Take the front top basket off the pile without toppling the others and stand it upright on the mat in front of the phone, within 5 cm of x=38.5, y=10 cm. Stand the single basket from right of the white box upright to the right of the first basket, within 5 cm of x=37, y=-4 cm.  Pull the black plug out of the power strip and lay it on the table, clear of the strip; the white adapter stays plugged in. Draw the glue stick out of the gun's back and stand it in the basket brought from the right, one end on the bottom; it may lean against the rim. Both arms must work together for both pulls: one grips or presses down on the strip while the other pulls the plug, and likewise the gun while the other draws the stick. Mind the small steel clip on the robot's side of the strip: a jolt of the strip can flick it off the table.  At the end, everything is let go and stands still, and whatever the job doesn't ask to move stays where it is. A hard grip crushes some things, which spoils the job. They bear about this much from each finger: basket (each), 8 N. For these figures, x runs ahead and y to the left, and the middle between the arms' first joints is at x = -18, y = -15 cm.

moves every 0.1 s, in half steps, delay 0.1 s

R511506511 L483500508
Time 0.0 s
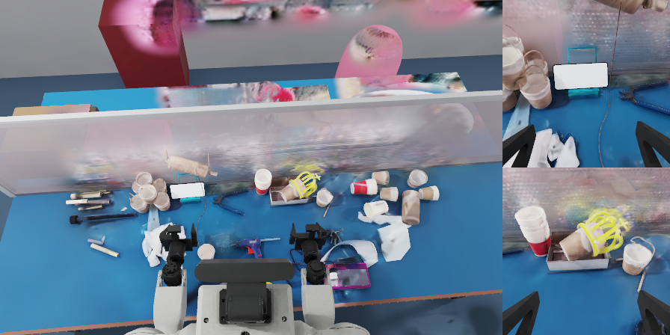C560 R553808364498536593600502502089e551796207 L434809363498537593600499503089e441797206

R528512519496502500500 L466498517
R557526546492502499500 L426498536498500502500
R581532567490502497500 L398498552496502502500
R600536583490502497500 L375494563
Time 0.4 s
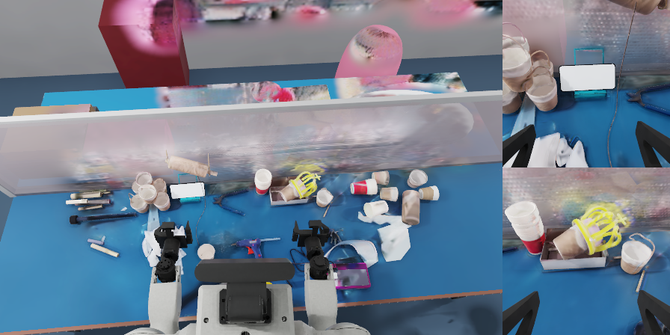C560 R561813371498542591600502501089e554799215 L422810369498540592600498503089e436799212

R599534587490502497500 L376490567498502504500
R596536583490502497500 L383494564
R592536580490500497500 L385494564496502502500
R570526558492500497500 L411494547
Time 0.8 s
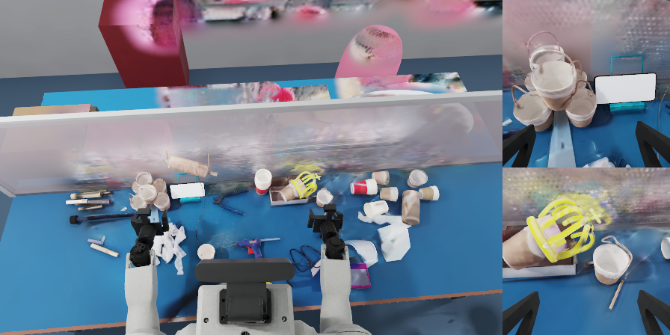C560 R578821387497548588600502502089e564803231 L399810381498542591600499502089e424801225

R554514540 L438492532
R526502519 L474492513
R510506505 L496500504
R504504496
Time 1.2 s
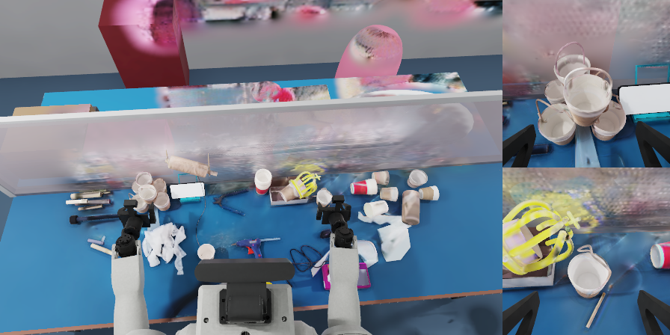C560 R584822392499550587600500501089e569804239 L391808385497542591600500503089e417801232

R504502496
R506502499
R506502499
R504502498
R504502498
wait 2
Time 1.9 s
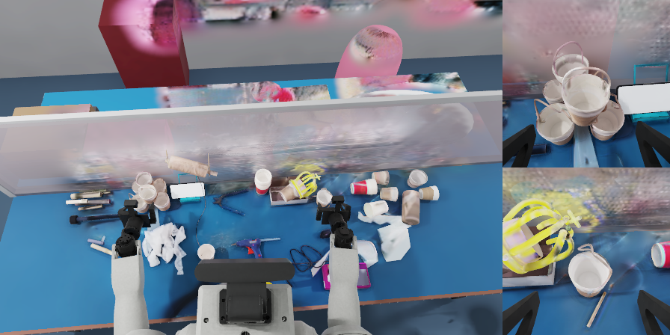C560 R584823392498550587600501502089e569804239 L392808385498542591600500502089e417801232

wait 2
R499508506 L499504508
R501514514 L500508516
R503532532 L498518536
R501542550 L500520556
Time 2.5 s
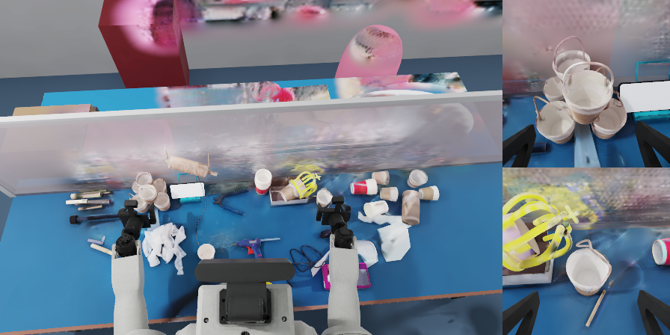C560 R585827394498550587600501501089e569804241 L392811387499543590600499502089e417802235

R500550560 L497524570
R503552563 L494524574
R504544555 L493518564
R503536547 L495512552
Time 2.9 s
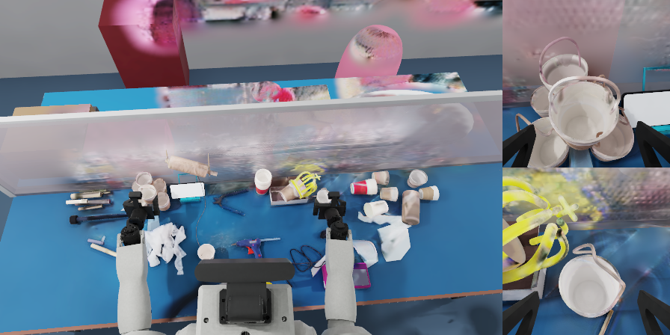C560 R584838405498550586600502502089e568804250 L392818400500543590600499501089e416803245

R503520530 L495506532
R502512518 L496502520
R503500508 L497498510
R502498504 L497498506
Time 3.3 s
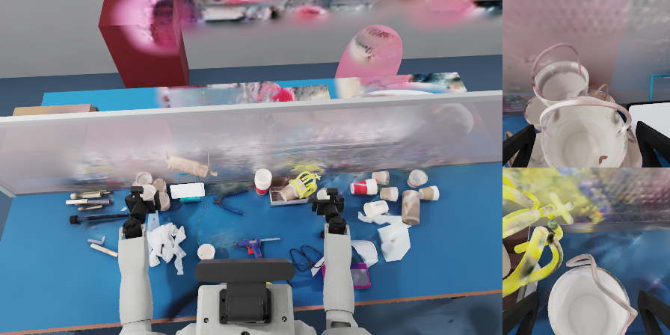C560 R585840409498550587600501501089e568804256 L392819404499543591600499501089e416803249

L498496504
L498496504
L498496504
L498496504
L500496502
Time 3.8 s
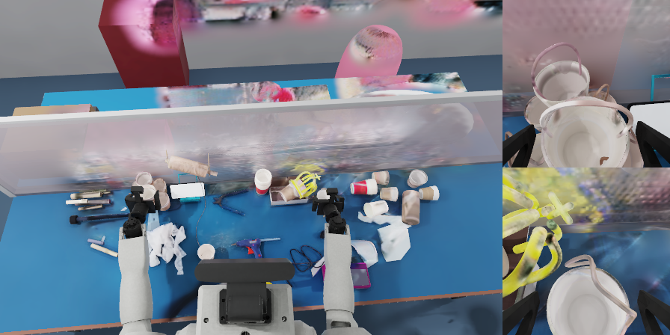C560 R585840409498550587600501501089e568804256 L391819404499542591600499502089e416803250

hold
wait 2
R500502502500500500495 L500500504500500502495
R500502504500500500495 L499502508500500502495
R500502504500500502495 L499502506500500500495
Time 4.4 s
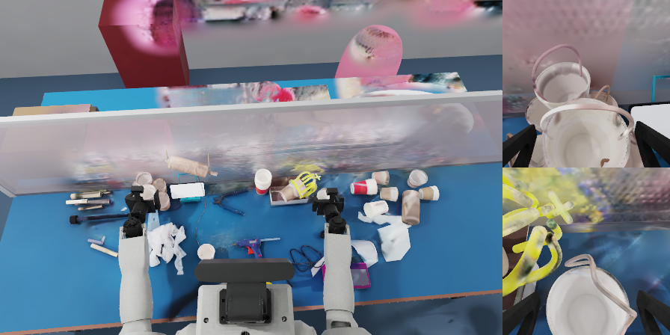C560 R585841409498550587600501502084e568804256 L392819405499542591600500502085e416803250

R500498504500500500495 L498500504500500500495
R500498502500502500495 L498500500500500500495
R500498502500502500495 L498500500500500500495
R498498502500500500495 L500500500500500498495
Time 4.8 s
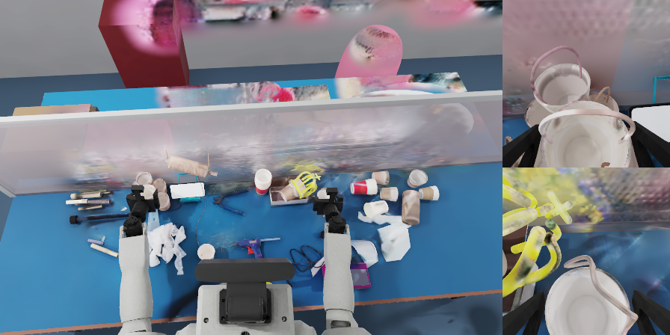C560 R585841410499550587600501501078e568804256 L391819405499542591600500502079e416803251

R500498502500500500495 L500500500500500498495
R500498500500500500495 L500502500500500500495
R498500500500500500495 L500502500500500500495
R500502500500500500495 L500500500500500500495
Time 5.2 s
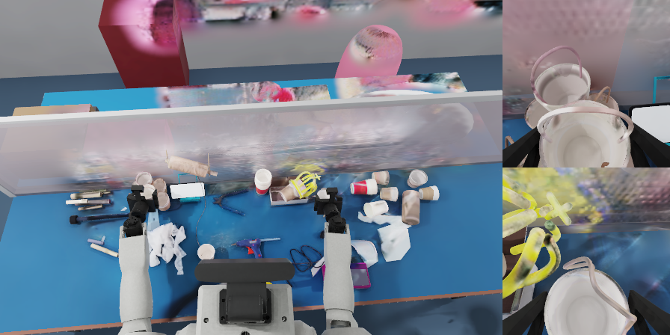C560 R585841410499550587600501501070e568804256 L391819405499542591600500502073e416803251

R500502500500500500495 L500500500500500500495
R500500500500500500495 L502500500500500500495
R500500500500500500495 L500500500500500500509
R500500500500500500495
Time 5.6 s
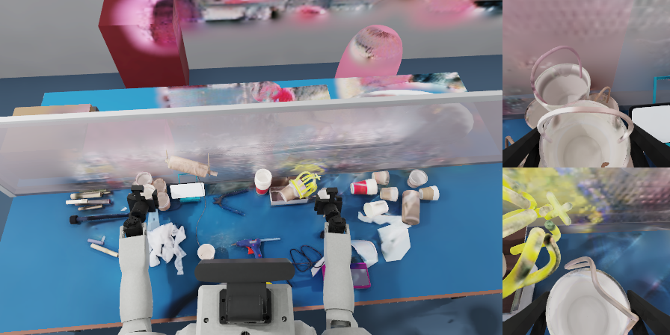C560 R585841410499550587600501501068e568804256 L391819405499542591600500502073e416803251

R500492500500500500509 L500494500
R500486498 L500488500
R501470490 L502472500
R500454482 L500456498
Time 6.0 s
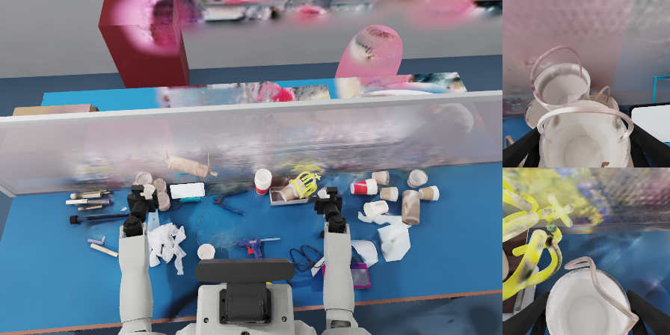C560 R584838410498550586600501501068e568804255 L392818405499543590600500502073e416802251

R502446466 L499440492
R503448454 L497436486
R502462460 L499450486
R501478472 L499470486
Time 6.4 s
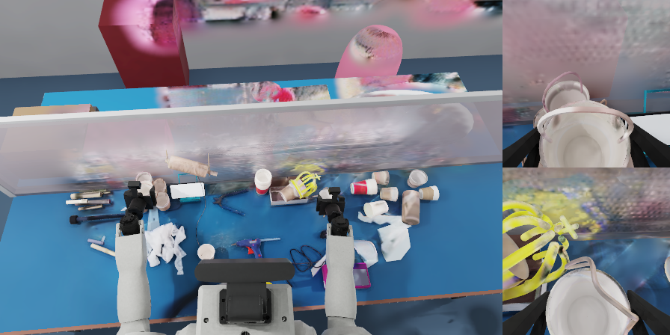C560 R584828403499550587600500501068e568804250 L391806404499541591600500501073e415802251

R501492486 L499490490
R502494496 L499500494
R502496500
R502496500
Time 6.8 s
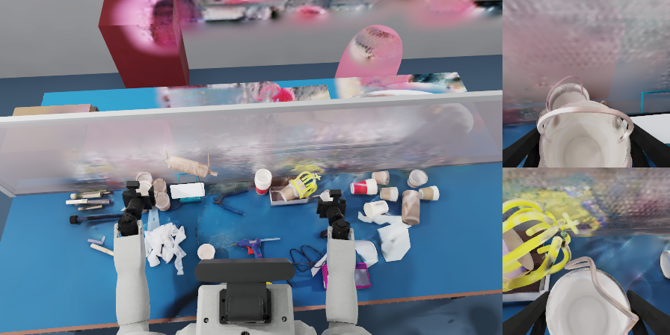C560 R584828401499550586600500501068e569804247 L391805403499542591600500501073e415802250

R502496500
hold
hold
hold
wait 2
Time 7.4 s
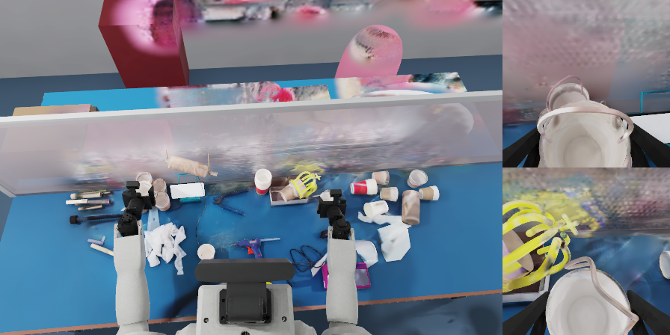C560 R584827401499550586600501501068e570804246 L391805403499542591600500501073e415802249

R487500487500492500500 L504500496
R472500475500486500500 L511500491
R441500448500468500500 L524502478
R411506424498456500500 L535506470
R393506426498448498500 L553510457
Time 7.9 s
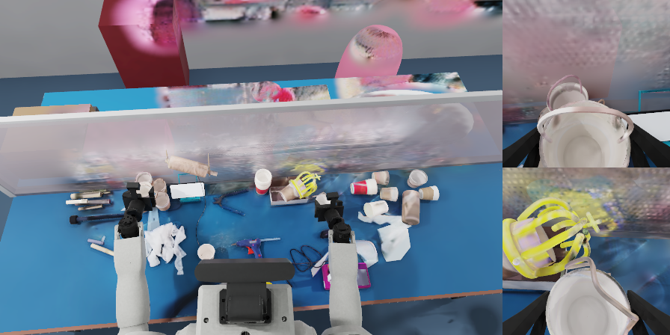C560 R573826393481550585598502521068e576802241 L394804400498541591600501502073e416802246

R389504442500448498500 L566514451
R376502471500448498500 L573520455498508498500
R370496492502448498500 L572526461498512498500
R367496504502448498500 L569534475498520500500
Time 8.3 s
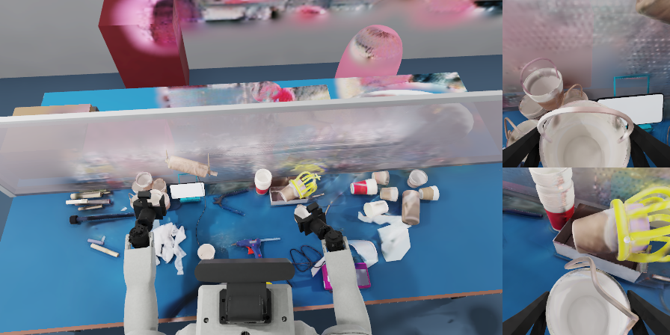C560 R547827383451550571583503556068e586799239 L407807391502543590600500498073e420803237

R370496510502450498500 L568538485500526500500
R374496513502450496500 L567544497500532500500
R370496512502450498500 L564550503500536502500
R376494515504452498500 L562554507500536502500e444486514
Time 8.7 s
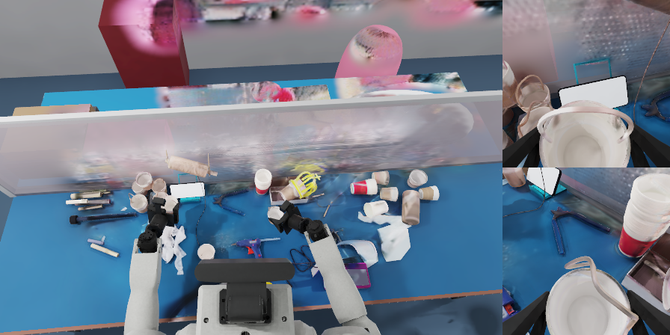C560 R519828383428550548557503582068e589798252 L422815389522542588597499476073e416801234

R426494516504472498500 L529530507500520502500
R426494516504474498500 L529528509500520502500
R449500509502480498500 L519512508502514502500
R415504503500470500500 L529530507500516500500
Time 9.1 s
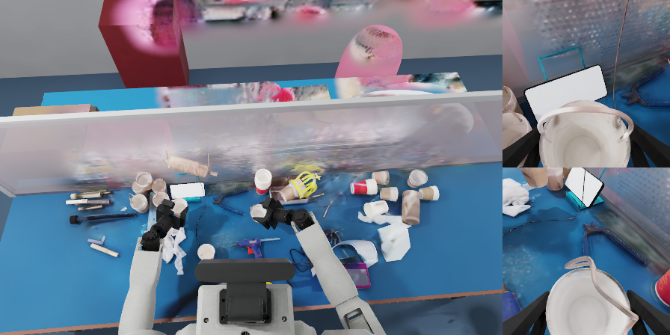C560 R504828384420551532538501592068e587798266 L430822390535542583592500461073e409800236

R439492510502478502500 L510520505500508500500
R418498511502472500500 L515532506500512502500
R437492509502478500500 L516520504500508500500
R417500507502472498500 L510526505
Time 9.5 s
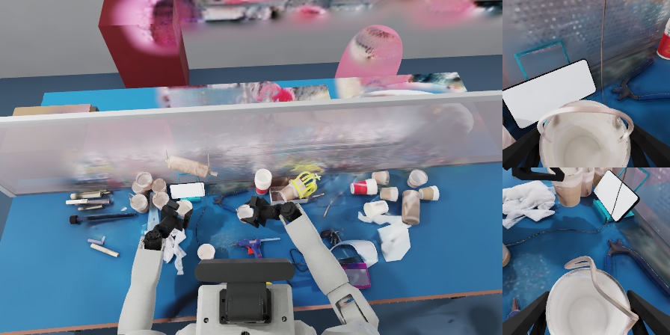C560 R490828383415551517520502598068e582797277 L433827390540543581590500456073e408799238

R435490509502478500500 L500518504
R415500507500470500500 L502530502500502500500
R435492509502476502500 L504520502
R428510511502476500500 L506522503
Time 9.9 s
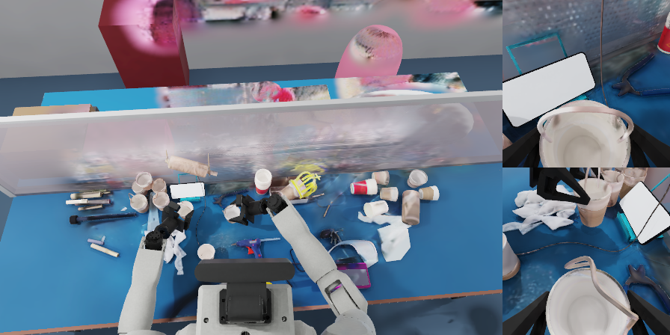C560 R476829383414551500502502600068e575796288 L432831390540543581590500456073e408799238

R423516508502474502500 L504524502
R445550502500482498500 L506524503
R467552505502494500500 L506522501
R492546501 L506514503
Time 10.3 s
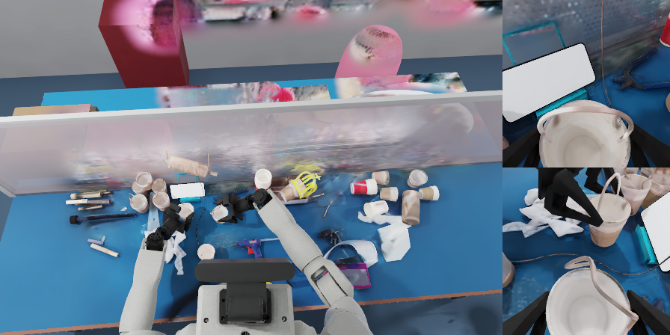C560 R465833384413549491490500599068e567794296 L432835390540543581590500455073e408800239

R504546498 L506510503
R500524496 L506506503
R498514500 L506504503
R494508497 L506502503
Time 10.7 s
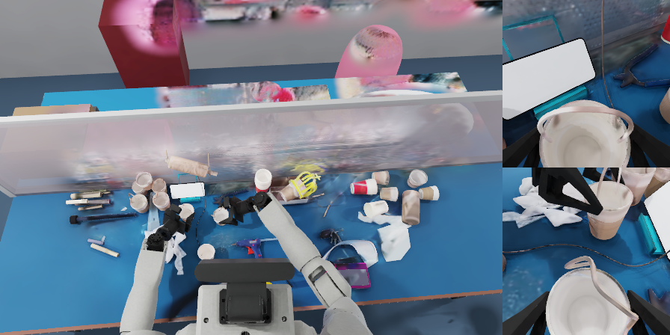C560 R467840384414550491491501600068e565795296 L432837390540543581590500456073e408800239

R494506497 L506500503
R494504497500498500522 L506500503500502500517
R494502499500498500522 L506500503500502500517
R494502499500500500513 L504500502500500500511
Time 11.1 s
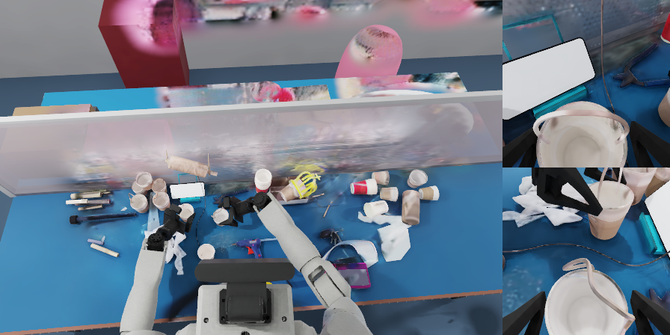C560 R467840385414550491491501600088e565795296 L432837390541543581589500455088e408800239

R494502499
R496502498
hold
hold
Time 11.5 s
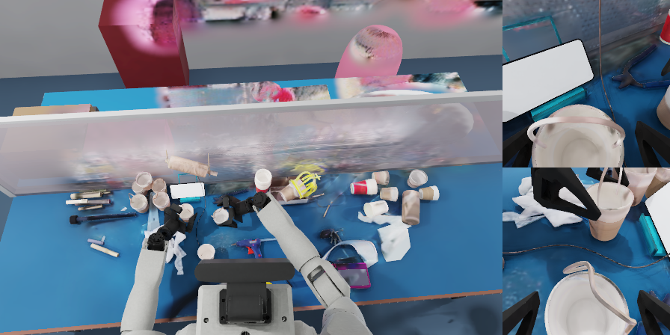C560 R466840384414550491491501600089e565794296 L433837391541543581589500455089e408800238

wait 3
R508492501 L497494494
R518484502 L491486487
R538466504 L481468470
R560452506 L471454455
R582448505500502500460 L478448445498506502465
R593450498500504498460 L492450441495512506465
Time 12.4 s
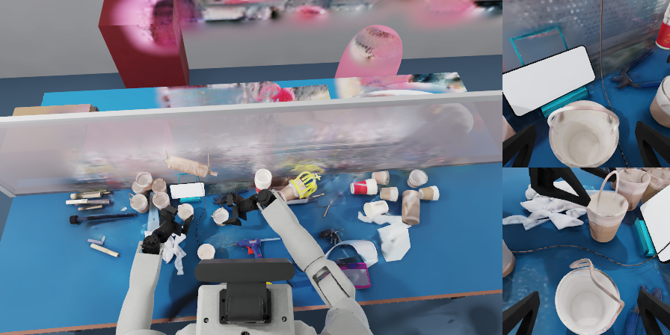C560 R475831385414549491490500600075e572794294 L428828384541543581589500455076e404797233

R619464474500508496460 L543448438489530513478
R641476457500510496460 L583446436482544518500
R602498463498506496462 L562464464489532513500
R609502459497508494477 L561456472490534515500
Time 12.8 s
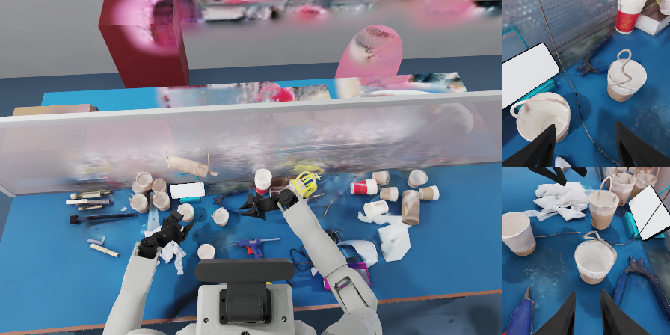C560 R498826381414551497496500600002e589792285 L440820372554554564576501435053e392792232

R620484452498510496500 L585458459484544522500
R651474444500512498500 L629450439483562524500
R671498442497512492500 L619442454491562525500
R652508430497508494500 L615458462497562526500
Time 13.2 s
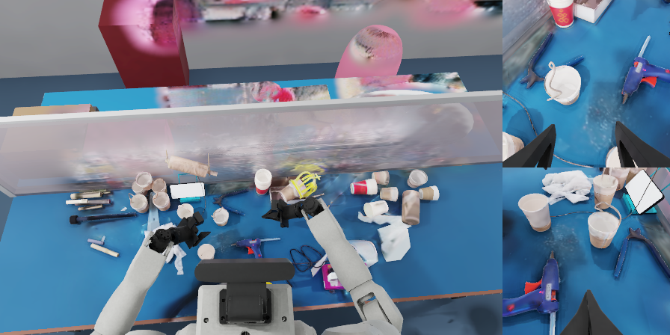C560 R523821373415553503504500600000e605788271 L460814361563567538550502414053e382786243

R636506428 L630472453499566528500e472474636
R631514425496502496500 L655482442501576528500e496482652
R629520425497500494500 L674484436505586529500e520488671
R624522427 L692488430507594531500e548492694
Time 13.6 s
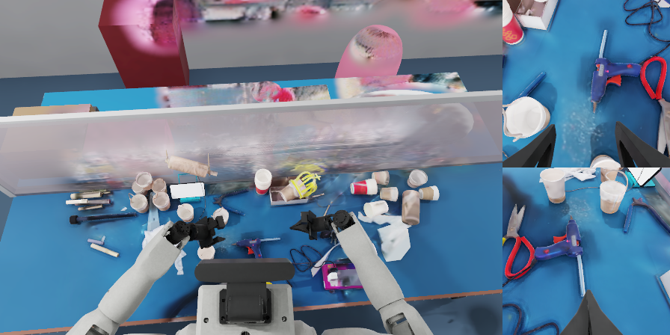C560 R548823361416554505506500600000e621778255 L477813355563575519523505403053e379784259

R619526424496496498500 L713490422508604535500e578496715
R615534420496496498500 L734492414510614537500e614496735
R615536422496496496500 L751496406512624541500e650492753
R615534422496496496500 L768498400513634544500e687484769
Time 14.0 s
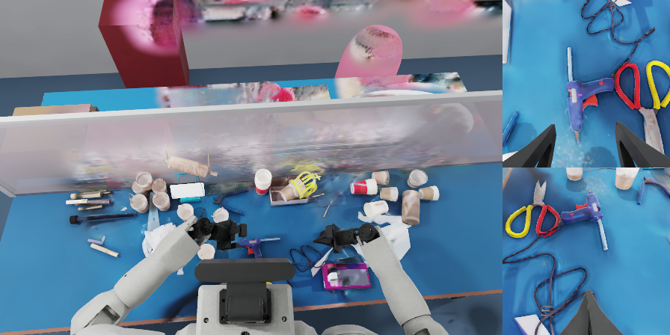C560 R570827347417555503503499600000e631768243 L495813348561579501494506400053e385785275

R617534422496496498500 L781500395515642548500e724472781
R615534424496496498500 L793506394519648548500e758456785
R613534423496496498500 L801512395523654549500e788438782
R608530427496496498500 L802524401527658549500e813422770
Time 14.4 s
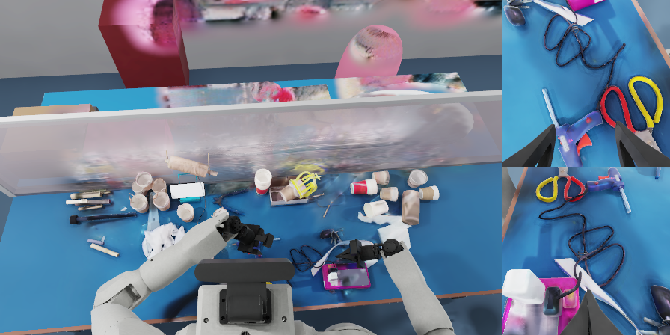C560 R593833333417556500500499600000e637759235 L517814341553583483462506408053e399785293

R606528431 L805534408531660548500e839406753
R578522450498498498500 L804548418536660544500e856394727
R552516465 L804562425540660542500e873382698
R520504486 L801572433542658539500e885372667
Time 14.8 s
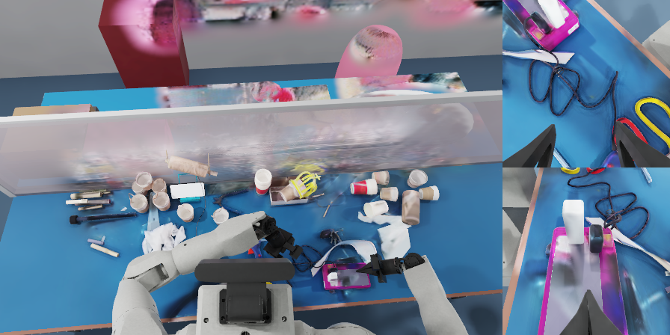C560 R609838322418557498498501600000e639754230 L540816335541586470433507426053e420783310

R506496497 L800582441544658537500e898366635
R504494502 L775578449543646535500e875370606
R502494504 L750572456541636530500e852374579
R500496502 L713560464539618528500e809384561
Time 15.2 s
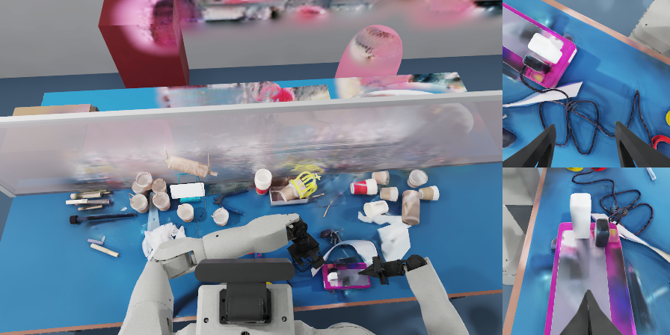C560 R610838322418557498498501600000e640754230 L559822330527590465413507451053e441778320

R500496502 L678548473535602526500e765396546
L645536481532584521500e722408533
L614524488526568519500e679422523
L587514493521550514500e635438514
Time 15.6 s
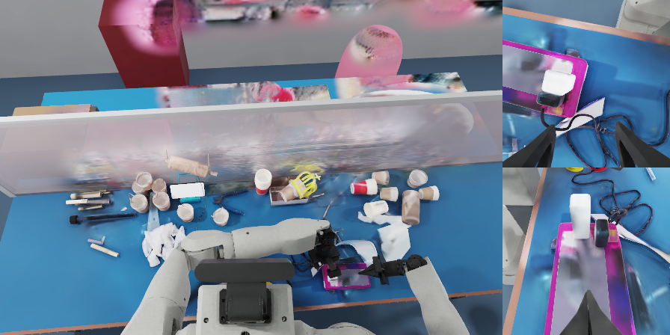C560 R610838322418557498498501600000e640753230 L574827327511594468402504479053e462771325

L561504498515534510500e594456508
L536496500510518505500e552474503
L514492499
L495500506
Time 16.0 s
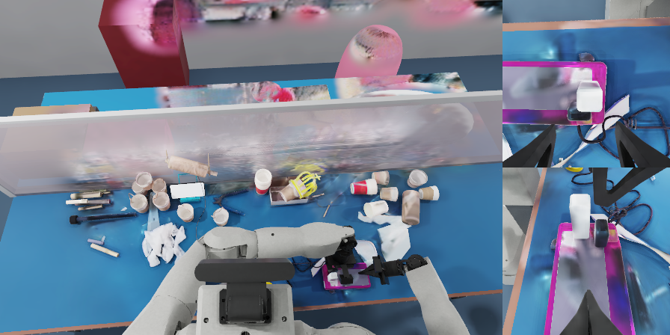C560 R610838322418557498498501600000e640753230 L583827326503596473400502495053e475765326

L491504505
L494502503
hold
hold
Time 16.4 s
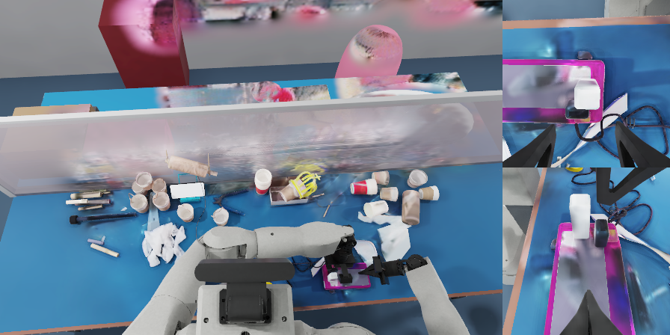C560 R610838322418557498498501600000e640754230 L582828327502596473400501494053e475765326

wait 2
R494508501 L502508502
R490514503 L506516503
R475532505 L512534505
R467544509 L517548506
R474540503 L521550496
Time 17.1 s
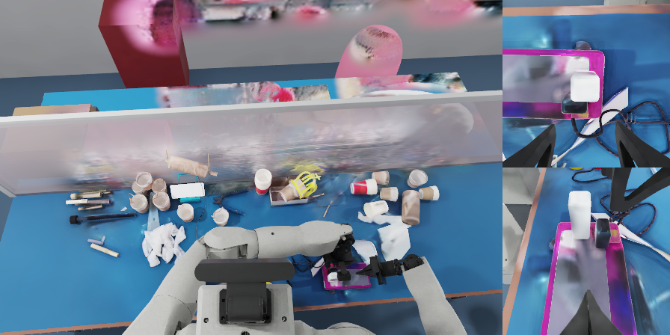C560 R606842322418557497497501600000e638756231 L582833330502597474400500493053e476766325

R490528499500504500500 L517548492498502498500
R504520498 L511542489e517526468
R507522493 L505540490e514528465
R503518492 L506532485
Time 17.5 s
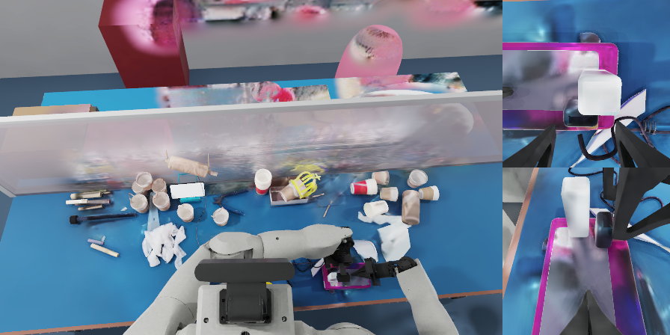C560 R605846322418557499499501600000e636759231 L584841331502597475400501494053e480768321

R501514494 L503522486
R501514494 L507508493
R501514494 L507502495
R499514494 L506500497
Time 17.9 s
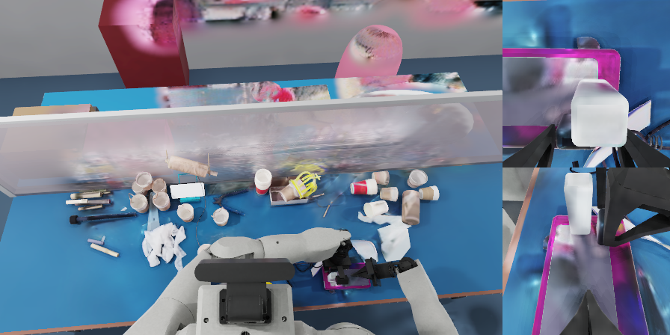C560 R605846322418557498498500600000e636760231 L583845329501596474400500494053e480771318

R499514494 L506500497
R501514494 L506500497
R501514494 L504498496
R499514494
R499514494
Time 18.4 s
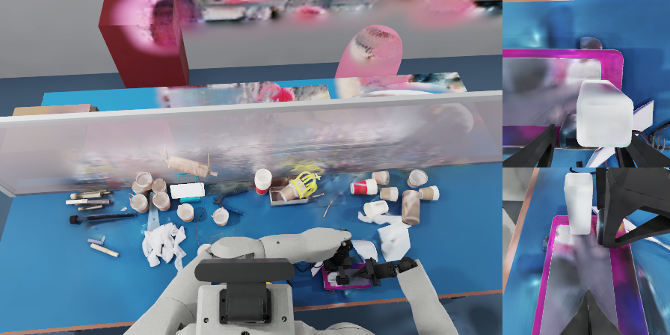C560 R605846322418557498498500600000e636760231 L584844329502596474400500494053e481771318

R501514494
R501514494
R499514494
R501514494
R500514496
R500512496 L504500500500500500485
R499514494e496504500 L504500500500500500485e506494503
R499514494 L508500501500500500491
R500512496 L504500500500500502481
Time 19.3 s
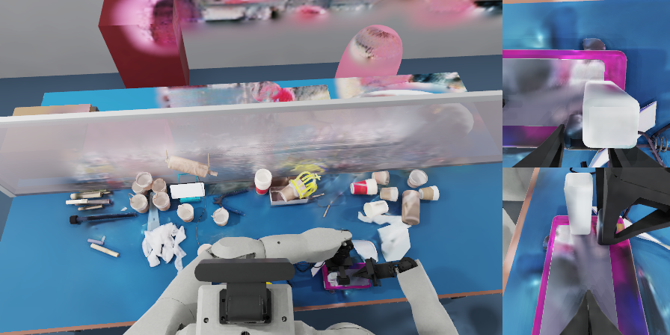C560 R605846322418557498498500600000e636760231 L585845328502596474400501494037e481770318

R500512496 L502500502500500500481
R500512496 L502498500500500500487
R500512496 L502500500500500500487
R498512496 L502500500500500500487
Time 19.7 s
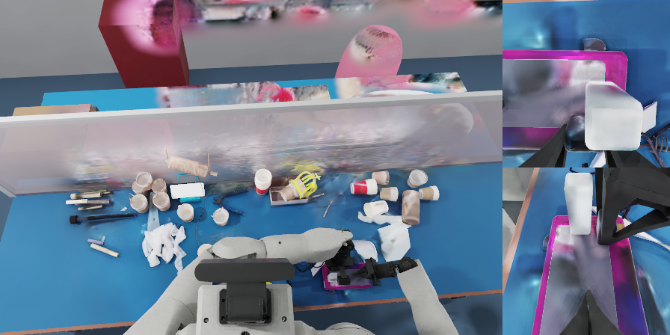C560 R605846322418557498498500600000e636760231 L585845328501596474400500494031e482770318

R499512494 L502496500
R501512494 L502494500
R500512496 L502488500
R500512498 L500482502e494508495
R500512496 L499464506e492502501
R501512492 L501452508
R501512494 L495466510
R501512494 L493478509
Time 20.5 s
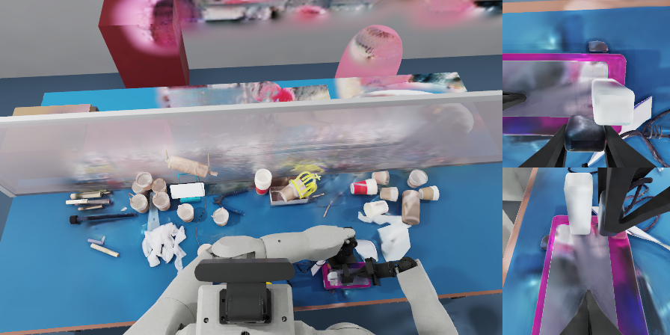C560 R605846323418557499498500600000e636760231 L587837329503596474400501495031e482769319

R499512492 L491492507
R499512494 L492500503
R501512494 L494502501
R501512494 L494502501
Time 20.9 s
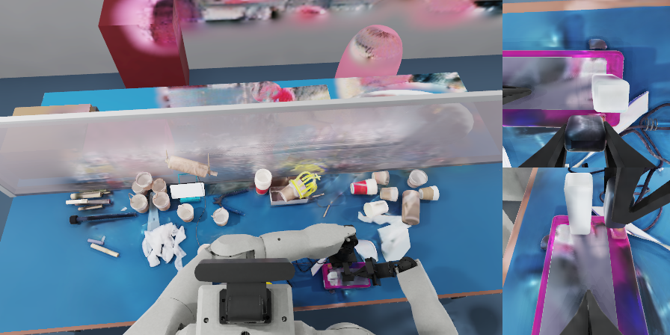C560 R605846323418557499498500600000e636760231 L586835330502596474400501495031e481769320

R499512494 L494500501
R501512494 L494500501
R501512494 L496502502
R499512494
R501512494
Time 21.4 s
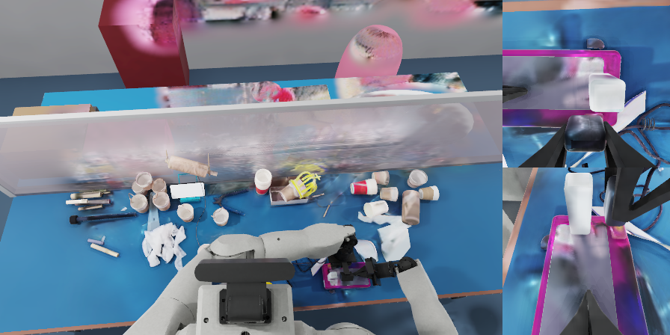C560 R605846323418557499498500600000e636760231 L586836330502596474400501495031e481769320

R501512494
R501512494
R501512494
R499512494
R499506494 L486498499
R501502494 L474498497
R501490494 L440500496
R499478494 L412502497
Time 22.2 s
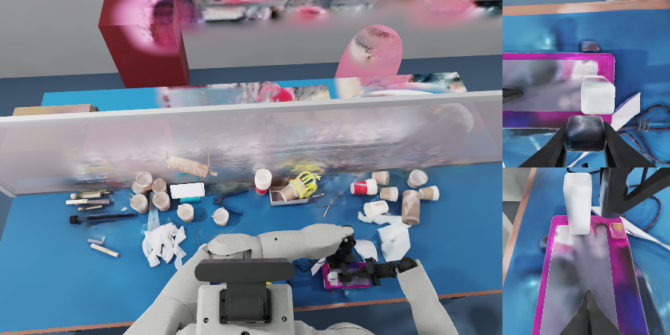C560 R605846322418557500500500600000e636759231 L582834329502596474400501495031e474770321

R500470500498496498500 L399514485
R503462514500496496500 L400526475
R503462528501494494500 L421538449e414524497
R504462539501492492500 L436550425e429530482
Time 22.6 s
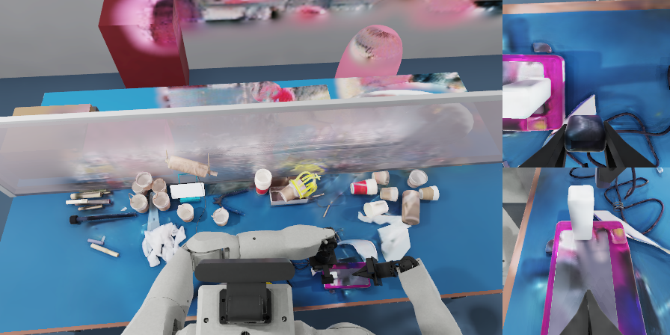C560 R606841323419559498498501600000e638756231 L563838325501597474400500494031e459774322

R503466545501492490500 L456558437
R503464547503492490500 L475560451
R504468541503494490500 L490552477
R502470534501494490500 L495542489e497528468
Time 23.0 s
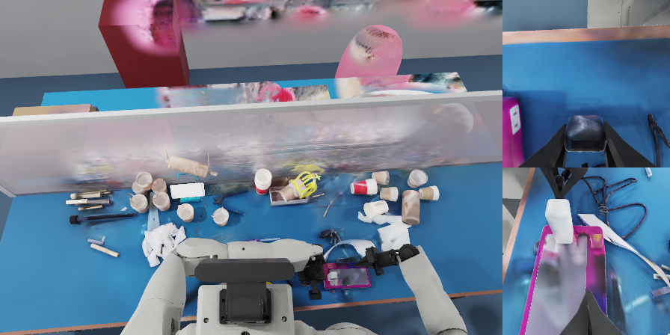C560 R607835332423564496495500600000e641754236 L557848315501596473400500495031e451779319

R501478524501494494500 L500524498e501524470
R500484516500494496500 L503516492
R501492510 L499510488498502500517
R500496502 L500504496498502500517
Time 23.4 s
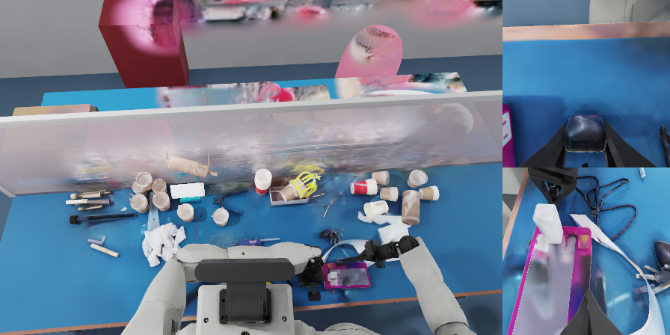C560 R607833335426567494492500600000e642753239 L558851315502597474400501494033e451782315

L500502498498500500514
hold
hold
hold
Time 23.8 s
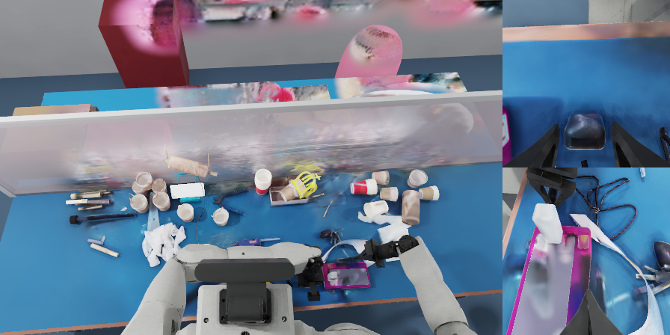C560 R607833335426567493492501600000e642753240 L557852315502596473400501495047e451782315

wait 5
R493500509500500500531 L500488500
R484498518500500500531 L500474500
R461494544502502502524 L500442504
R443490564502502502505 L497418506
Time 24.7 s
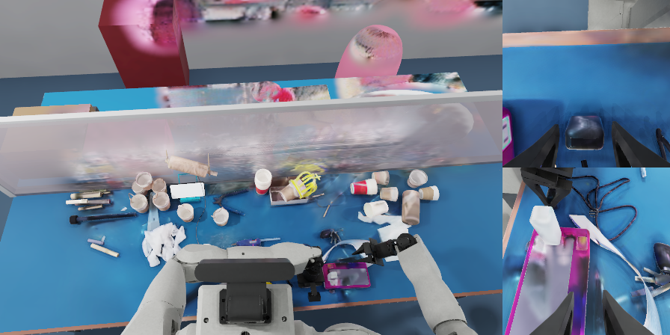C560 R604832338427567493492502600030e641755243 L557848314501596472400500495047e449782316

R427488579 L468420533498482496460
R424482587 L438434554495464493460
R418482588 L390464575489446493467
R413486585e463546566 L366484584485436494487e340490489
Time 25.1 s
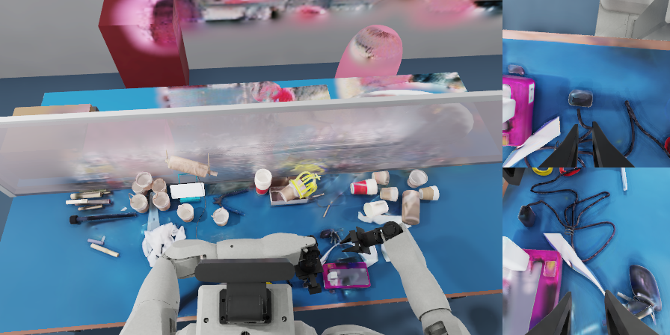C560 R591831351426567492492502600030e636763251 L550832322512595470403504475000e438780318

R406492573 L358484584483428492500e332490472
R407496563 L350476591481422490500e328490456
R404500548 L347472600481418488500e332494438
R439502524 L373482579485436492500e369494446
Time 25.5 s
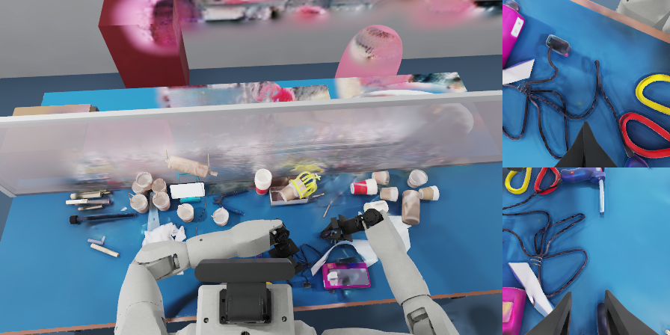C560 R574831362426567493492501600030e629770260 L532829334528590468418505443000e416779313

R438504516 L363486580483430492500e368494432
R423514508 L370498573483428488500e378502413
R400516510 L376510567486426484500e392508400
R383516500 L397532543488432483500e417516395
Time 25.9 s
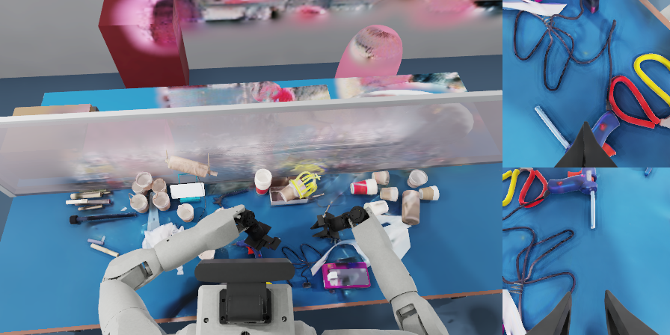C560 R561834363427567493492502600030e623776263 L511825351550584479453506412000e397780302

R430512499 L436536511489458489500
R432510499 L456536501489462489500
R462506502 L477520504495472489500
R442508500 L468522519497466488500
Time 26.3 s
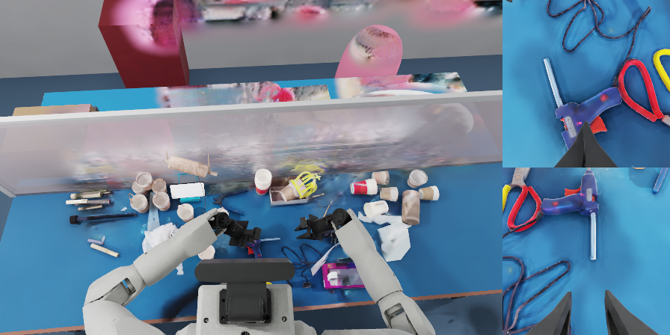C560 R548837362426567493492501600030e618781264 L502831355563577491481503402000e388782288

R454506497 L473524507497476494500
R436512495 L469530509495468489500
R458506500 L478528500495476491500
R463502504 L477524506497476492500
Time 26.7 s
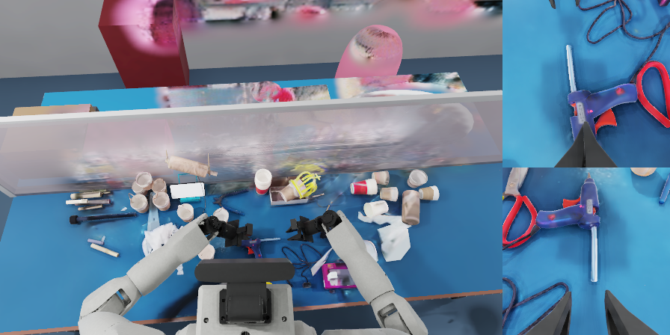C560 R539839361426567493491502600030e614784265 L497834358569572503502503400000e386785279

R466502502 L482526498497482494500
R477502504 L488510503498488496500
R486500501 L496506498
R494500501
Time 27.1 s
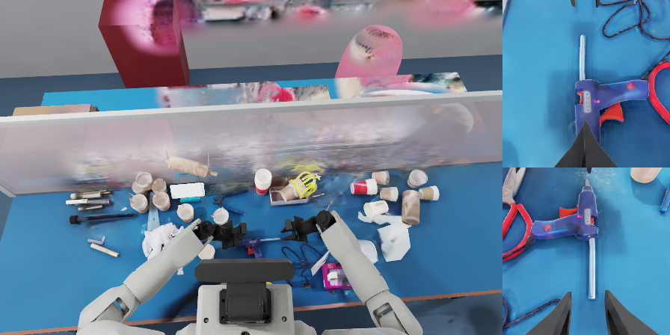C560 R535839361426567492491501600030e612785265 L494838357570571507509500400000e386786273

hold
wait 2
L500496502
hold
hold
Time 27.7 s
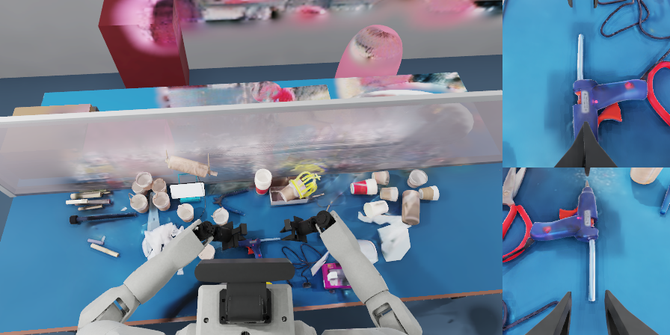C560 R534839361426567493491501600030e611785266 L494838357570571507509500400000e386786273

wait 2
R498504500 L506506503
R496510502 L512512503
R488524503 L526524505500502500500
R480536502500502500500 L542534506
R474542501 L544532507500504498500
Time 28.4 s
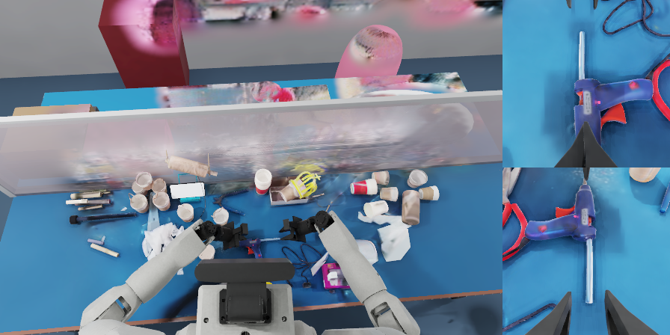C560 R533843362426567494492501600030e609787266 L497842358570571506509500400000e389788275

R472544501500502500500 L536528506
R480538502 L514522503
R486526501 L500520500
R492518501 L492520497
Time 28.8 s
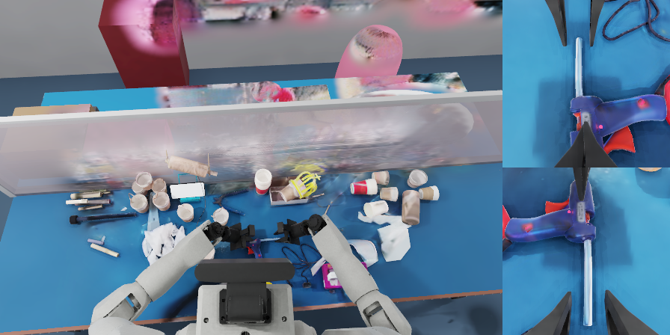C560 R528850362426567494493501600030e605789267 L502846359571570505507500400000e393790276

R496516502 L490522497
R498512502 L492516497
R498508500 L492514495
R498504498 L494510495
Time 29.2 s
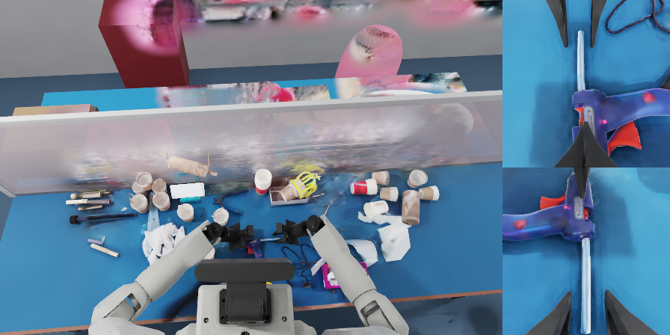C560 R528852362426567495493501600030e604790267 L501848359571570506507501400000e393790276

L496506498
L496506498
L496506498
L496506498
L496506498
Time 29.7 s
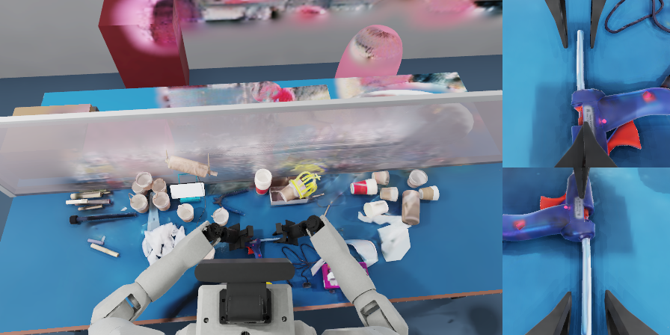C560 R527853362426567495493501600030e604790267 L501848359571570506507501400000e393790276

L498504498
L498504498
L498504498
L498504500
L498504498
L498504498
L498504500
L498504500
hold
L498504500
L496508500
L496510500
L496510500
L496510500
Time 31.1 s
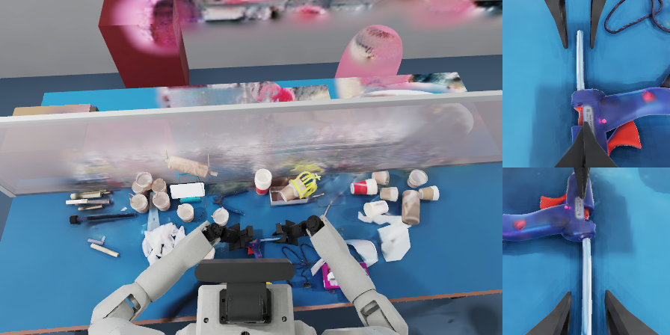C560 R527853362426567495493501600030e604790267 L501848359572569506507501400000e393790276

L496510500
L496510500
L496510500
L496510500
L496510500
L496510500
L496510500
L496510500
L496510500
L496510500
L496510500
L496510500
R500502500500502500494 L496510500
R500502500500502500494 L496510500
R500502500498500500488 L496510500
R500500500500500500488 L496510500
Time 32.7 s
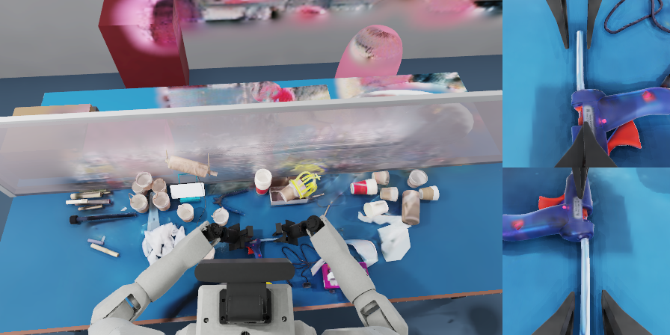C560 R527853363426567495494500600021e604790267 L501848359572569506507501400000e393790276

R498500502500500500489 L496510500
R498500498500500500492 L496510500
R498500502500500500494 L496510500
R498500500500500500495 L496510500
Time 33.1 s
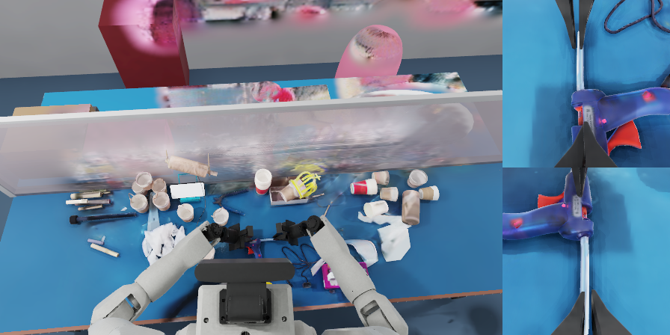C560 R528853363426567495494500600006e604790267 L501848359572569506507501400000e393790276

R498500500500500500495 L496510500
R498500500500500500495 L496510500
R502500500500500500504 L496510500
R504500500 L496510500
R514500501 L496510500
R520500502 L496510500
R538500502 L496510500
R556498504 L496510500
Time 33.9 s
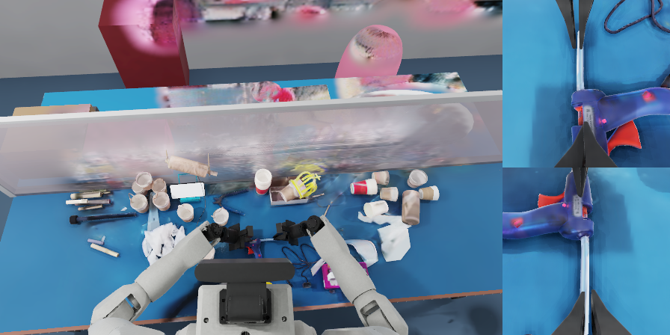C560 R528853363426567495493500600006e605789267 L501848359572569506507501400000e393790276

R570498505 L496510500
R566500505 L496510500
R552488501 L496510500
R544474501 L496510500
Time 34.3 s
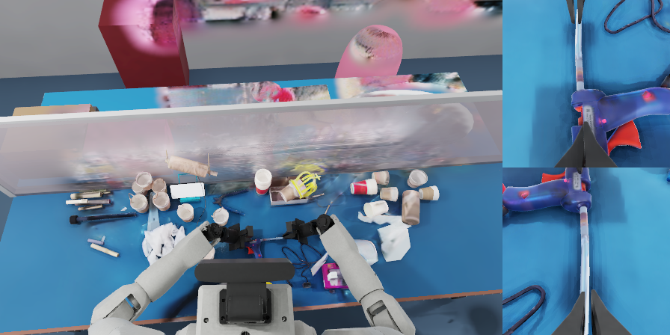C560 R540852364426567495494500600006e609787267 L501848359572569506507501400000e393790276

R532472501 L496510500
R520476502 L496510500
R508488499 L496510500
R504496496 L496510500
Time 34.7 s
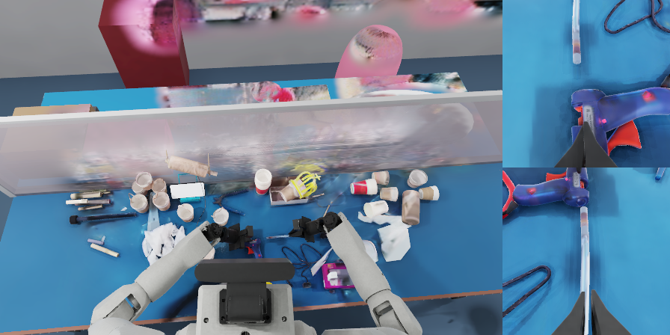C560 R544848365426567496494500600006e612785266 L501848359572569506507501400000e393790276

R504498496 L496510500
R504498496 L496510500
L496510500
L496510500
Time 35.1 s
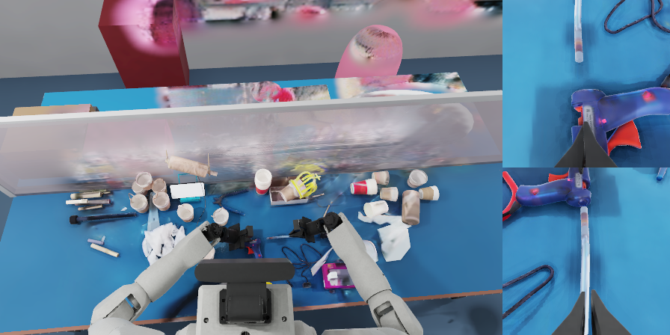C560 R545848364426567496494500600006e612785266 L501848359572569506507501400000e393790275

L496510500
L496510500
L496510500
L496510500
L496510500
L496510500
L496510500
R498488502 L492500499500498502504
R496476504502500496500 L490490497
R487452507509500489500 L479462494
R481432510514500483500 L471436493500498500500
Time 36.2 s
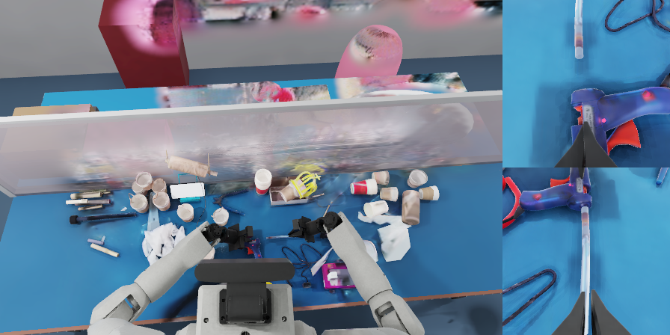C560 R543843364428569496494499600006e614784266 L499848358570571506508500400000e390789274

R456422513519498474500 L451412485503486494540
R467454511514498481500 L465424488505484490540
R448450515518498480500 L457434471503482490540
R468472513512500485500 L469456471499486494540
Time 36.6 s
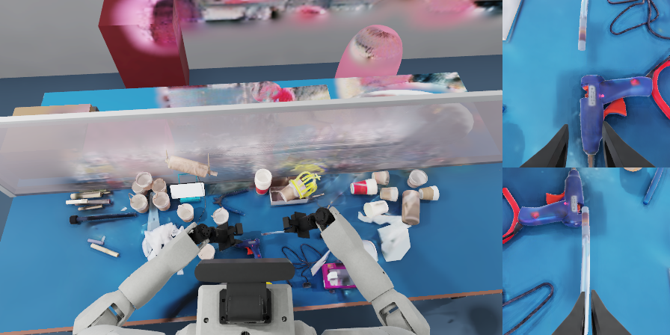C560 R538833366440580504494490599006e616782268 L488837356569571515520502402043e381785266

R433456507518498478500 L467438468501484490540
R454468513516500484500 L462442480503482492532
R426448516523498476500 L450438479505478490516
R454466517516500482500 L457448469503480492505
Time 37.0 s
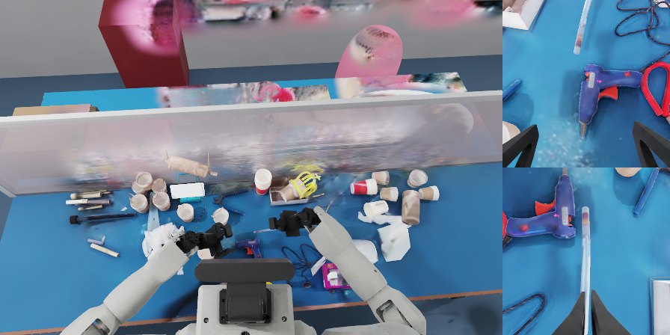C560 R528827367454588513492481598006e614782272 L478827353569568527534502406088e374781255

R430456515521498476500 L453454469501480490500
R458466518516500484500 L452458475501482490500
R434458517521498476500 L448462480503480492500e477474431
R456466519516500484500 L450460481503480492500e481474430
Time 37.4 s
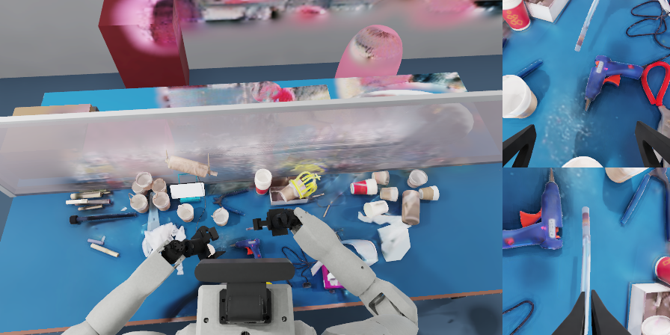C560 R519821369467592523488472595006e610782280 L466821349565566537548502412089e368775242

R434464517521498472500 L448462480503478490500
R454468519518498482500 L446470480503478490500
R434466517523498472500e443508560 L439474484505478492500
R456470519518500482500e448516535 L439474486505478492500
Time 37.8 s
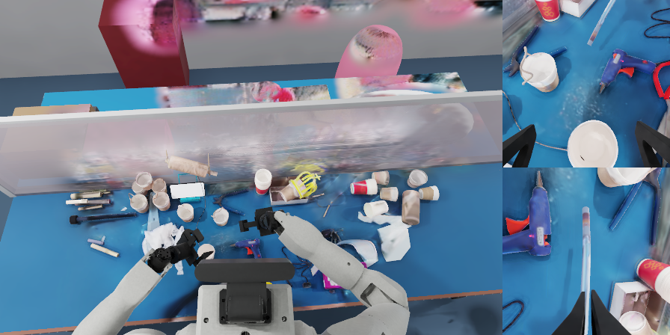C560 R511817371484593533482464591006e604783289 L453817348560563549562502422089e365769230

R430476513521498476500 L439474486503476490500
R457484512516498484500 L447478486503478492500
R442482514521498472500e436508550 L441478488505478492500
R463476524518502482500e441516524 L453476489505482490500
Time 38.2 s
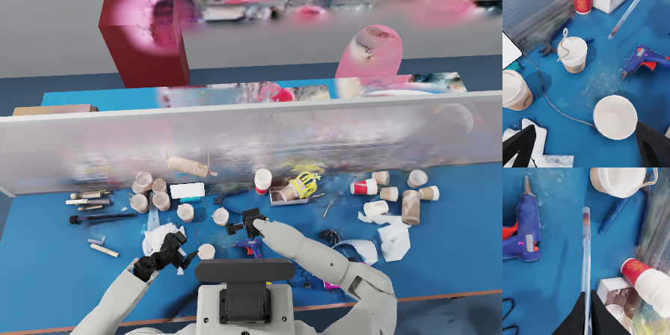C560 R503815372497590543475457587006e594784297 L439815346552561559574502432089e363764219

R438484514521500476500e422518534 L463480492503484492500
R428488511526498467500 L473482493503486492500
R433494507519498470500 L490478499505492492500e519506472
R448478517516498484500e423524506 L502480502505496494500e516510486
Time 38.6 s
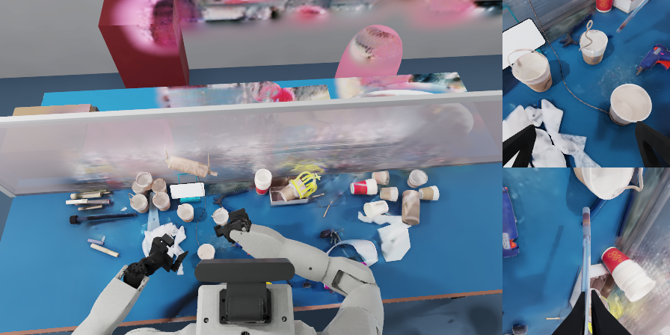C560 R491815371514583553464454581006e583787302 L430814344547560565580502440089e364761211

R479476524513500493500e454524483 L514482503503500494500
R490502501 L513478507505502494500
R492518483 L511480507505502494500
L511480507505500494500
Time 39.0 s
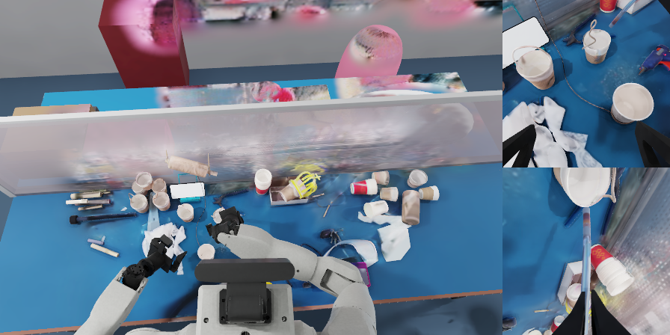C560 R488812374517580558463450578006e576789302 L430814344547560565580501441089e366762210

R501496506 L507484507
R500498504 L506488505
L502496502
hold
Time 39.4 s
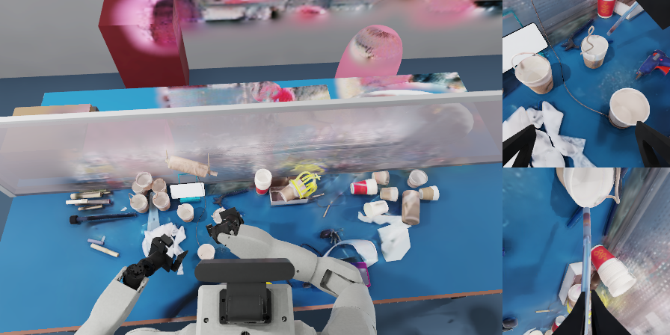C560 R489811375517579558463450578006e576789302 L432812345548558565580500440089e366762210

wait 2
R494504503498500498500
R489510507
R474520513497500494500e442528476
R466530519495500489500e419534467
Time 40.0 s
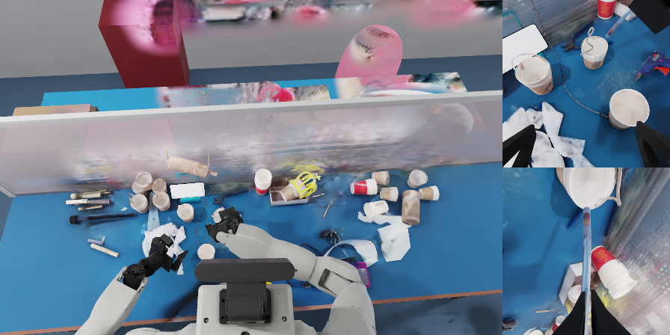C560 R488812377520579558462452579006e571790302 L432812345548558566580500440089e366762210

R455550509493500491500
R452562499491498491500
R465554510493500491500e429522468
R474552519495500491500e426524460
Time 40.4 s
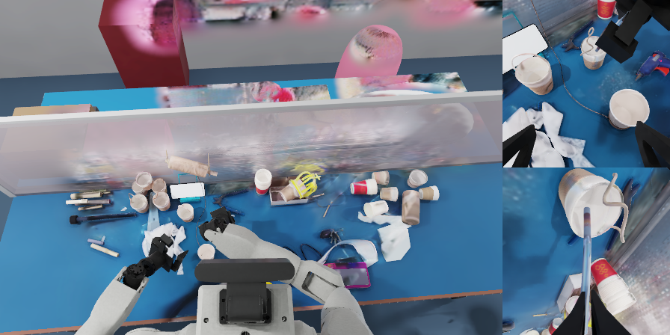C560 R481822380526580554458459581006e559794297 L432812345548558566580500440089e366762210

R473542505
R473542485494498499500
R490520495e471512471
R499510506e471514469
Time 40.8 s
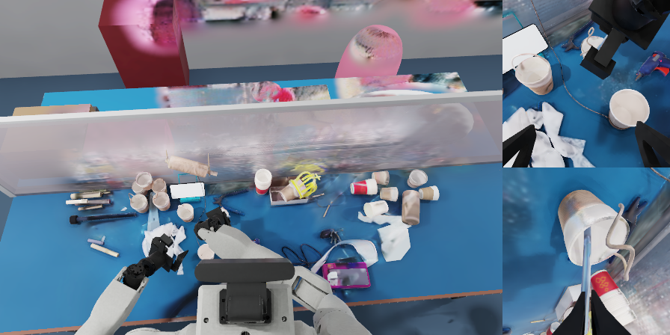C560 R478829381527580553457461581006e551797293 L432812345548558566580500440089e366762210

R496504500
R489508487
R497502494
hold
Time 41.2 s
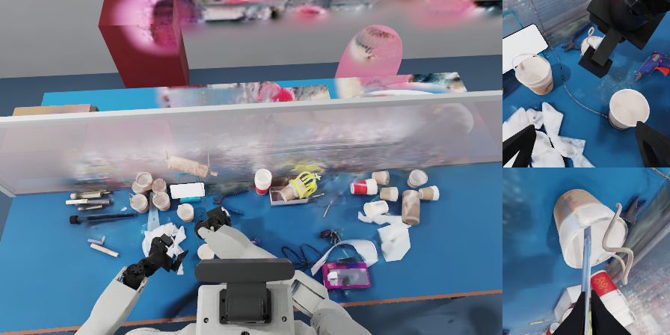C560 R477830381526580553457460581006e548798290 L432812345548558566580500440089e366762210

hold
hold
R500500500500500500523
R500500500500500500523
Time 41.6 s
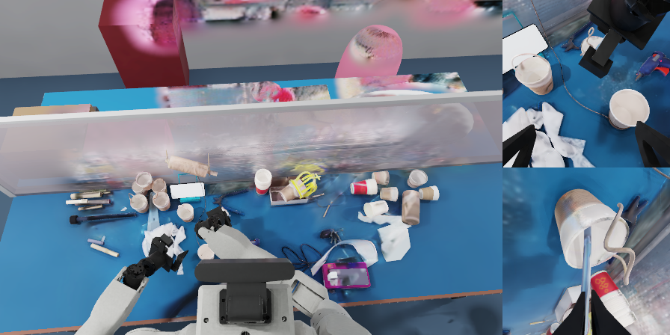C560 R477829381527580553458460581012e548798290 L432812345548558566580500440089e366762210

R500500500500500500515
hold
hold
hold
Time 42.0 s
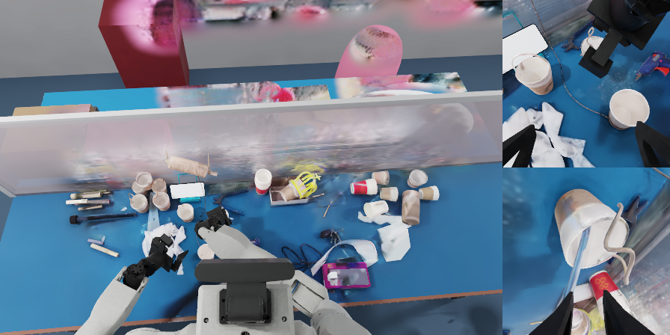C560 R477829381527580553458460581027e548798290 L432812345548558566580500440089e366762210

hold
R502494500
R502486498
R504468496
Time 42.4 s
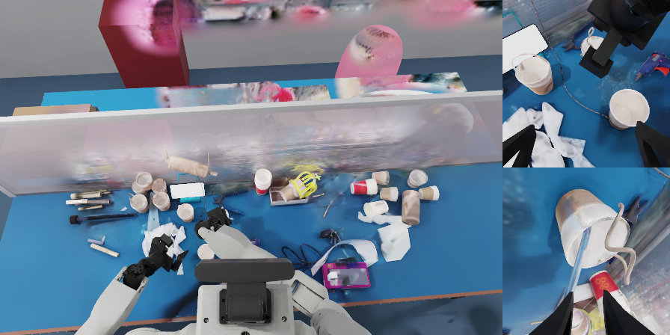C560 R477829381526581553458461582027e548799289 L432812345548558566580500440089e366762210

R508452497e486508480
R522438502500500502500e487510474
R525440495495502508500
R528446485488500515500
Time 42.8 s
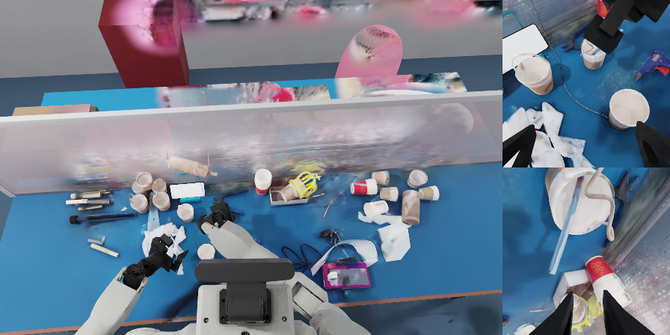C560 R481818381526582552459461582027e548799287 L432812345548558566580500440089e366762210

R543442494486500521500e508508481
R550454505491502513500e497508476
R528476497493502509500
R494498483495498506500
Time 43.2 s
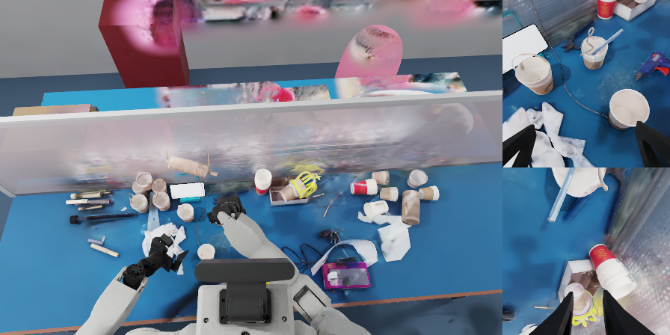C560 R490809382518587545464463586027e549800285 L432812345548558566580500440089e366762210

R493498493
hold
hold
hold
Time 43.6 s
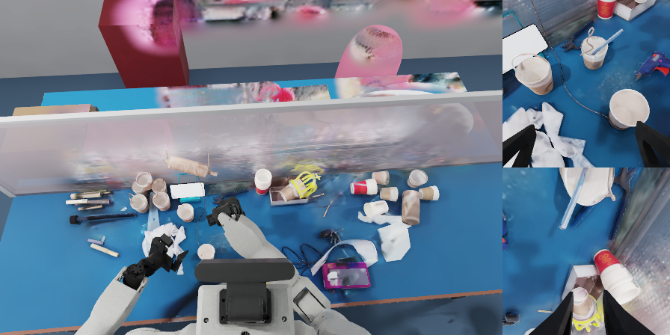C560 R489809380517588544464464586027e548800284 L432812345548558566580500440089e366762210

hold
hold
hold
hold
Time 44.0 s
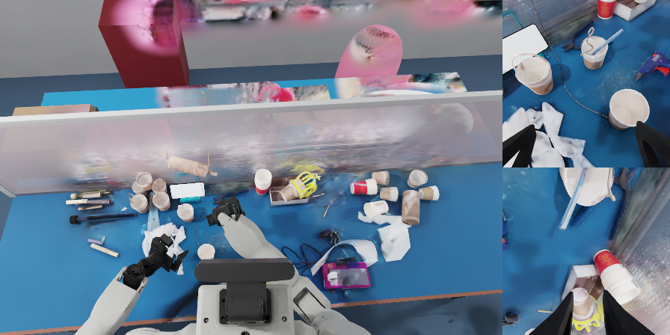C560 R489809380517588544464464586027e548800284 L432812345548558566580500440089e366762210

hold
hold
hold
hold
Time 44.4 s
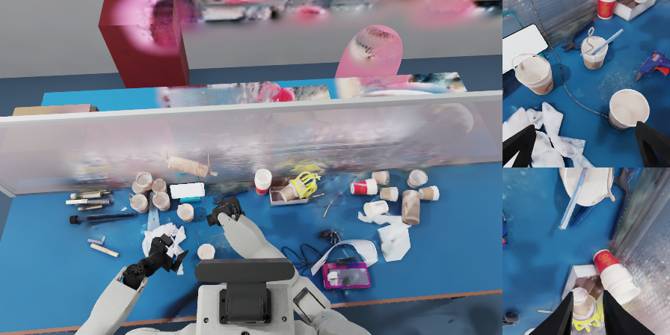C560 R489809380517588544464464586027e548800284 L432812345548558566580500440089e366762210

hold
hold
hold
hold
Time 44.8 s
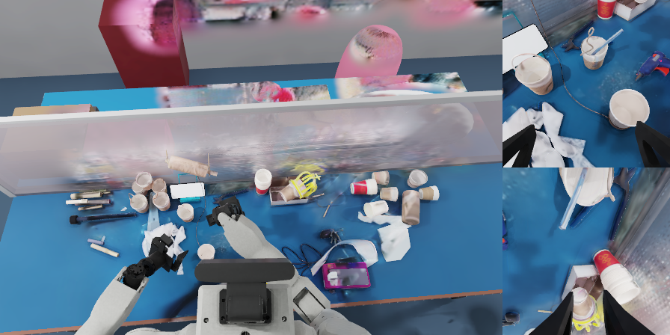C560 R489809380517588544464464586027e548800284 L432812345548558566580500440089e366762210

done
